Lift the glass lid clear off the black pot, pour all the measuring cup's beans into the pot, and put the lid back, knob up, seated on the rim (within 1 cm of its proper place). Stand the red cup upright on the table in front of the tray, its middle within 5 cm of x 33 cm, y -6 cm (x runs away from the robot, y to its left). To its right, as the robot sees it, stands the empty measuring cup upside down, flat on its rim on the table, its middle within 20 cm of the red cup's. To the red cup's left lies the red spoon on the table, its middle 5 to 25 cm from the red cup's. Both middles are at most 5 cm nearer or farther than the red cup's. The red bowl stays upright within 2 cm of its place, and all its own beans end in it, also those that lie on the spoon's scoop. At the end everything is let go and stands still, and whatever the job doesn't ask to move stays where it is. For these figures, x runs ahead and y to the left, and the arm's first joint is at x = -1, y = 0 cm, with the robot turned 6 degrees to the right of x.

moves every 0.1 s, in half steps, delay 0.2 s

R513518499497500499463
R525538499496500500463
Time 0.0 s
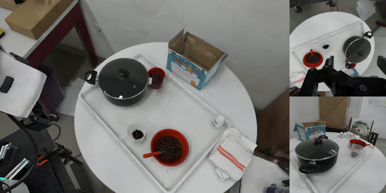C559 R444598305501595532458472586089e341545222

R542560496493502500465
R554576494490500499475
R559580491490500499485
R563582489490500499494
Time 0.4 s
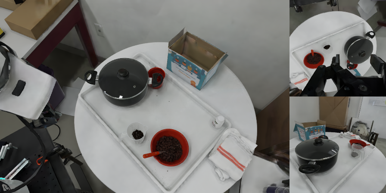C559 R447603306501595530459473587062e343543224

R565582488490500499500
R565582485489500497500
R565582485489500497500
R565582485487500498500
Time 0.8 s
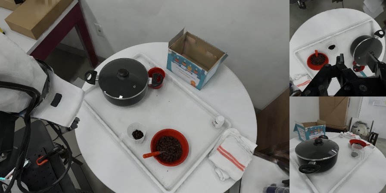C559 R454615306502597526460477588051e350537229

R566582487488500500500
R566582487488498500500
R566584487488498500500
R569582487488498500500
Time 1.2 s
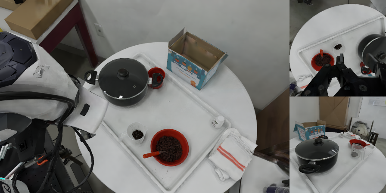C559 R462627305502598521460481590051e360530236

R569582487487500498500
R572580488487500498500
R573578490488498500500
R576578491488498500500
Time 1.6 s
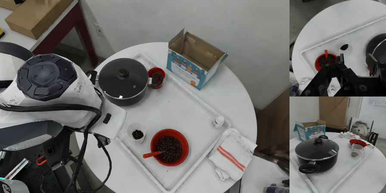C559 R470640304503599516461486591051e372525244

R577580490488498500500
R577582490488498500500
R576584491488498500500
R576584491488498500500
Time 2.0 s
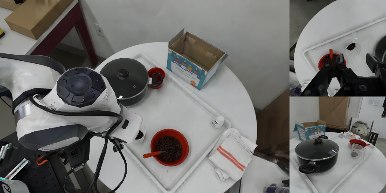C559 R478651303503599512462490592051e386523252

R575584489490498499500
R573584490490498499500
R573586490490498499500
R571586491490498499500
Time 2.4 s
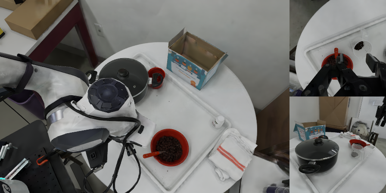C559 R486664302503600507462494592051e401525261

R569588492492498498500
R563584493494498497500
R556574493
R549562492
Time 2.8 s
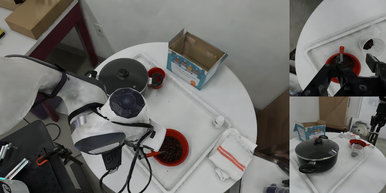C559 R493676302503600503463498593051e415530269

R536538495
R531530498
R526524501
R524522502
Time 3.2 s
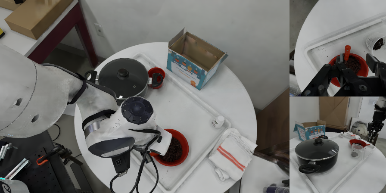C559 R498685300503600501463500593051e424535274

R523522503
R520522502
R520520502
R518520503
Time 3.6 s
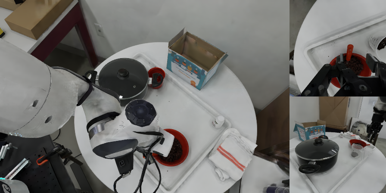C559 R500689300504600500462501593051e427537275

R518518503
R516514504
R515508505
R512504505
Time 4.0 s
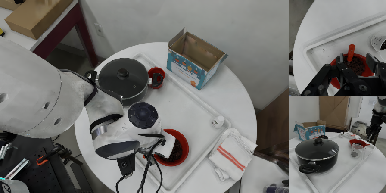C559 R501691300504600500462501593051e429539276

R512500505
R509500504
R509500504
R508500502
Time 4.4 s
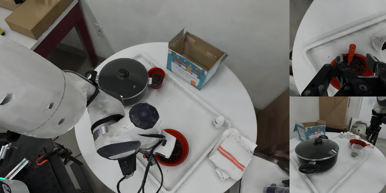C559 R502692300504600500462501593051e430540276

R505500501
hold
hold
hold
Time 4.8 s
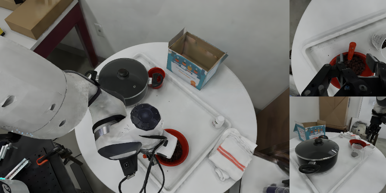C559 R503692300504600502462500592051e431540276

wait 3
R500518500
R498534501498500501500
R499552503
R502562503498498501500
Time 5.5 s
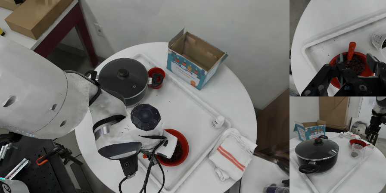C559 R503693301504600502462500592051e431541277

R503566505
R505566504500496500500
R506556503
R505546501
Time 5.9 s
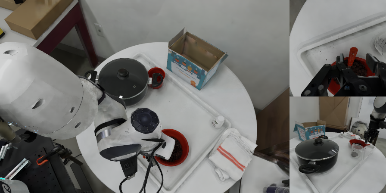C559 R502701301504600501461500592051e436545279

R505528501
R505514501
R505504501
R504498502
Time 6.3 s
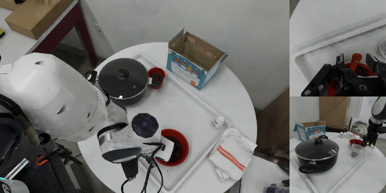C559 R503708301504600501460500592051e441550280

R501498502500500500460
R498500501500500500460
R497500499500500500460
R497500499500500500461
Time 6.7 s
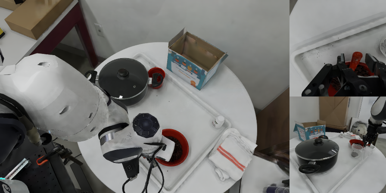C559 R503708301504600501460500592044e441550281

R497500499500500500470
R497500499500500500480
R497500499500500500483
R497500499500500500483
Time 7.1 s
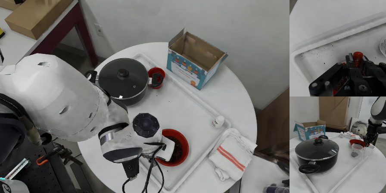C559 R503708302504600501460500592017e441550281

R497500499500500500483
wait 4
R499488498496500509490
R499476498493500516490
R503454501486500531490
R508434502482500541490
R516420504478502545490
R520416507474504547490
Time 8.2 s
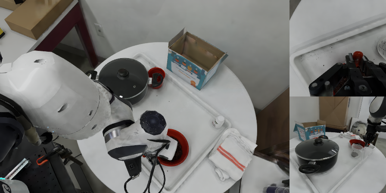C559 R503706302495600499460498592017e441550280

R526420508473508548490
R531428510472512547490
R538442513471518545490
R540456513472524544490
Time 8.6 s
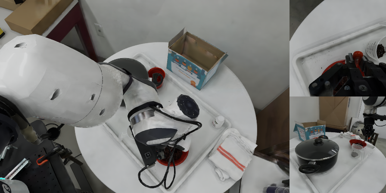C559 R503694304469595493462494592017e441550281

R544466516476530542490
R546470519479536540490
R548470518481540539490
R551470519481542539490
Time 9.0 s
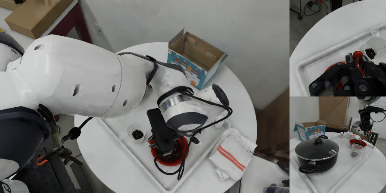C559 R505685308447584490472494596017e447559283

R551468519483544538490
R551466519483546535490
R549464516486548531490
R545460513488548528490
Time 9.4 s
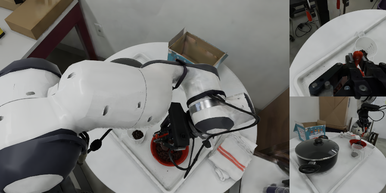C559 R509679311430571499493494600017e456573281

R541450511489550525490
R536442509490550522490
R527432510488546516490
R517426509488542512490
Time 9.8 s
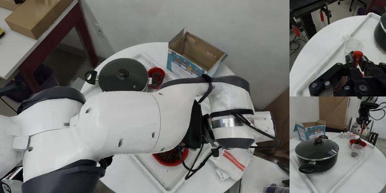C559 R515673313423561518518494598017e462585276

R504442507487528510490
R493456504486516508490
R485474502486508508490
R482484501486506508490
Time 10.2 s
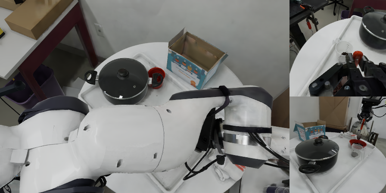C559 R520665314425558533536494593017e463585271

R481488499486504508490
R485488497487504505490
R486488496489504504490
R489488497490502503490
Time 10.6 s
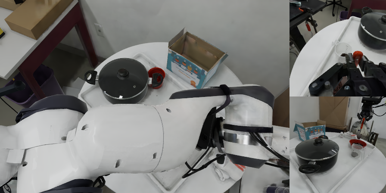C559 R519664315425557533538496593017e463583271

R493494495494500501490
R497498495
R499504494
R500506493
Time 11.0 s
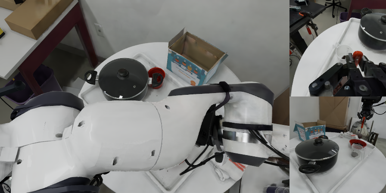C559 R518662316425557533540499592017e462581271

R501506495
R502504496
R503504498
R502502499
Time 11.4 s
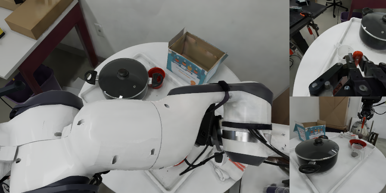C559 R517662315424557532539501592017e462581271

hold
hold
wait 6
R486504504495502491490
R467508508489504485490
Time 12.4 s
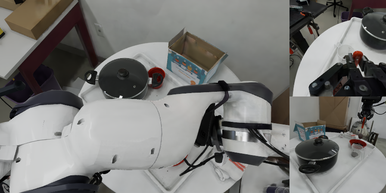C559 R517662315424557532539500592017e462580271

R438510513483506475490
R410504516477508469490
R408494512482506473490
R386494507480508474490
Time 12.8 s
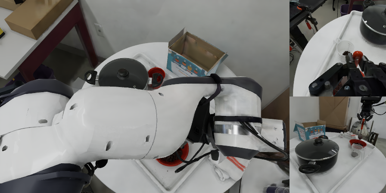C559 R516666316430565530540502591017e458573274

R375504501478512471490
R392508498480512474490
R388504503479514473490
R388502507476516467490
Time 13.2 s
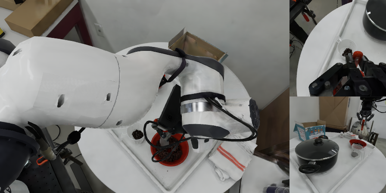C559 R506667319442578523542504591017e445554278

R405500504479516473490
R400496507477516469490
R399498506476516467490
R414496504480516470490
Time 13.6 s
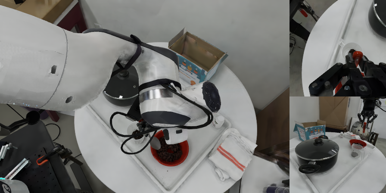C559 R493669321454587517545507589017e431541278

R407500508480516470490
R407502511480516465490
R417502509482516469490
R414508515482514469490
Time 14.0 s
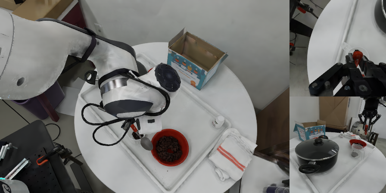C559 R482670323469595508550509586017e419533277

R413514518484516468490
R421516519485516470490
R419524524485514470490
R419530529485514470490
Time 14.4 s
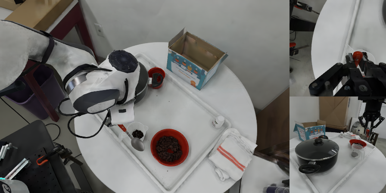C559 R470674325485599498555510583017e410529275

R420534530486516469490
R421540535487516470490
R423548535487516470490
R427554538487514473490
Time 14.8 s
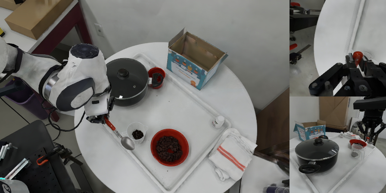C559 R459679328500599488559510580017e406529277

R447548533491512480490
R451554535491512480490
R455558538490514478490
R451564543488514475490
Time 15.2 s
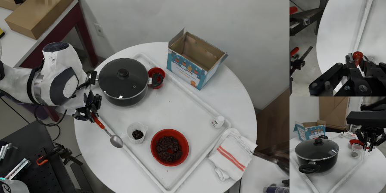C559 R448685332512597480562508578017e404530283

R462554538491512480490
R462558538488512479490
R462560538486512476490
R457566541484512472490
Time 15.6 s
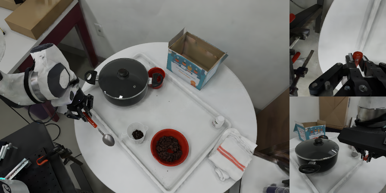C559 R439693335521595475565506575017e403534293

R464556537489510477490
R462564538490510478490
R464568537489510477490e446572594
R464570537487510478490e434576594
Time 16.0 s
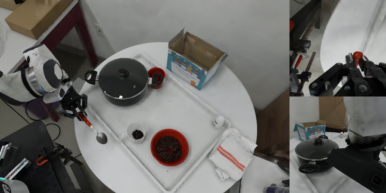C559 R432701339530590468568504573017e399540304

R470576532490508483490
R477574525492508486490
R488570516497508490490
R497552511499510494490e456554547
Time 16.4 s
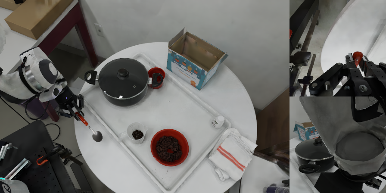C559 R426709343537585463569502573017e392548315

R499544510500510496490e452548537
R495538512501506497490
R492538514
R493536511
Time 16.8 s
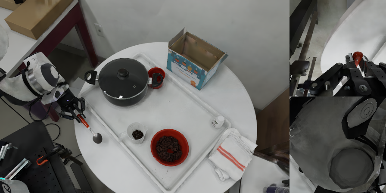C559 R427716343539583460571500570017e387555321

R494536510e462536522
R493536509e457536521
R493534509
R491530508
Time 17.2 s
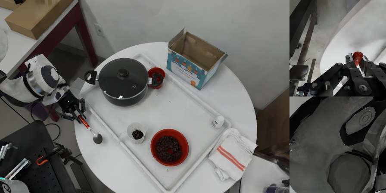C559 R427719344539583460571500570017e383559324

R491526508
R495520507e481520511
R495516507e483516507
R493514509
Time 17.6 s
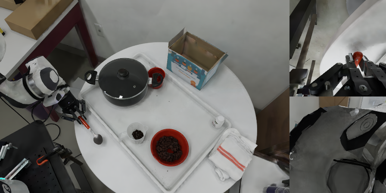C559 R426721344540582460571500571017e378562325

R491514508502502503520
R494512506501502502520
R497510502501502502520
R498506501501502502512
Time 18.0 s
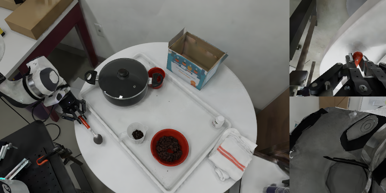C559 R426722344539583460571500570021e377563326

R497504502
R497502502
R497502502
R497502502
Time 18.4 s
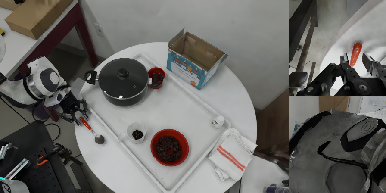C559 R426723344539583460572500570037e377563326

R497502502
R498502504
R498502504
R498502504
R498502504
R498502504
R498502504
R498502504
R498502504
R498502504
R498502504
R498502504
R498502504
R498502504
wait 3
R501476506
R504452507
R510408513
R516364519501500502500e496400426
R531334533510502508540e518376404
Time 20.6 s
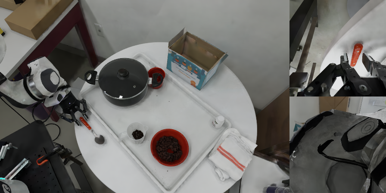C559 R426723345538584460572500570037e377563326

R500500500500500500540
R500500500500500500540
R497512479497500499536
R491522473496498498527
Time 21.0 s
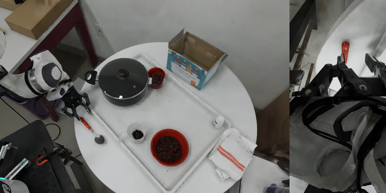C559 R428719350536585462573500568053e378561325

R492520475498496497518
R493518476498496497509
R491526473498496497500
R491526473498496497500
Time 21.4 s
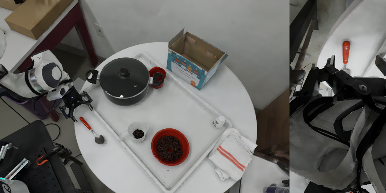C559 R428719349534585461574501567084e379561325

R491526473498496497500
R490526471498496497500
R490526471498496497500
R490526471498496497500
R491522473497496495500
R492522475497496495500
R492522475497496495500
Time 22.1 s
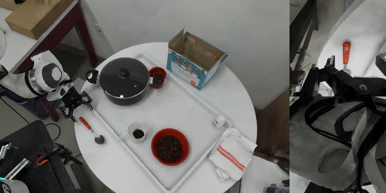C559 R427720349535586462574500567084e378561325

R492522475497496495500
R492522475497496495500
R490502471497496495500
R487482470497496495500
R487454470499496498500
R487428470503498501500
R491386477511500507500e501394414
R500346484520504514500e523358377
R505356481518504515500
R516342479524506521500
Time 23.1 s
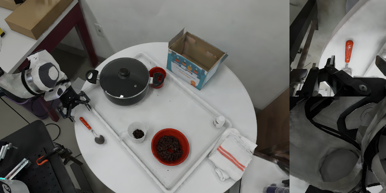C559 R426716350535586463573500568084e377558322

R523336480527508526500
R546342499533508532500
R565350515535508535500
R578380522532506530500
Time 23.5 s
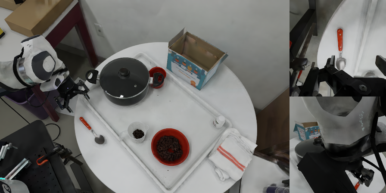C559 R428699354528592472574498567084e381545311

R579410524526506524500
R572436528523504519500
R549456516515502514500
R553464520513502511500
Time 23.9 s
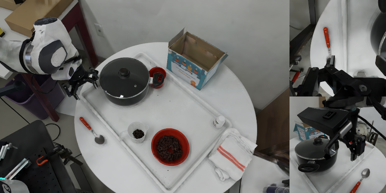C559 R439685362514598485577499563084e391537301

R562466526512502509500
R578468535513502511500
R569472520509502507500
R574474519506502506500
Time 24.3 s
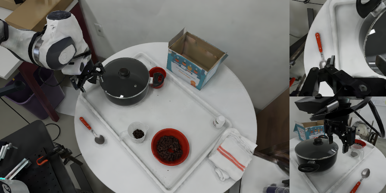C559 R444682370508599492578499563084e395537301

R576474523504502507500
R582472533504502507500
R571472519503502505500
R577476520
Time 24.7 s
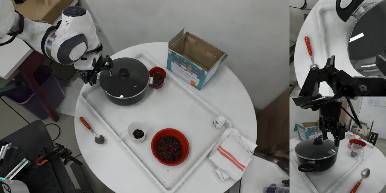C559 R452682377504600497578498562084e399541305

R576478518
R577478520
R574478515
R560476500
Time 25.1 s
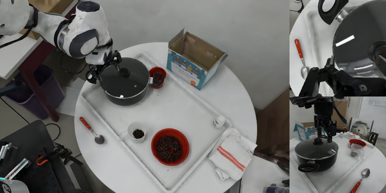C559 R460682385503600499579498562084e403545309

R557474494
R553472492
R552468490
R550466487
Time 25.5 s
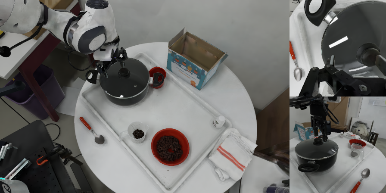C559 R465684390503600499578499562084e405550313

R549466485
R548466483
R547466482
R547466482
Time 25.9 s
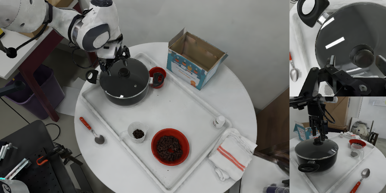C559 R468684393503600499578499562084e407552315

R544466476
R540464474
R536464470
R535462468
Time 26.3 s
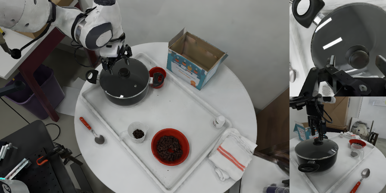C559 R470684395502600499578499562084e408554316

R534462466
R534462466
R529464467
R519468473
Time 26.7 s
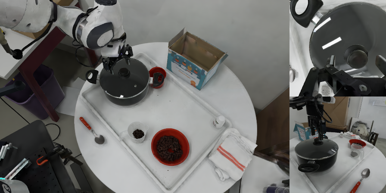C559 R471684395502600499579499562084e408554316

R505474481
R495486487
R491498489
R490504492
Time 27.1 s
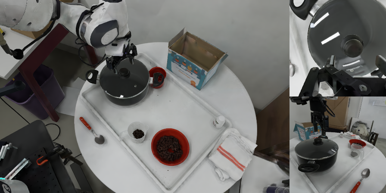C559 R475680392502600499579499561084e410552314

R494506497
R497504502
R500502504
R505500504
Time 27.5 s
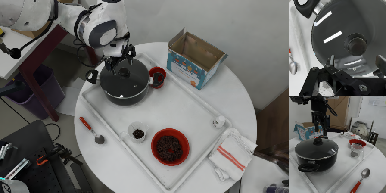C559 R474680390502600497578500562084e409551313

R507500505
R506500503
R504500502
hold
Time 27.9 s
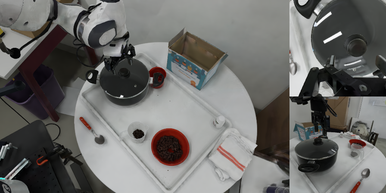C559 R474680391502600498578500562084e409551313

hold
hold
hold
hold
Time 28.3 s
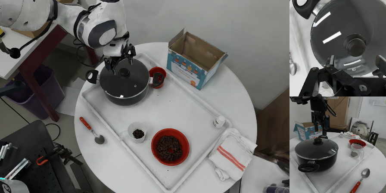C559 R474680391503600498579499561084e409551313

hold
R504510511502500503500
R506516522503502505500
R505530525504502507500
R505544525504502507500
R505554525504502507500
R506560522504502507500
R506554522504500507500
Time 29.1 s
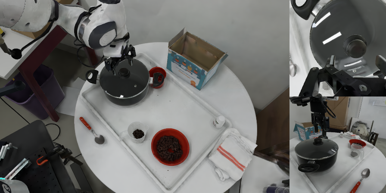C559 R474682391502600498579499561084e409553314

R506546522504500507500
R504532523506500506500
R504520523506500506500
R504512523506500506500
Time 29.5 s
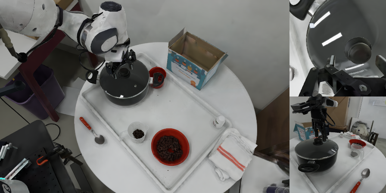C559 R474688391502600497580500560084e410556317

R504510523506500506500
R503510521504500507460
R502510520504500507460
R505510516503498505460
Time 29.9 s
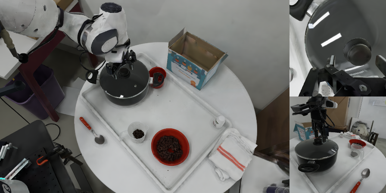C559 R474689392502600498580500560083e411557317

R503508510502496503460
R500506504499496503460
R498502501499498503460
R497498499498498501460
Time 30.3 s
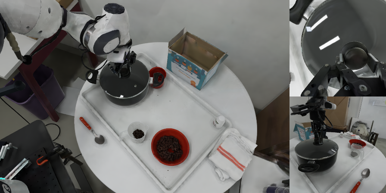C559 R475690394500600500580500560049e412558318

R497498499498500501460
R497498499498500501460
hold
R496500498
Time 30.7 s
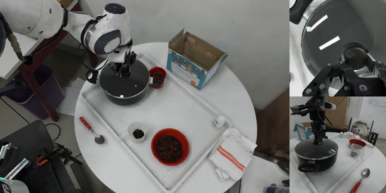C559 R475690394500600500580500560046e413559318

R496500498
R496500498
R496480498
R496460498
R496436498
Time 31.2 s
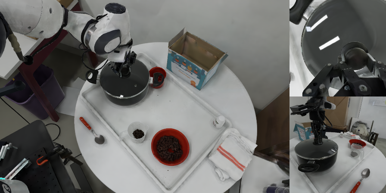C559 R475690394500600499580501560046e413559318

R499412498
R502416496
R504428495
R505446493
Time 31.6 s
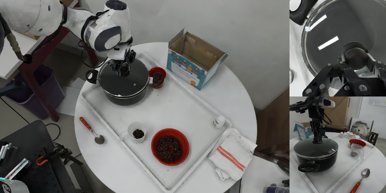C559 R474687395497600498580503560046e412558317

R506462490
R506468487501500495490
R506468487500500493490
R505470488
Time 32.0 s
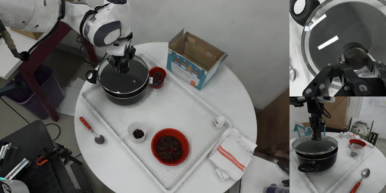C559 R474683395497600499580503560046e412556316

R499476491
R496486493
R498496497
hold
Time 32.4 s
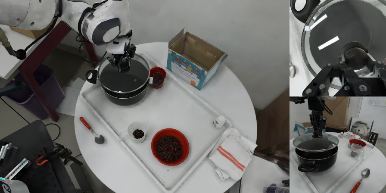C559 R474679394499600499579501561046e411554315

R504506502
R505506504
R503504505
R504502507
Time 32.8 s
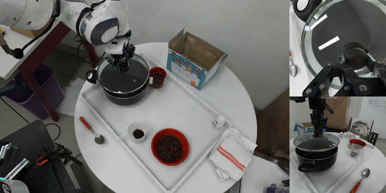C559 R474679393499600499579501561046e410552314

R503502505
R503502505
R503502505
R503502505
R523502496
R546502487
R572504476500502500490
R591506470
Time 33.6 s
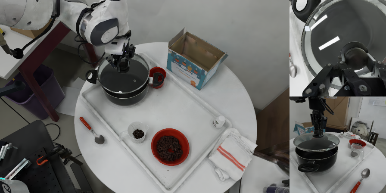C559 R475679393500600499580500560046e411552314

R598508466
R601508466500498504490
R596508467
R594508471499498505490
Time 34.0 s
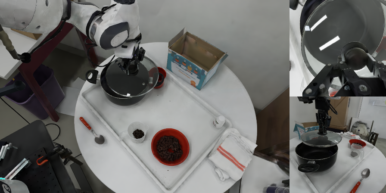C559 R487678388502600500582499557046e415554313

R564508483499496505490
R563510484500496507490
R566510482500496507490
R579510477501496506490
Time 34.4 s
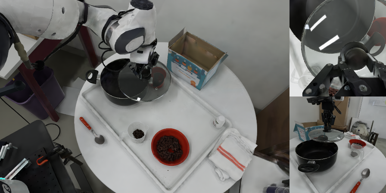C559 R500678382502600499583499556046e421557312

R563510482501496506490
R567510479501498506490
R570510480502498508490
R580510479502498508490
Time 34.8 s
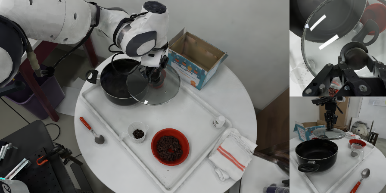C559 R510679378503600499583498555046e425560311

R563510484502496508490
R567512484502496508490
R571512482502496508490
R580512479502498508490
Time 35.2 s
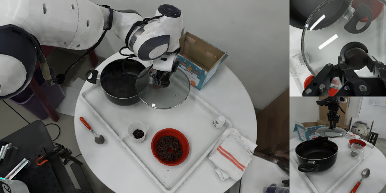C559 R521679374503600498584498554046e430564310

R564512486502496508490
R567514484504496507490
R572514484504496507490
R581514480504498507490
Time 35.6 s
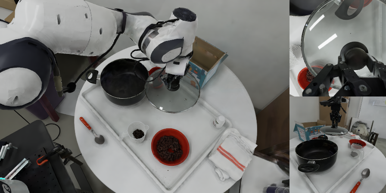C559 R531679369503600498585499553046e436569309

R562514487504496507490
R562532487506496506490
R560550488507496505490
R557558490507496505490
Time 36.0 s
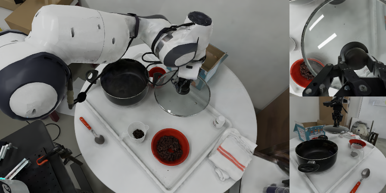C559 R541679365503600498585499552046e441575308

R544578495511494503490
R529594502513494502490
R517588509513494499490
R510590513513494499490
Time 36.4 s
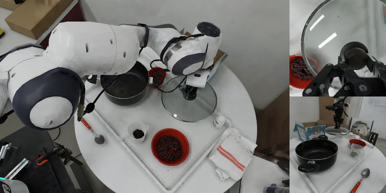C559 R549686361504600499586497551046e446583307

R506586515513494499490
R504568511513494499490
R505562509512496500490
R504554507512496500490
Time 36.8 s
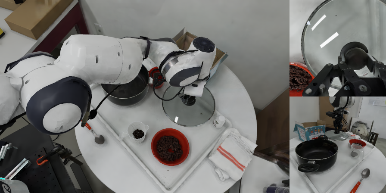C559 R550698362507600501585493552046e447589307

R501542506511496503490
R501538506511496503490
R500536504509496504490
R502534503509496504490
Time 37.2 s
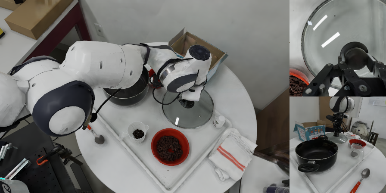C559 R550705362509600503585491552046e448593307

R502534503509496504490
R503528505509494504490
R504528507509494504490
R504528507509496504490
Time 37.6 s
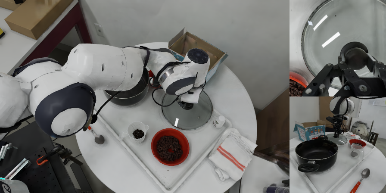C559 R550708362509600503585491552046e448595307

R504532507509496504490
R506528506509496504490
R506524506508496502490
R506518506508496502490
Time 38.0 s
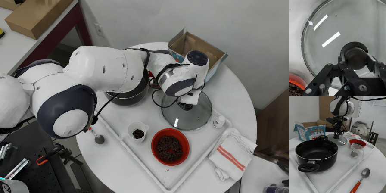C559 R550710362509600504585490552046e449596307

R504516507509496504490
R503514505507496505490
R503514505507496505530
R502514503506496503530
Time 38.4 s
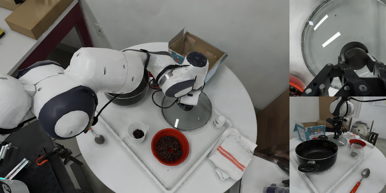C559 R550711362509599504585490552046e449597307

R501510502504498502530
R496510500502498503523
R492514498499500503514
R489516497498500504505
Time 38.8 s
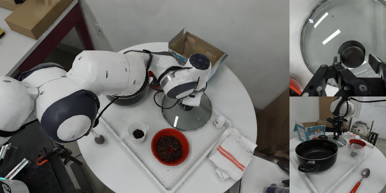C559 R552711363509599508584488553066e450598306

R491512496
R494506497
hold
hold
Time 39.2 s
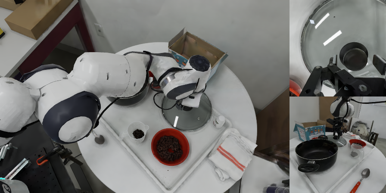C559 R551713363508599508584489553076e450599306

R499496498
hold
hold
hold
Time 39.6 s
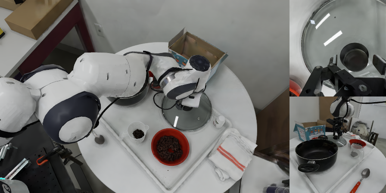C559 R551713363507599508584490553075e450599306

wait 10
R496476498
R495452499
R490412494
R481380491501500502500
R451372475511506507500
R423378459519510512500
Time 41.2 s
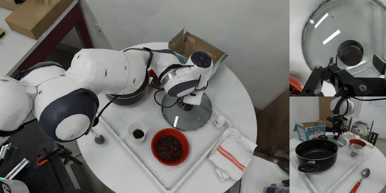C559 R552706364508599508584489553075e449594306

R399414446527514519500
R384446445534512519500
R397472454531508514500
R398482453532508511500
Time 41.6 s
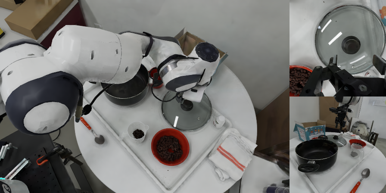C559 R546690359503599516589490545075e446576302

R401480454534510510500
R415478462530508508500
R416472456531510510500
R416468456533512509500
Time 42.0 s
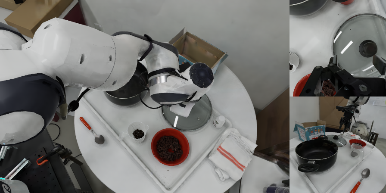C559 R532688353496595531593492537075e444562294

R428472461529510506500
R427472455528512504500
R423474452531516505500
R434476458525514504500
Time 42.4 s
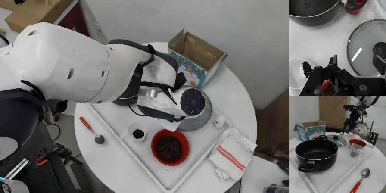C559 R521686348491589545596495529075e442554285

R432480452524518502500
R430482451524520502500
R434484455522520501500
R431492450519522501469
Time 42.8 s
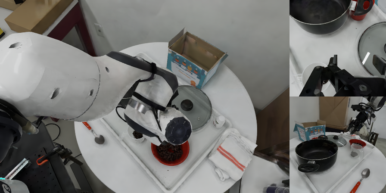C559 R510685342491580559598498518075e440548278

R429494449518528499469
R437496456515524498472
R435502452512528497481
R434506451511534498491
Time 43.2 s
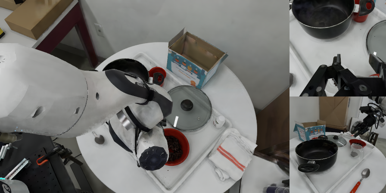C559 R499686336496573568600500505058e437544273

R446504460507528496500
R444512456504532495500
R444518456503536494500
R456512465501528495500
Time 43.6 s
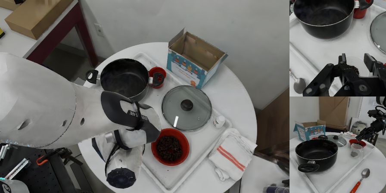C559 R490689331507569572599503488044e435541270

R452520461499530494500
R456522461499534494500
R465516467499528494500
R463518468497526495500
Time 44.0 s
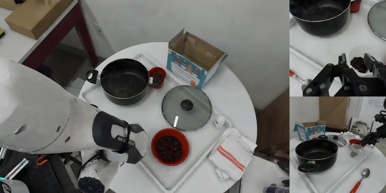C559 R482693326521567571595503470044e434541270

R468518470497524495500
R471518471495522496500
R472520472495518496500
R482514481496510498500
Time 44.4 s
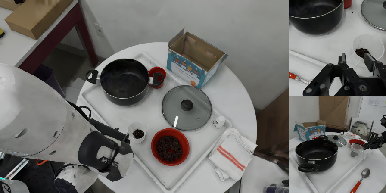C559 R476696322532566568589503455044e434541270

R485514486496508498500
R487516489495508499500
R486518487495508499500
R482520490495508499500
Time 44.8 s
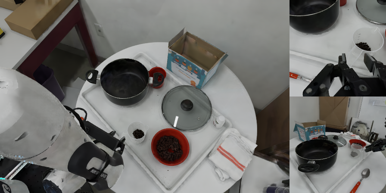C559 R473698320538566565585502448044e434541270

R481520488495508499500
R481522488495508499500
R485520490495504499500
R490516492495502499500
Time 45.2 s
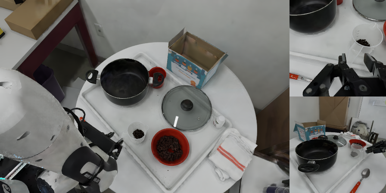C559 R471699318542566563582502443044e435541270

R495512496495498499500
R498510497495498499500
R496510498493498500500
R496510498493498500500
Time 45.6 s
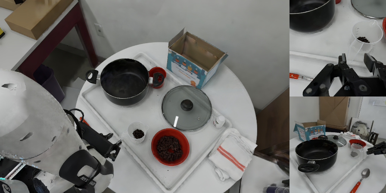C559 R470700318543565562581502441044e435542271

R496510498494498501500
R496510498
R498508497
R501506497
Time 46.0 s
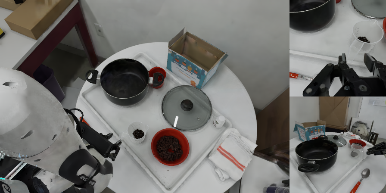C559 R470700318544566561581501441044e435542271

R504502500
R505502501
R504500502
hold
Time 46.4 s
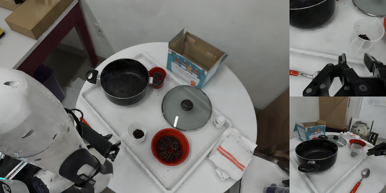C559 R469701317543567560581501442044e435542271

hold
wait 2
R508520509
R515540517
R520558526
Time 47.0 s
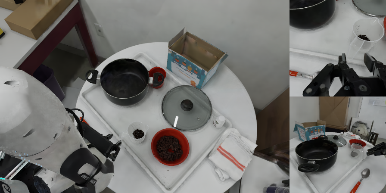C559 R470701317543567560581500442044e436543272

R524570533
R527564535501498497493
R532556535502496496493
R532536516502488496495
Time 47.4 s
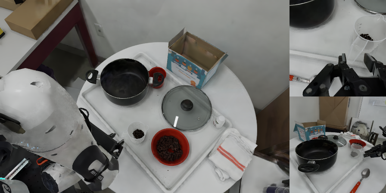C559 R472707321542568560581501441043e440547275

R530518496504480495500
R531504477506470494500
R534494466511466496500
R538490466519464496500e530516441
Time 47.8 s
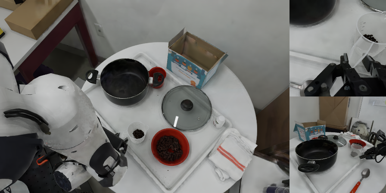C559 R476713323539568562585499447037e446554277

R542488469526464494500
R540490474533466492500
R536494479538468494500
R529496486544470495500
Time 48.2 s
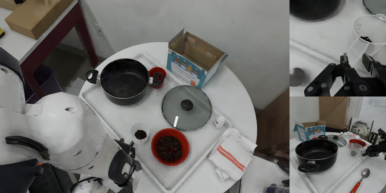C559 R482712318528562573594498466037e449556271

R525498492545470497500
R520498495546474499500
R517498497545478502500
R512496500543480503500
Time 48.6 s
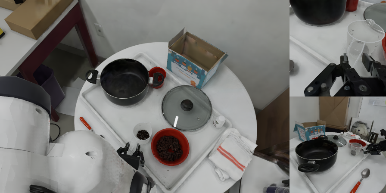C559 R488711315518547586598497481037e455563263

R510496501541482504500
R507494500540484505500
R506492499538484506500
R503490498532486507500
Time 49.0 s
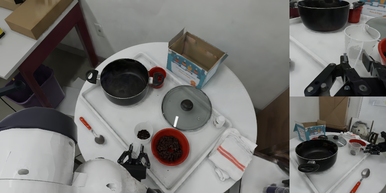C559 R492711314510531595599497490037e460573257

R501490497527490507500
R496488498520492507500
R492486498516494507500
R489484497514496508500
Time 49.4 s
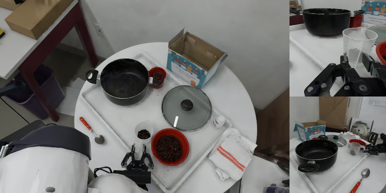C559 R494711314505520598600497495037e463581254

R488482495512496509500
R488482495511498507500
R491486493509498507500
R495490496506500503463
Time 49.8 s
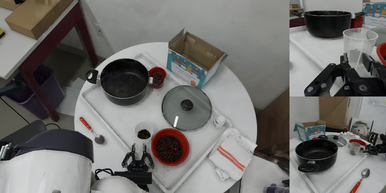C559 R493711315503517598600498497037e464583254

R497494499504500502463
R499498503503500501465
R499498505500500500475
R500500504500500500476
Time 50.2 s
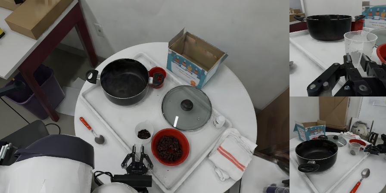C559 R493710313503514599600500497025e464583252

R500500504500500500476
R501500502
hold
hold
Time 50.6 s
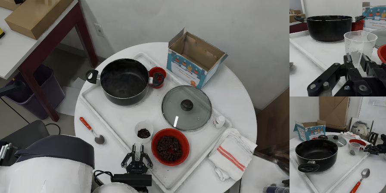C559 R492709314502513599600500497024e464583252

hold
R502482499
R502464499
R502432499
R499402498
R495386499
R489382497
R485408497
R480438498
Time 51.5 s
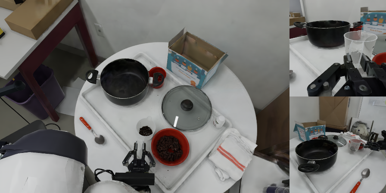C559 R495700314503513599600500497024e462577252

R480464498
R480480498
R483486498
R486486496
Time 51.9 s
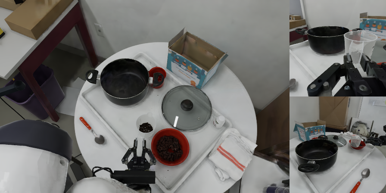C559 R494693314503513599600500497024e459569252

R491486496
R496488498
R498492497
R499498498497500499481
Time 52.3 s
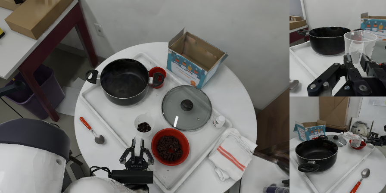C559 R493691314503513599600501497022e458568252

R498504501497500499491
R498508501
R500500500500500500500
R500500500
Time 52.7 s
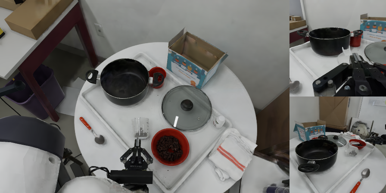C559 R492690314503513599600501497000e457566252

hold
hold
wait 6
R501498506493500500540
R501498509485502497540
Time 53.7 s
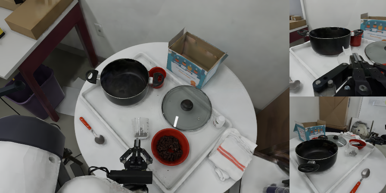C559 R492690314503513599600501497000e457565252

R499496519470502497540
R498494524459504496540
R497490530451504496534
R495484531448506498525
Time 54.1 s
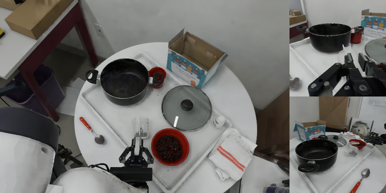C559 R492691315503521598600499497025e455562255

R494482529448506498516
R491484528448508498507
R490486527448508498500
R490488527449508500500
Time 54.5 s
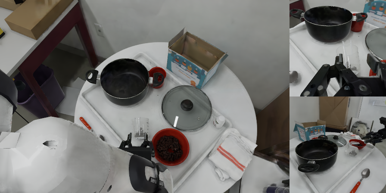C559 R493690320504545589600495498055e445550264

R490488527449508500500
R492488526450508497500
R494490525450508497500
R494490525450508497500
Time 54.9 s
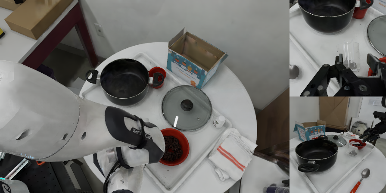C559 R492689324507568573600492498055e435542272

R494492525450508497500
R495494526450506497500
R498494529451506496500
R501496530454506497500
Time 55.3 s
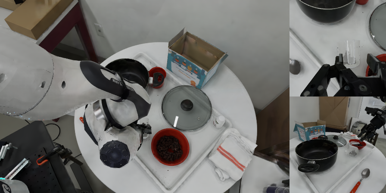C559 R491688327510585552599489499055e427538278

R502498524467506496500
R500502516471506498500
R499506505471506498500
R499508503469506499500
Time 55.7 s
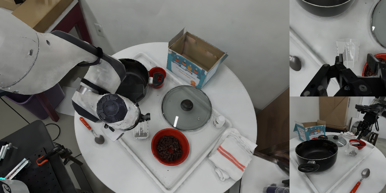C559 R491686333513594532599486501055e421537285

R496508505478506499500
R493510509477504500500
R495514507475504501500
R499516503478504501500
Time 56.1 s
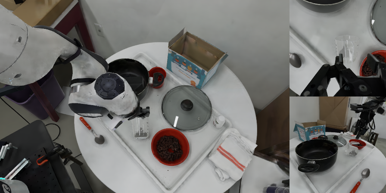C559 R491684334515597519599484501055e416537290

R501518502485502502500
R506520499489502502500
R510518494492500502500
R511518496495500503500
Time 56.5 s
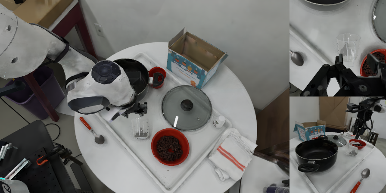C559 R489684336516598511599484501055e411537295

R509516499
R508514502
R508510502
R507506500
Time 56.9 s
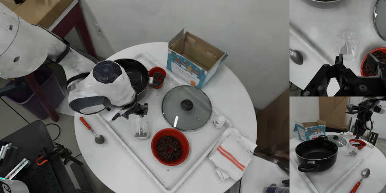C559 R489685335516598509599484501055e411538296

R504502500
hold
hold
hold
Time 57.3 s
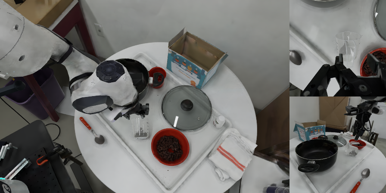C559 R490686335515598508599485501055e412539297

R497498502
R495498503
R495498503
R497498502
hold
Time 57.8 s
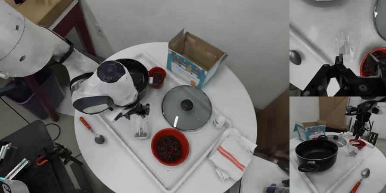C559 R491686335515599508599485501055e412539297

hold
hold
R501512497
R503528494504498502500
R507540491
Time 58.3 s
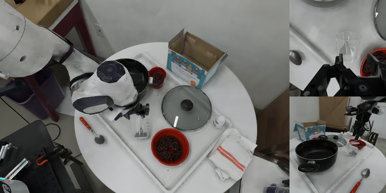C559 R490687335515599508599485501055e412539297

R514550487
R518554492502496499500
R517554497
R516544500
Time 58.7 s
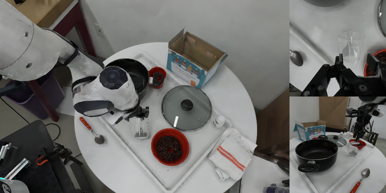C559 R490690334512599511599488500055e416541296

R514540501
R513538502
R512536500
R511534498
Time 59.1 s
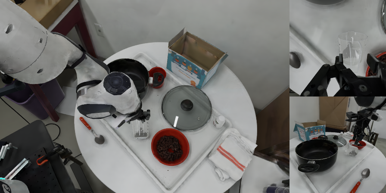C559 R490695334511599511599489501055e420543298

R512534497
R512534497
R511534496
R511530496
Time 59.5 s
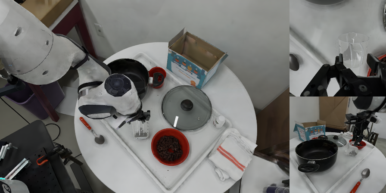C559 R491697334511599511599489501055e421545299

R510524494
R509520495
R509516495
R509516495
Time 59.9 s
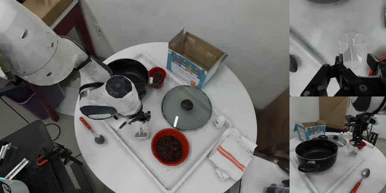C559 R491699335511599511599489501055e423547300

R509516495
R506516494498498497460
R503512498498500497460
R502506499499500498460
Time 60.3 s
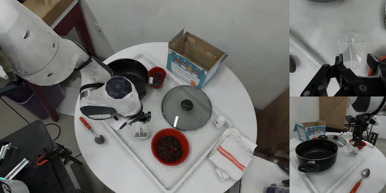C559 R492700334512599511599488501054e423547300

R501502502499500498460
R499498503500500500467
R499496503500500500476
R498496501500500500478
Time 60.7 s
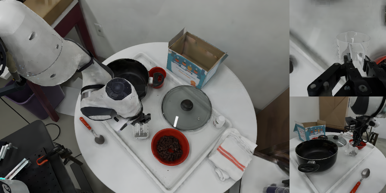C559 R492702334513599511599487502023e424549301

R498496501500500500478
R497496499500500500478
R497496499
R499496498
R501496497
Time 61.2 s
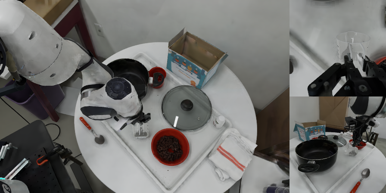C559 R492702334513599511599487502022e424549302

R500496496
R500496496
R499498498
hold
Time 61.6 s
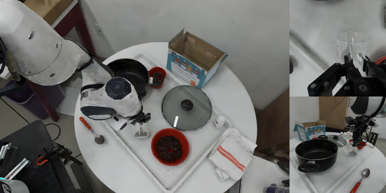C559 R492702334513599511599486502022e424549302

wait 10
R498486497508500502490
R498474492514498504490
R499462491523498503490
R504454486528498504490
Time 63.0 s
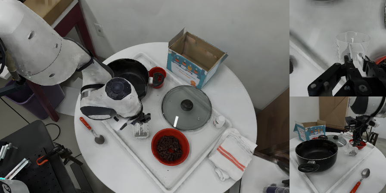C559 R492701334513598512599487502022e424548300

R506450483535498505490
R508448479540496505490
R508450479547496505490
R506454483551494507490
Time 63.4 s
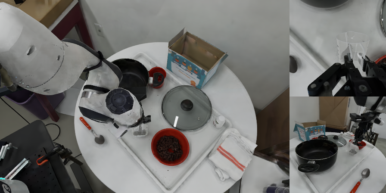C559 R492696333510596526599490500022e429544289

R506456487553494508490
R506458490555496507490
R504460491555496507490
R502460492553496508490
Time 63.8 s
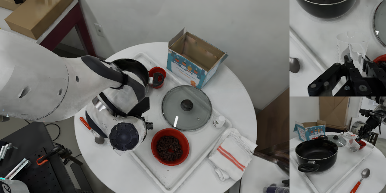C559 R493690329505587549600493501022e433541273

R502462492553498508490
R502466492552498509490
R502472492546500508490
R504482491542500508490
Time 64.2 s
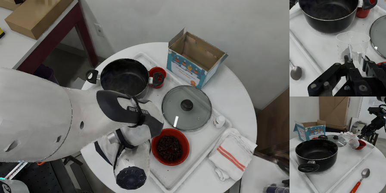C559 R493685328501570572600497502022e435540263

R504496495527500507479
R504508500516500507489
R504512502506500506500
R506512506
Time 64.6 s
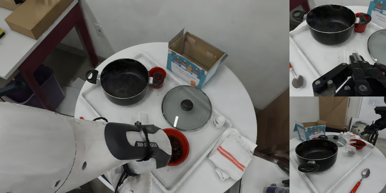C559 R493680326499555584600498503001e437541257

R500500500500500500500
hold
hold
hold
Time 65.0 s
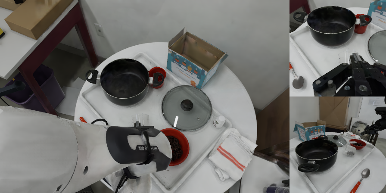C559 R492680326499554584600498503000e437542257

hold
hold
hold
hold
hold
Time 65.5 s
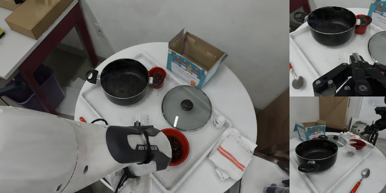C559 R492680326499553585600497503000e437542257

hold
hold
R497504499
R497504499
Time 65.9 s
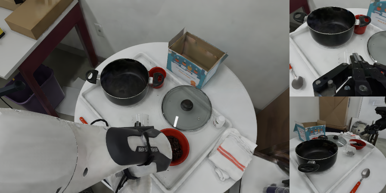C559 R492679326499553585600498503000e437542256

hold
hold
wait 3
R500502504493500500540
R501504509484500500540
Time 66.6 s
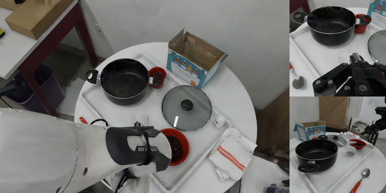C559 R492680326499554584600498502000e437542256

R501506518472500500540
R500504528462500499540
R501498534455500498535
R503492537452500498526
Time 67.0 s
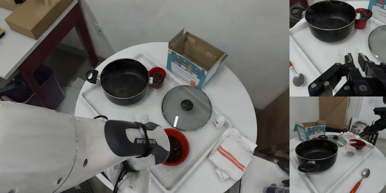C559 R492682326499561580600499501025e437541258

R505490536451500496516
R508492533451502496508
R507494531452502498500
R506498529452502498500
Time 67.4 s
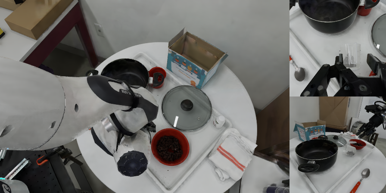C559 R492684331500579562600500501055e433539267

R506500526452504498500
R507502524457504497500
R505498516468504498500
R507498512473502497500
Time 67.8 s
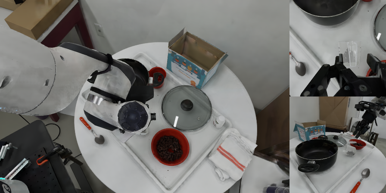C559 R492685336500592539600499501055e429538275

R509500507472502500500
R509502507470502501500
R502502508479500503500
R501504509477500504500
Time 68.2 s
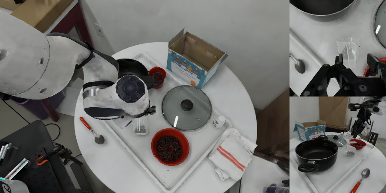C559 R493685338503597525600497499055e425539283

R502510508474500503500
R505510504477500504500
R505510504483498503500
R506510499490498503500
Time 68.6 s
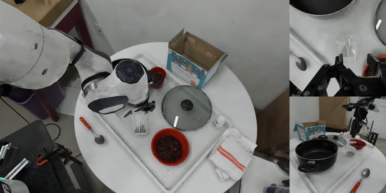C559 R493685340504599515600497498055e422539287

R508508493493498504500
R507506491493498504500
R505506493493496504500
R502504496495496503500
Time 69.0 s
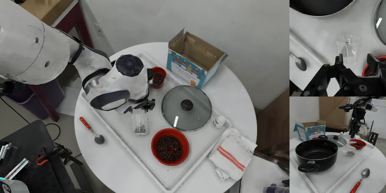C559 R493685341504599511600497497055e422540290

hold
hold
hold
hold
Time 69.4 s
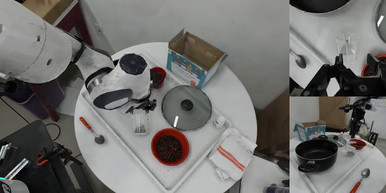C559 R494686340502600509600498498055e422540290

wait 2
R501514502505498501500
R500530504509494504500
R501544506511492503500
R505552509513492502500
R509552511512496500500
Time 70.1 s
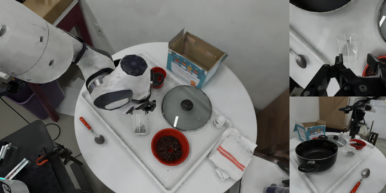C559 R493688340501600509600499500055e423541291

R509546511509498499500
R509532511508498498500
R508526514508498498500
R507522512508498498500
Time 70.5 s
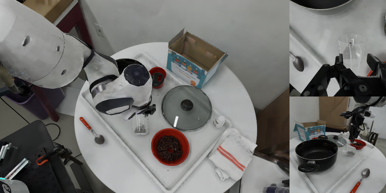C559 R493695340499599511600501502055e427545293

R506520510506500499500
R507518508506500499500
R506518510506500499500
R506520510508500498500
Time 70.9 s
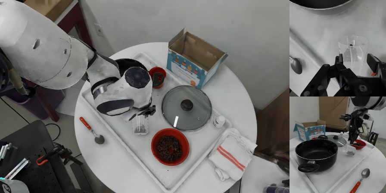C559 R493698341498599512600501503055e429547294

R506518510507500496500
R507514508507500496500
R506508506505500497500
R506504506506500499500
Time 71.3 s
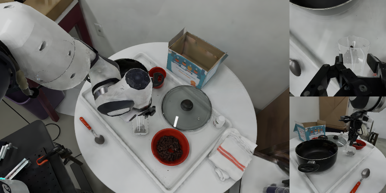C559 R493700341498599512600501503055e430549295

R506502506506500499500
R506502506506500499500
R505502504
R503502501503500498460
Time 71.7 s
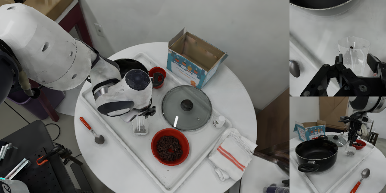C559 R493701342499599512600501503055e431549295

R501502502502500499460
R498500501502500499460
R497500499500500500460
R497500499500500500467
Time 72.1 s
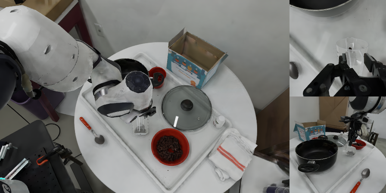C559 R494701342499599514600500503038e432550295

R499500498500500500475
R499500498500500500475
R499500498500500500475
R499500498
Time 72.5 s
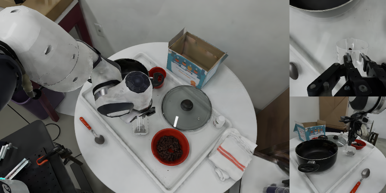C559 R494701342499599515600500503025e432550294

R499500498
R499500498
R499500498
R499500498
R499500498
R499500498
R499500498
R499500498
R499500498
R499500498
R499500498
R499500498
R499500498
R499500498
R499500498
R498500497
R499492494507500500490
R498484489517500502490
R498474485524498502490
R497466483530498503490
R497462483533496504490
R498458485534496503490
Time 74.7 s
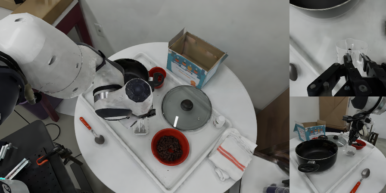C559 R494701341499597523600500503025e435549289

R500460484538496501490
R502464483542496501490
R502472483544496500490
R503480485545496502490
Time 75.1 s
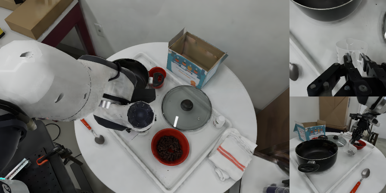C559 R494697338497591541600502504025e441548275

R503490489547494505490
R504494495550494506490
R506496499550496506490
R510494501551498505490
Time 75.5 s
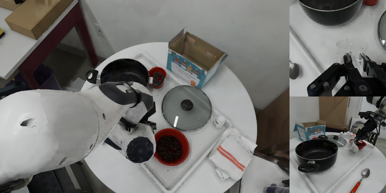C559 R493695333496581559600501507025e445549258

R514494504551498505490
R517494506551498505490
R520496511539500503490
R522498510537500504490
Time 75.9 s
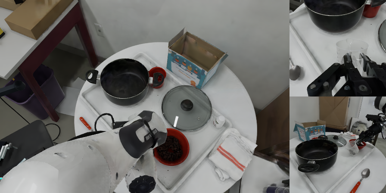C559 R492695329492565576600501509025e449555244

R519498509537498504490
R517498509533498504490
R516504500533496504490e521564453
R513506495535496505490
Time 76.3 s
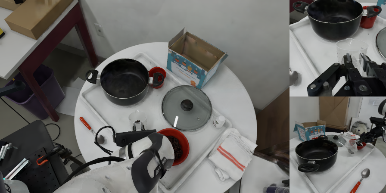C559 R493694329492550586600500509025e451562235

R511506496528496504490
R512508497519498505490
R510508501511496503490
R507504505506494503490
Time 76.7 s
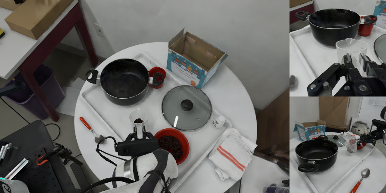C559 R494694328492538592600499509025e453568228

R505502504502494503490
R504502502502494503490
R503504501500496504490
R501506502499498505490
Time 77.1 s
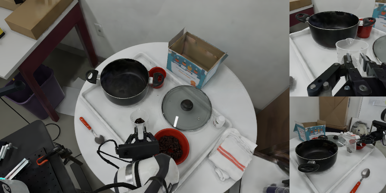C559 R494694328491535593600498510025e454571227

R499506503
R499504503
hold
hold
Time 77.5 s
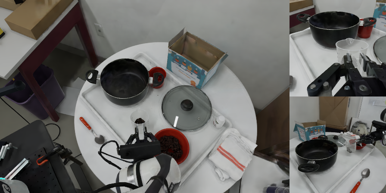C559 R495695328490534593599499511024e454572227

hold
hold
hold
hold
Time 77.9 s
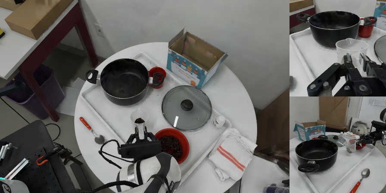C559 R495695329489535593599500511024e454572228

hold
R497472502503500498490
R495446503504500495490
R492400507508500490490
R490362506510500485490
R481348523508500474490
R472350539508498465490e426380525
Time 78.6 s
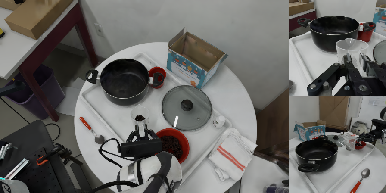C559 R495689331489531594599498512024e453569228

R464394561504494456490e450410536
R460438574502492452490
R467474566499494459490
R476498570498494457490
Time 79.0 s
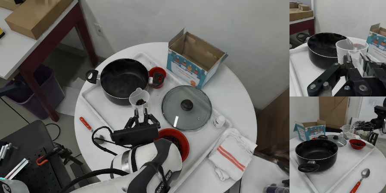C559 R494669339492525596598483513024e447558229

R483508575497496455490
R489508569499496459490
R493510578500496461490
R498512584503496457490
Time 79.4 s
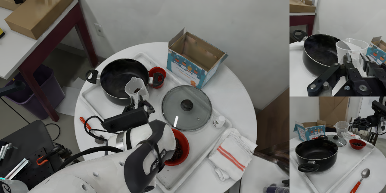C559 R490666350492526596591464518024e447556234

R504512579503498461490
R506514585504498459490e534536538
R506514589503496457490e535538544
R507514579500498461490
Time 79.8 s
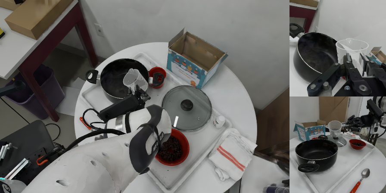C559 R488667361492525596582447521024e451560238

R505518583500496456490
R506518585501494451490
R507516563501498462490
R505518553499496459490
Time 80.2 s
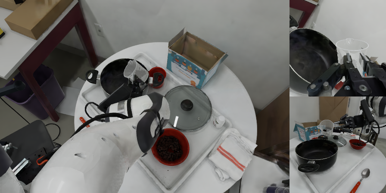C559 R487667373493524597569431522024e455564244

R505518544499496454490
R502518531497494448490
R498520520497492444490
R496520509496490442490
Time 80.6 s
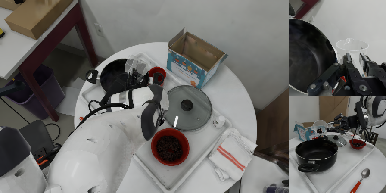C559 R486669381494524597553418524024e458568249

R497520502494490443490e497494518
R496520498494490443490e495490519
R495522496493490441490
R494520497492488440490
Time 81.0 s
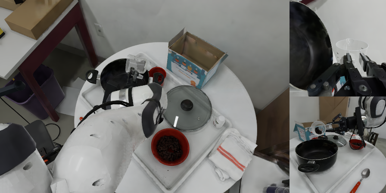C559 R484670383494524597527407525024e458569251

R494518494492488440490
R493516492492488440490
R494516490492488440490
R494514490492486440490
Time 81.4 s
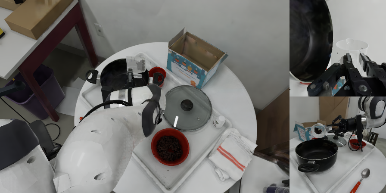C559 R483673383495526596499403526024e459569252

R491514489492486440490
R491512489494486439490
R491512489494484439490
R490510487495484440490e482466529
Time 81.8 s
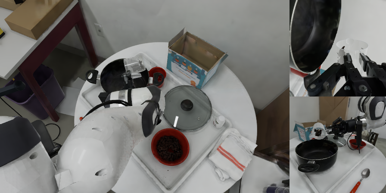C559 R482675383496527596471408525024e459569253

R490508487495484440490e482464529
R493506488495484440490
R493504488494484439490
R493504488495484440490
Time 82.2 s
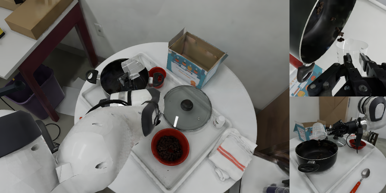C559 R482677383496528596445419521024e459569255

R493504488495486440490
R493504488495486445490
R493504488496488449490
R493502488495492464490
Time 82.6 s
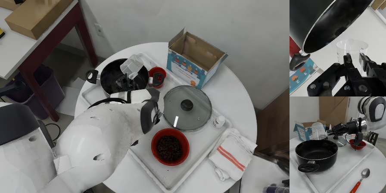C559 R482678382496528596424437515024e458568257

R493500488496496477490
R491498489494498485490
R491498489494498490490e484472516
R491498489495500491490
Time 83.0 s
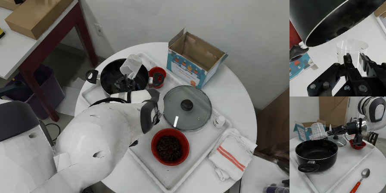C559 R482679382496528596415449512024e458567258

R491498489495500491490
R492498491494500494490
R493498492495500496490
R497498495
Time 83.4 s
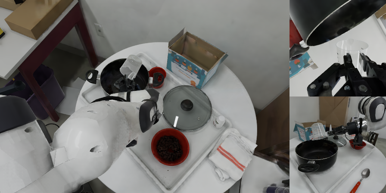C559 R481679382497529596414451512024e457566259

hold
hold
R500506500
R501506502
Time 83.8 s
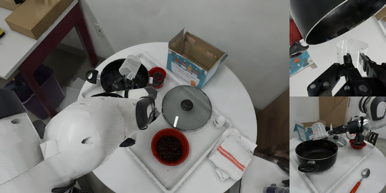C559 R481678381497531595413453513024e455563260

R499504503
R500502504
R500502504
R500502504
R502502503
R502502503
R498500480503498498490
R495498456
R491494429507496496490
R486488404509494495490
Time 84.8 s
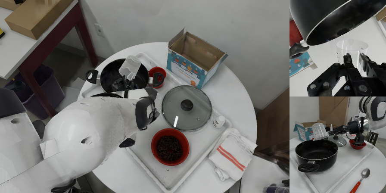C559 R480678380497532595413453513024e455563259

R486482392509494495490
R484478386508494493490
R483476387508492493490
R481476388507492491490e461450458
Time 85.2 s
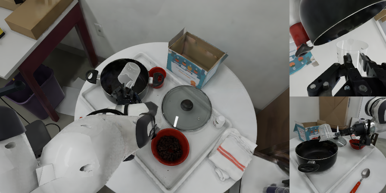C559 R480679369497528596412454511024e455562252

R482478418505492493490e467458475
R485482419505492493490
R487484418505492493490
R490486404507492491490
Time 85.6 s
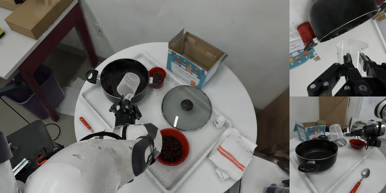C559 R480679355497524597410456508024e452559245

R491486422505494493490
R495490420506494494490
R495492417508494493490
R499494408508494490490
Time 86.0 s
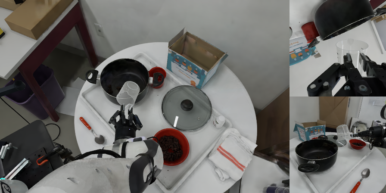C559 R481679344497522597409459506024e450558240

R497492428506496494490
R501494423508496493490
R500498421508494493490
R506502411509494492490
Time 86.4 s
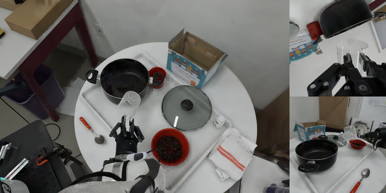C559 R482680332497519598408462505024e449558235

R506500431508496493490
R511502428509496492490
R510506427511496491490
R514510417512496493490
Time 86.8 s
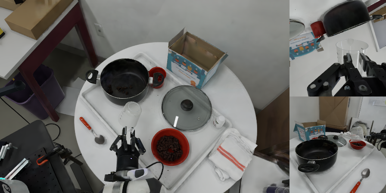C559 R484681321497517598406465504024e448559230

R511510436510496494490
R512512433512496493490
R511514428512496493490
R513516416514496492490
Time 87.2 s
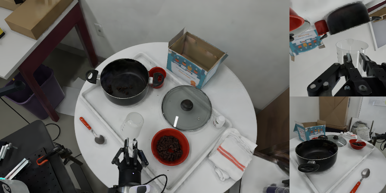C559 R486682310498515599405468503024e447561225

R510512434511496496490
R510514429512496493490
R510518427512496493490
R512520417514496492490e492560435
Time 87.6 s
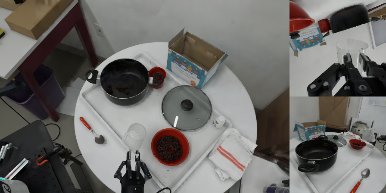C559 R489684299498512599404471502024e447565220

R508516435512496493490e491554441
R505522430514496492490
R505528425515496489490
R505534418516496488490
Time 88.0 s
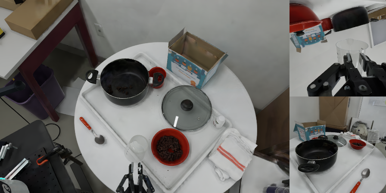C559 R491686288498509600403475500024e446570214

R502530436513496490490
R498540437513496490490
R491550438514496485490e483592438
R487562431515496482490e477606433
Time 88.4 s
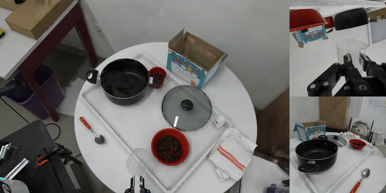C559 R493689278499504600402480500024e445577208

R484574433517498481490
R481580439519498477490
R481578451518498480490
R482582464515498482490e463632448
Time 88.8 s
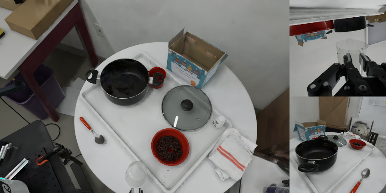C559 R491698268498501600401488498024e444588202

R484580472513496486490e459626454
R491564480512498488490
R499556487509500492490
R502548492508500493490
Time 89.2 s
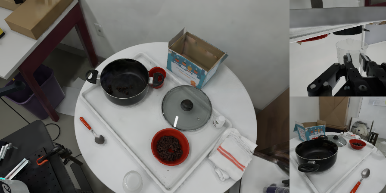C559 R488709263497497600400495497024e441602196

R501540497506498494490e468574481
R499534498504496495490e466566481
R501528497
R503528494
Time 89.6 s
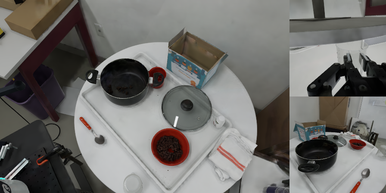C559 R488716263497495600400498497024e438611194

R503526494
R502524496
R502524499e472546488
R502524499e470546488
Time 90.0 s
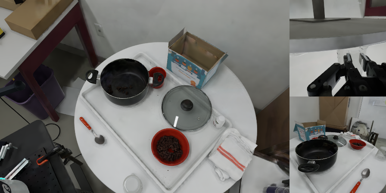C559 R488719262497494600400500497024e436616193

R502518499
R502514496
R502512496
R502508496
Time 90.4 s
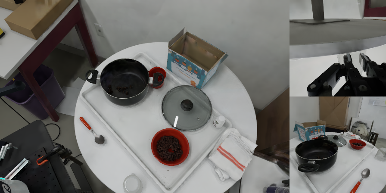C559 R488721262496494600400500496024e435619193

R501508497502500503531
R501506497502500503531
R501506497501502502531
R501506497501502502523
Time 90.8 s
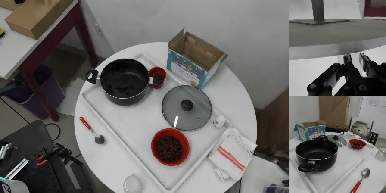C559 R488722262496494600400499496028e434621192

R500504500501502502514
R500504500500500500505
R501504502
R501504502
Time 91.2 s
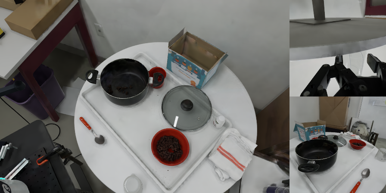C559 R488722262497492600400498497056e432622192

hold
R498504501
R498504501
R498504501
R498504501
R498504501
R498504501
R498504501
R498504501
R498504501
R498504501
R497504499
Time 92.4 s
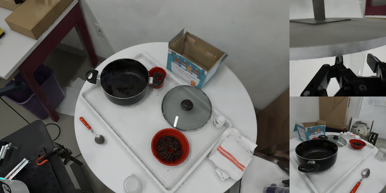C559 R489722262497492600400499497055e432623192

R496504500
R496504500
R497504499
R497504499
R497504499
R497504499
R496480500
R497456499
R496412500
R497368502
R508332509e462360459
R507356508e456384461
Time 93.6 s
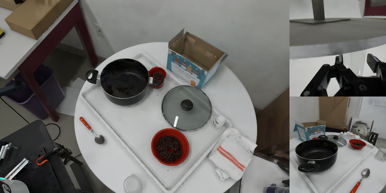C559 R489720262496493600400499496055e432620191

R506350515
R508352533498504504529
R518344550495506503529
R525366566484506505526e474362499
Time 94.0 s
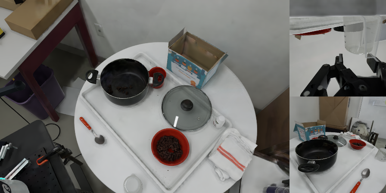C559 R493703264495494600400499495056e431607188

R526394575473506504517e484362512
R515422570471506506508
R513442569466508506500
R514458571463510508500
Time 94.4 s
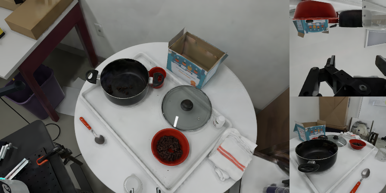C559 R501689274498502600400499498084e430594189

R507466559467508508500
R509470562465506507500
R513472566460506507500
R509472555465506507500
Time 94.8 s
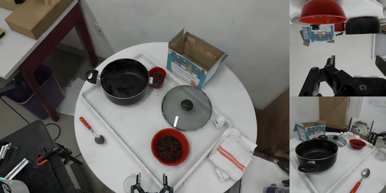C559 R506686285503518598400497504084e432583193

R511472558462504506500
R513474562458506508500
R509476551463506508500
R512476556461506509500
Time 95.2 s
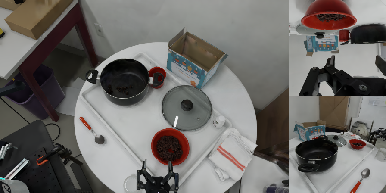C559 R512686295506535593400496508084e437575201

R514478556458508508500
R510478545465508507500
R511478551462508506500
R515480554458508508500
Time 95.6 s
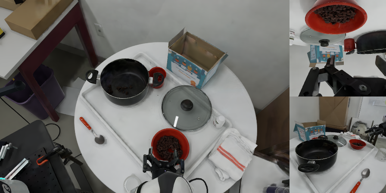C559 R517686305508552585401496512084e443568212

R513480541465508507500
R520482546463508508500
R529484546460510507500
R527488535462510506500
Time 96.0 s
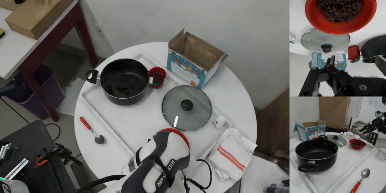C559 R521685316509566575401496515084e448562226

R532490544462510506500
R534492547459510505500
R533494541464510505500
R536498546464512505500
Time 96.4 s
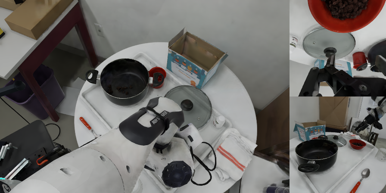C559 R526686326510578562402497519084e450557245

R537504548466512506500
R538510545466512506500
R535520549467512508500
R538528549468512509500
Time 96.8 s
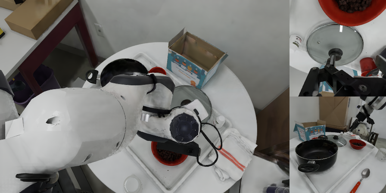C559 R533686337512588546402502522084e450556266

R542542552469512511500
R532544530477510511500
R535552528478510510500
R536556523478512510500
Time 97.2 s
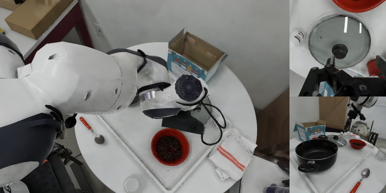C559 R538687348513594531403505525084e447559283

R538556522478512510500
R535554521478510510500
R526546505484510509500
R524542498486510508500
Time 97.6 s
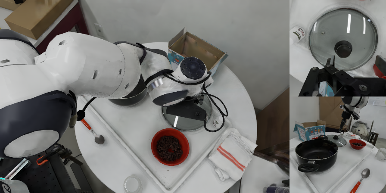C559 R543691356512597521404506526084e448567293

R520540491487510510500
R519538489487510510500
R516536488489510509500
R514536485489510509500
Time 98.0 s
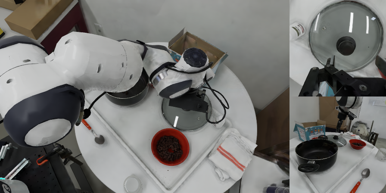C559 R546694361512598515404507527084e448575298

R512536484489508509500
R512534481491508508500
R512534481491510508500
R508532474491510508500
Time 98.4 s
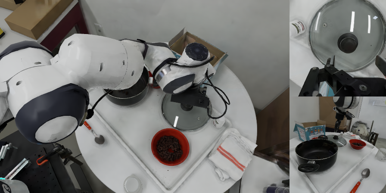C559 R547695364512599512404508527084e449580301

R505530469493510509500
R503528466493508509500
R501526462493508509500
R500526461495508507500
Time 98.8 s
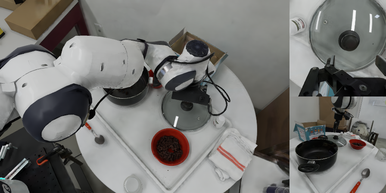C559 R549696366512599510404509527084e449583302

R498524462496510509500
R500522468498508508500
R500514477499506505500
R500506488
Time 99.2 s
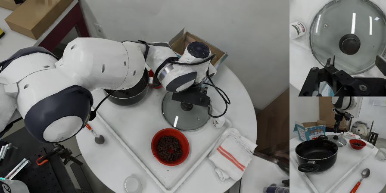C559 R549698364510599508405508529084e449584302

hold
R497498506
R497498506
R498498504
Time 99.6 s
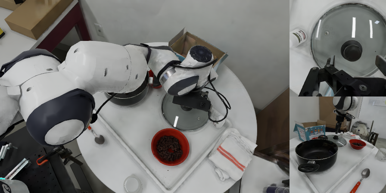C559 R549699361509599507405506531084e450585301

hold
hold
hold
hold
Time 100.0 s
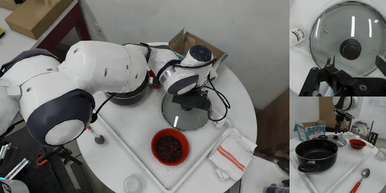C559 R549699362509599507405506531084e450585301

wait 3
R503518505
R506538510
R507556512
R512570512
R513566511
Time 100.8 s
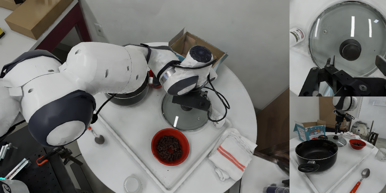C559 R549701362508599508405506531084e451586301

R515556510
R515536510
R514518508
R511506507
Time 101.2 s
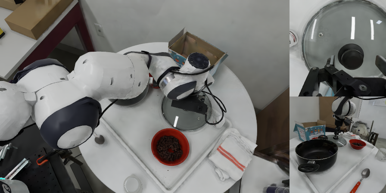C559 R549710363507599507405505531084e452594302

R509502507
R507502505502500499460
R505504504502500499460
R504506502500500500460
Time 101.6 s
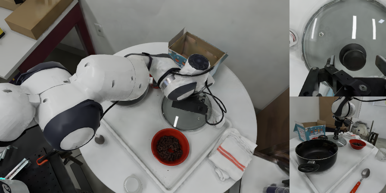C559 R550711363508599507405505531082e452596302

R504506502500500500460
R501504502500500500460
R500502500500500500460
R500500500500500500460
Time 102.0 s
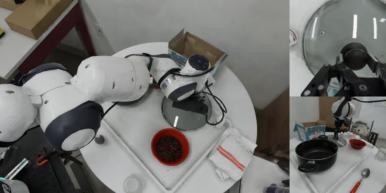C559 R550711364508599508405506531049e452597302

R500500500500500500460
R500500500500500500460
hold
hold
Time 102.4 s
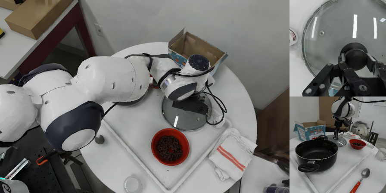C559 R550712364508599508405506531045e452597302

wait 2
R500476500
R500454500
R499424498497500502490
R499392498496500505490
R499352498492500507490
R499324498492500510490
R498356497492500507490
R474364503492500507490
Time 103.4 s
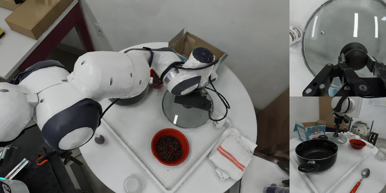C559 R550702364506600506405504530045e452593302

R452372509490500506490
R426402520491500505490
R406424529493500504490
R392446529
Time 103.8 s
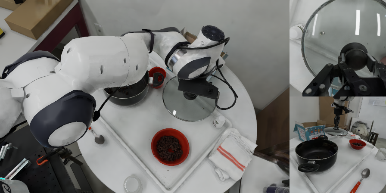C559 R549685365502600503405501530045e450585302

R411460510
R413466507
R413466507
R405466512
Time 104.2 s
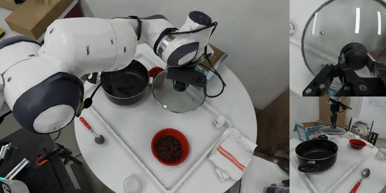C559 R537681372499600500405499530045e445578304

R419464508
R414462511
R410462513
R402462515
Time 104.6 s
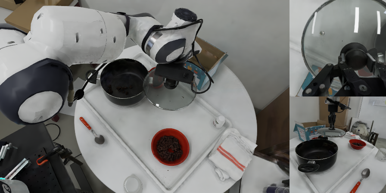C559 R526682376499600499405499530045e441571306

R419462508
R416462510
R413462509
R404464514
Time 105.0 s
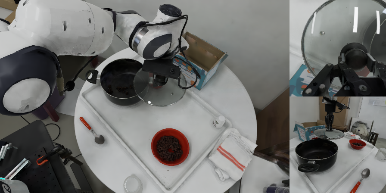C559 R515682380499600499405499530045e436566307

R423464508
R419464508
R416464510
R406464513
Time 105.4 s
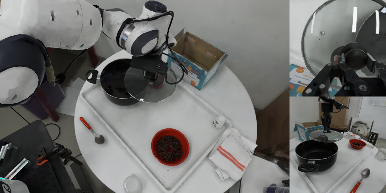C559 R504682385499600499405499530045e432562308

R423462508
R421462507
R425462507
R425464507
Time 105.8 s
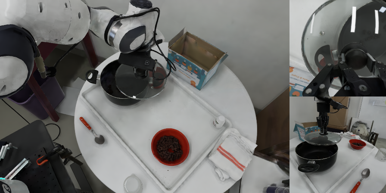C559 R493682389499600499405499530045e427559309

R429464505
R450464497
R459464494
R465464492
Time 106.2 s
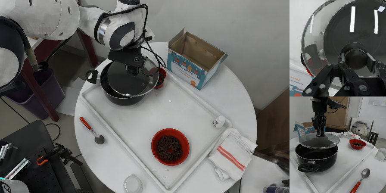C559 R484682393499600499405499530045e424557310

R465464492
R466464494
R466464494
R468464493
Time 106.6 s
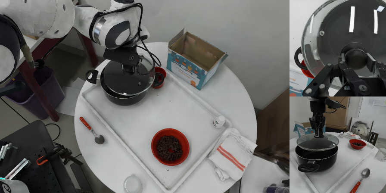C559 R480682394499600498405499530045e422556311

R470464492
R470464492
R476464491
R480464489
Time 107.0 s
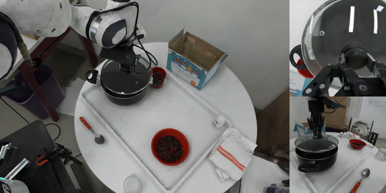C559 R477682395499600498405499530045e421556311

R486466487
R487466486
R489466485
R489464485
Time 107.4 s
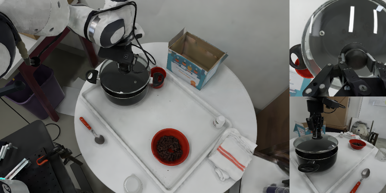C559 R475682395499600498405499530045e420555311

R489468485
R489474485
R492486486
R498496489
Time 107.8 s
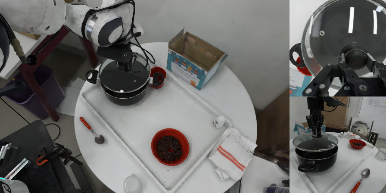C559 R475679395500600500405500530045e419553309

R501504495
R504506500
R505506504
R504504507
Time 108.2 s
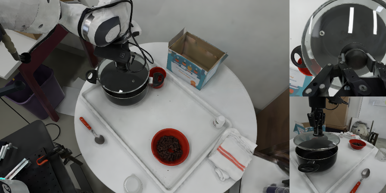C559 R474677393500600500405500530045e418550308

R504504507
R504504507
R504504507
R504504507
R504504507
R504504507
R503524510
R502538511
R501540509
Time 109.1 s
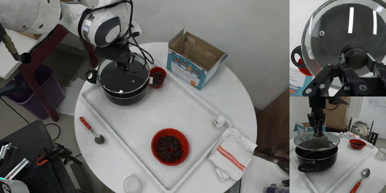C559 R474677393500600500405500530045e418551308

R501542509
R501536509
R501530509
R500520507
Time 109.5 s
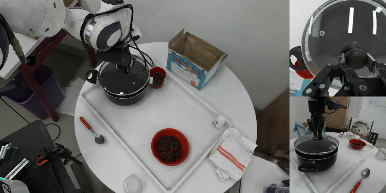C559 R474683394501600500405501530045e419554310

R499516505
R499514503
R499514503
R499518503
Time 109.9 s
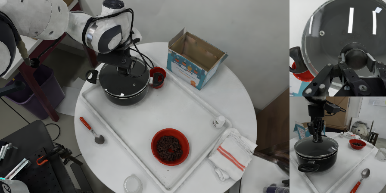C559 R474687395501600500405501530045e420556312

R499520503
R499516503
R499510503
R498506501
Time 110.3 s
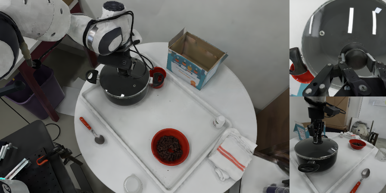C559 R474689395501600500405501530045e420557313

R498506501
R498506501
R498506501500502500530
R498504501500502500530
R498504501500502500530
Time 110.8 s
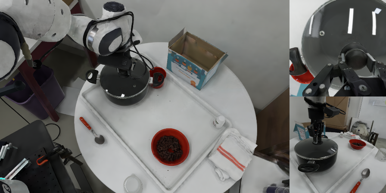C559 R474689395501600500405501530045e420557313

R496506498500500500523
R495508496498500501514
R494508494498500501505
R497506495
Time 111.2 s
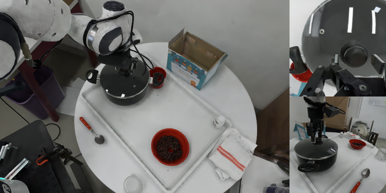C559 R474689396501600500405501531073e420558313

R498502497
R500500496
hold
hold
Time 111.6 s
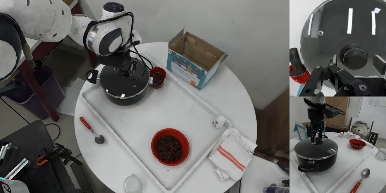C559 R474690395501600500405501531075e420558313

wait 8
R497474499
R497448499
R504424502500488500500
R507408500496480500500
R515426503492464498500
R523452507491454496500
R528478512491448496500
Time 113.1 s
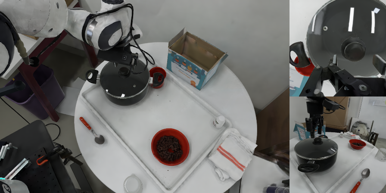C559 R476682396503600500404503526075e420555311

R530494515489444497500
R534500519489442497500
R537504524489442497500
R538508526488442495500
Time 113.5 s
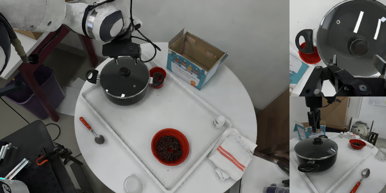C559 R479676397507600497400507502075e420554310

R538508529488442495500
R538508529488442495500
R539506531489442497500
R540506530489442497500
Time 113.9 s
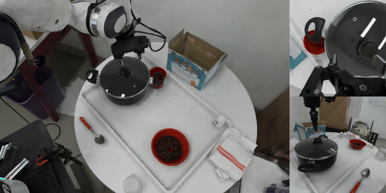C559 R484676399512599494404510474075e422557311

R539506528489442497500
R539510528488442495500
R538512529488442495500
R539516531488442495460
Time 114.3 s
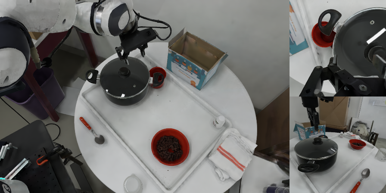C559 R489676401517598494415511448075e424560313

R539518531488442495460
R541522531489444497460
R543526533489444497464
R545530534491442496473
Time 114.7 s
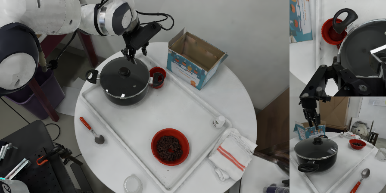C559 R494677404523597494433511427058e426564314

R546534536490442494482
R546538538493442495492
R545542541493442495500
R546544543493442495500
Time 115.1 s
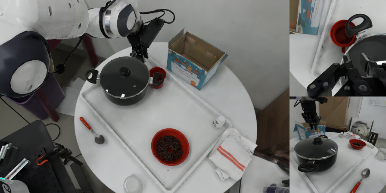C559 R500680406527596495456508411026e429568315

R547542540493444495500
R536534534495456496500
R531530533496462498500
R528528532496464498500
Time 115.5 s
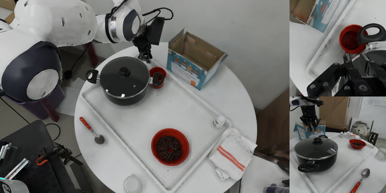C559 R506685409531595498481504402026e432574316

R525524532496466498500
R523524528498470497500
R522524526499474498500
R520524526499474498500
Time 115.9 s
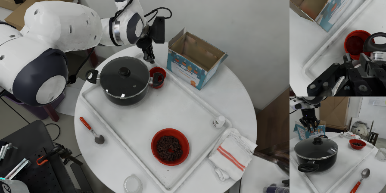C559 R509687411532595500496502400026e434579317

R519522524499476498500
R519522524499476498500
R514518520499482498500
R508516518500488500500
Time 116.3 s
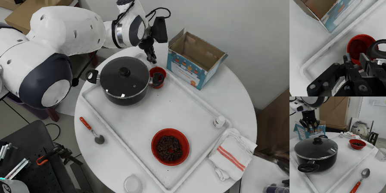C559 R511689413534594503506501400026e435581317

R506512518500492500500
R505510516500492500500
R504510514500492500500
R504510514500494500500
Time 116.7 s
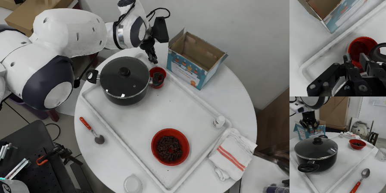C559 R512690413534594504510500400026e436583317

R503510512
R501508509
R500506507
R498502504
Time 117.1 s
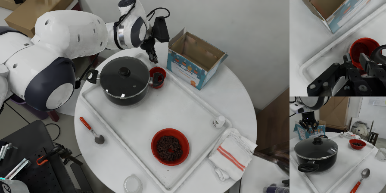C559 R513691415534594504512500401026e436584317

hold
R496496500
R496496500
R497498499
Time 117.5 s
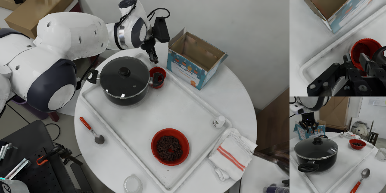C559 R513692415534594505513500401026e436586317

R496498498
R498498497
R500498496
R500498496
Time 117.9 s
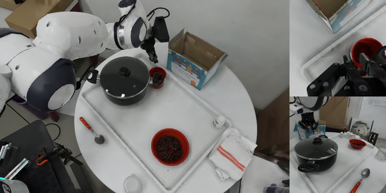C559 R513691416534594505513501401026e436586318

R500498496
R502516496498498501500
R504532495498496501500
R507550496
R510564497500494500500
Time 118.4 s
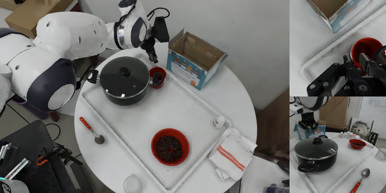C559 R513692416533594505513500401026e436586318

R511564503
R513558506
R514546508
R515538510
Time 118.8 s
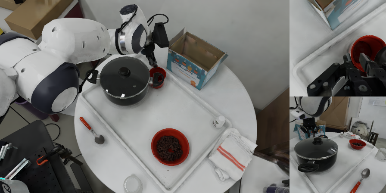C559 R512699414532594504515499401026e436590318

R514534508
R514532508
R512532509
R511530507
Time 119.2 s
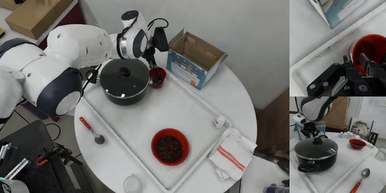C559 R513705414532595504515499401026e437594319

R511524507
R511516507
R511510507
R510506508
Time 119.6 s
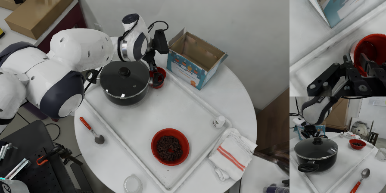C559 R513708414532595505515500401026e437597319

R509506507
R507506505
R507506505501498497474
R505506504501498497474
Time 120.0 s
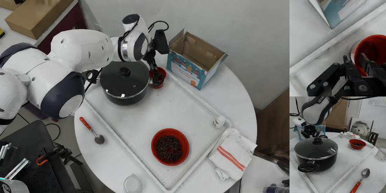C559 R514708414532594505515500401026e437598319

R504502502501498497477
R503500501499500498486
R502498499499500498494
R502498499500500500494
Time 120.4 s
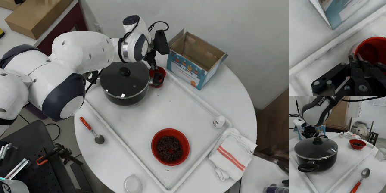C559 R514709415533594506516500401006e437600319

R501498497500500500494
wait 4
R495500507500498500494
R491500519500494500494
R486500531500490500494
R482500541500486500494
R484500532501488502494
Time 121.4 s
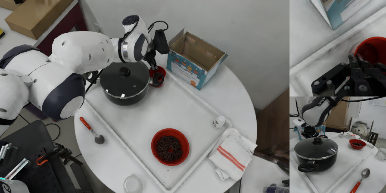C559 R514709416534594506518500402006e437600319

R487500529499490503494
R489500525499490503494
R489500525499492503494
R491502519498494504494
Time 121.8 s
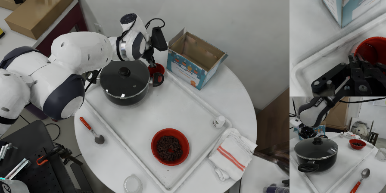C559 R512709420534594509523501403006e436603320

R488502519497494502494
R488500519498494504494
R487500521498494504494
R487500521498494504494
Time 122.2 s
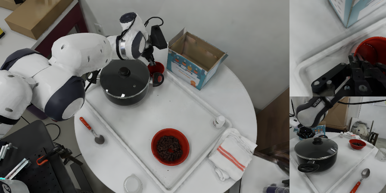C559 R512709423534594510527501404006e435605321

R488502516498494504494
R490502511
R492502507
R493500504
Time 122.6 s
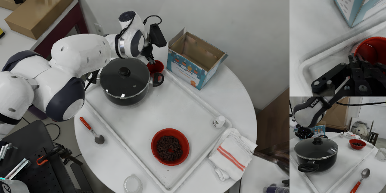C559 R511709425534594511529500404006e434607321

R492500502
R490500503
R492500502
R494500501
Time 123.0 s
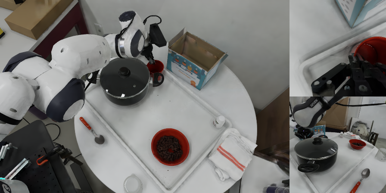C559 R511709425534594510530500405006e434608322

hold
hold
hold
hold
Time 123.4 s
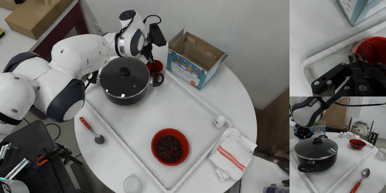C559 R510709426532594510530500405006e434609322

R502488503
R504476507
R503466510
R503458510
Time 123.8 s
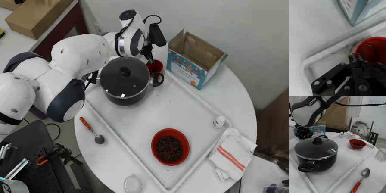C559 R510709426532594510530500405006e434609322

R502442508
R500424504
R497402499
R494386494
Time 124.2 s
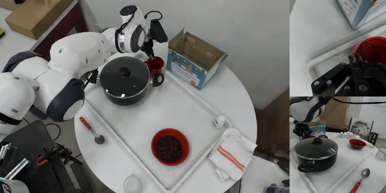C559 R511704428532594511530501405006e434608322

R490374487
R488366479
R487376473
R486386469
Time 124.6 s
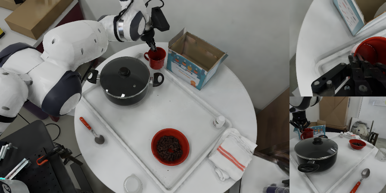C559 R512688431533594512530502405006e433600322

R485426467
R486462469
R486488471
R488500475
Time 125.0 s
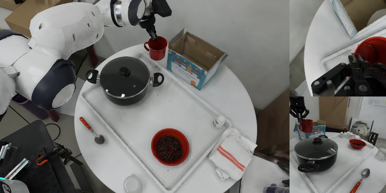C559 R512672431533594512530502405006e433589320

R489500477
R492494479
R492494482
R488504484
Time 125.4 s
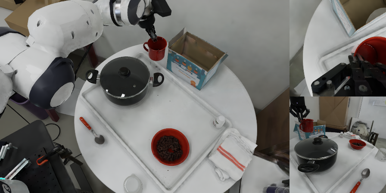C559 R512671429532594511530501405006e433587320

R486518487
R485528490
R488526495
R495516499
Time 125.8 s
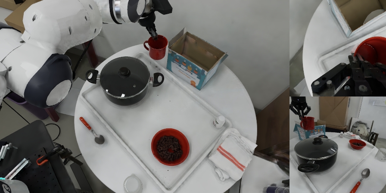C559 R511669428532594511530500405006e434583318

R501504502
R506498503
R506496503
R506496503
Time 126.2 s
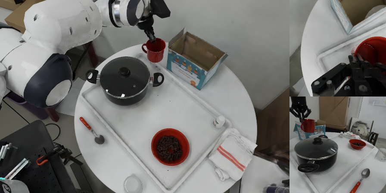C559 R510672427531594510531500405006e434583318

R505496504
R505498504
R505498504
R504500502
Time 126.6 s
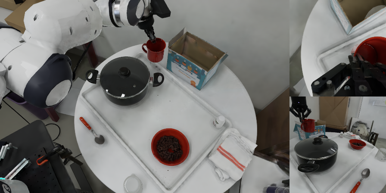C559 R510671427531594510530500405006e434583318

hold
hold
R501504502
R498504476499508498494
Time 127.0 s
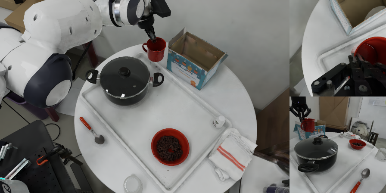C559 R510671427532594510530500405006e434583318

R493502453499516498494
R490502423499522498494
R485496400500526500494
R480490382498528501494
R479486401498520501494
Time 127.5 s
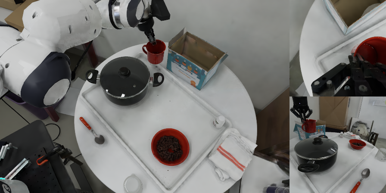C559 R510672423533594508522501403006e434580317

R474486397497520499494
R470488393497522499494
R466490383498526501494
R470490402500520500494
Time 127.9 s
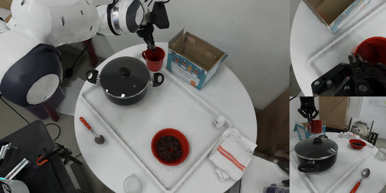C559 R510672412534594504510501401006e433570312

R471490399500520500494
R468492394500524500494
R465494384500526500494
R468492405500520500494
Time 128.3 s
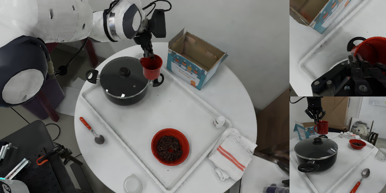C559 R508672400534594499498500400006e431561308

R467492404502520499494
R463492401502522499494
R460494389502524499494
R465492409502518499494
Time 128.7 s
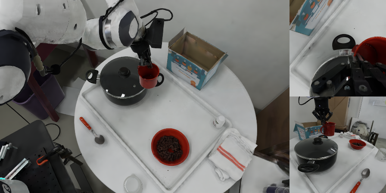C559 R505673388533594495486500401006e429554303

R462492407502520499494
R460494403502522499494
R456498394502524499494
R463496413502518499494
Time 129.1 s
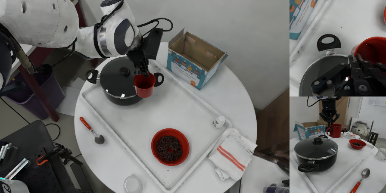C559 R502673377533594491475499403006e426549299

R460496412502518499494
R458496409502520499494
R453498400502524499494
R460496417504518500494
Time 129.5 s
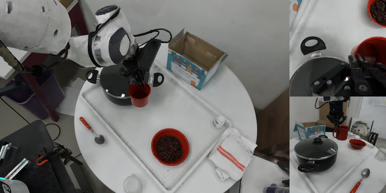C559 R498675365531594487464499407006e424544296

R459496415504518500494
R456496410504520500494
R453498400503524498494
R460496419503518498494
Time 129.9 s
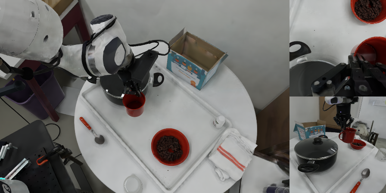C559 R493677354530594483454499411006e421541292

R457496419503518498494
R455496415503520498494
R452498403504522500494
R461496421504518500494
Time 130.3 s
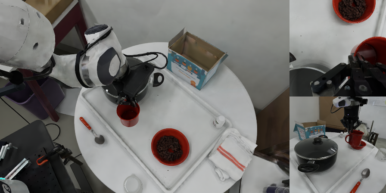C559 R489679343528594480445499417006e419538288

R460496419504518500494e464470463
R458496416503520498494
R451500408503522498494
R456496428503516498494
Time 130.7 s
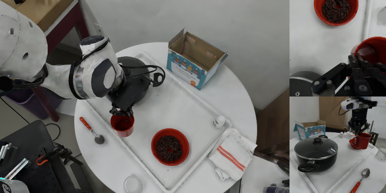C559 R484681332526594477436499423006e417535285

R454502430503516498494
R455508427503518498494
R453516419503520498494
R454534421504518500494
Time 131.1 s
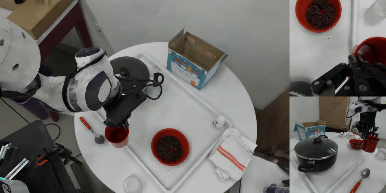C559 R480683321524594474429499430006e415533282

R456546428504516500494
R462546443504514500494
R471562462504508500494
R480570477
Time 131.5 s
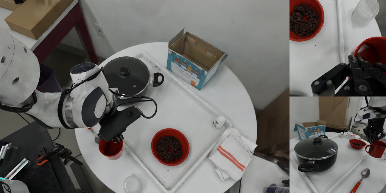C559 R475689310522594472422499437006e416533281

R485568486
R489564493
R496556498
R501542502
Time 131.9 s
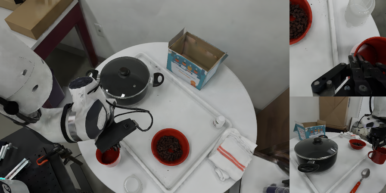C559 R472698305521594473421500439006e421537285

R504536502
R504530502
R502526503
R502522503
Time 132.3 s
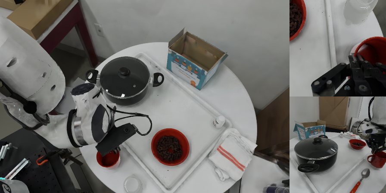C559 R471704304520594473420500439006e424541289

R500522504
R500522504
R499522503
R499516503
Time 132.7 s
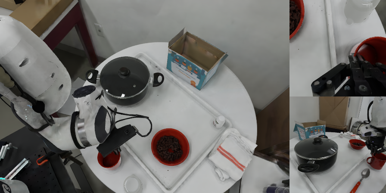C559 R472707304521594473420500439006e426544292

R501510502
R501506502
hold
hold
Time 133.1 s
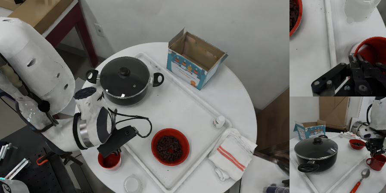C559 R472710304521594472420500439006e427545294

R498500504502500499538
R497500502500500500538
R497500502500500500536
R497500499500500500528
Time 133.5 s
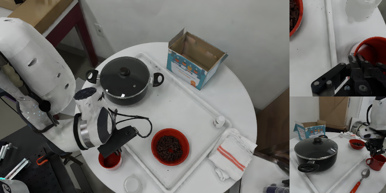C559 R472710304521594473421500439012e427546294

R499500498500500500519
R498500497500500500510
hold
hold
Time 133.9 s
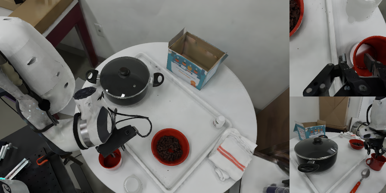C559 R472710305521594473421501439044e427546295

hold
hold
hold
hold
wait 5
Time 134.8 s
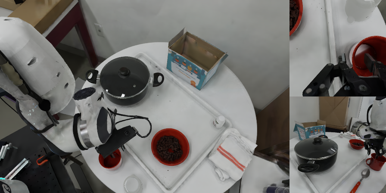C559 R472710304521594473421500439044e427546294

hold
R500484500
R501468502
R500452500
R500438500
R496414498
R494394497
R488368495
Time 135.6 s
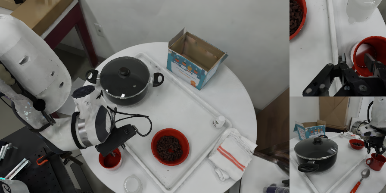C559 R472706305522594474420502440044e424543292

R487348494
R483338491498498504540
R481336488499498505540
R478352485499498505540
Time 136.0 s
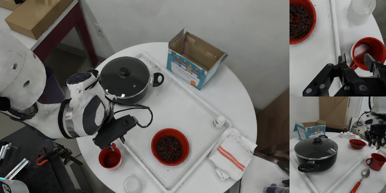C559 R473691308522594473420502440046e416534282

R478368485499496505532
R479410484499496505523
R481446483499496505515
R484474484499498505506
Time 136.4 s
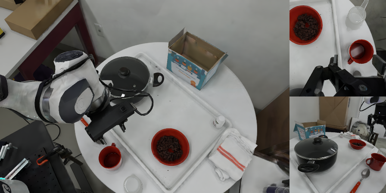C559 R472671308523594474420502440078e403526268

R485488486497498506500
R488492488497498506500
R492490491499498505500
R496490493
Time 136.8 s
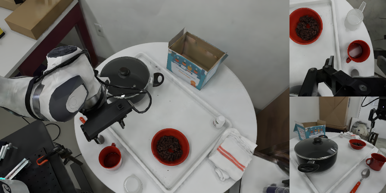C559 R471667307522594474420502440088e398524263

R499490494
R497492495
R498496497
hold
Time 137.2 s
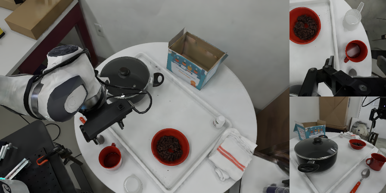C559 R470666307521594474420501439088e398524263

hold
hold
hold
hold
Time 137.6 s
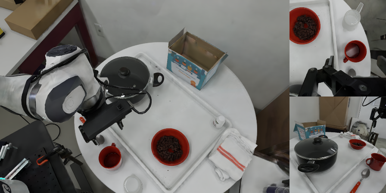C559 R470666306521594474421500439088e397524262

hold
hold
hold
hold
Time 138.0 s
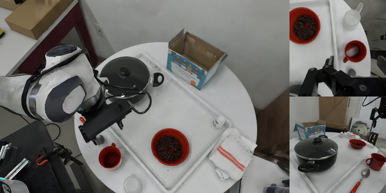C559 R470666306521594474421500439088e397524262

hold
hold
hold
hold
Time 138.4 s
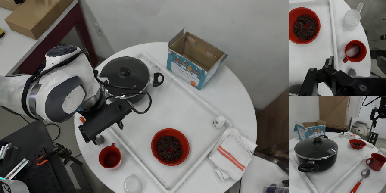C559 R470666306521594474421500439088e397524262

hold
hold
hold
hold
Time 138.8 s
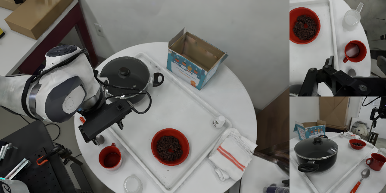C559 R470666306521594474421500439088e397524262

done
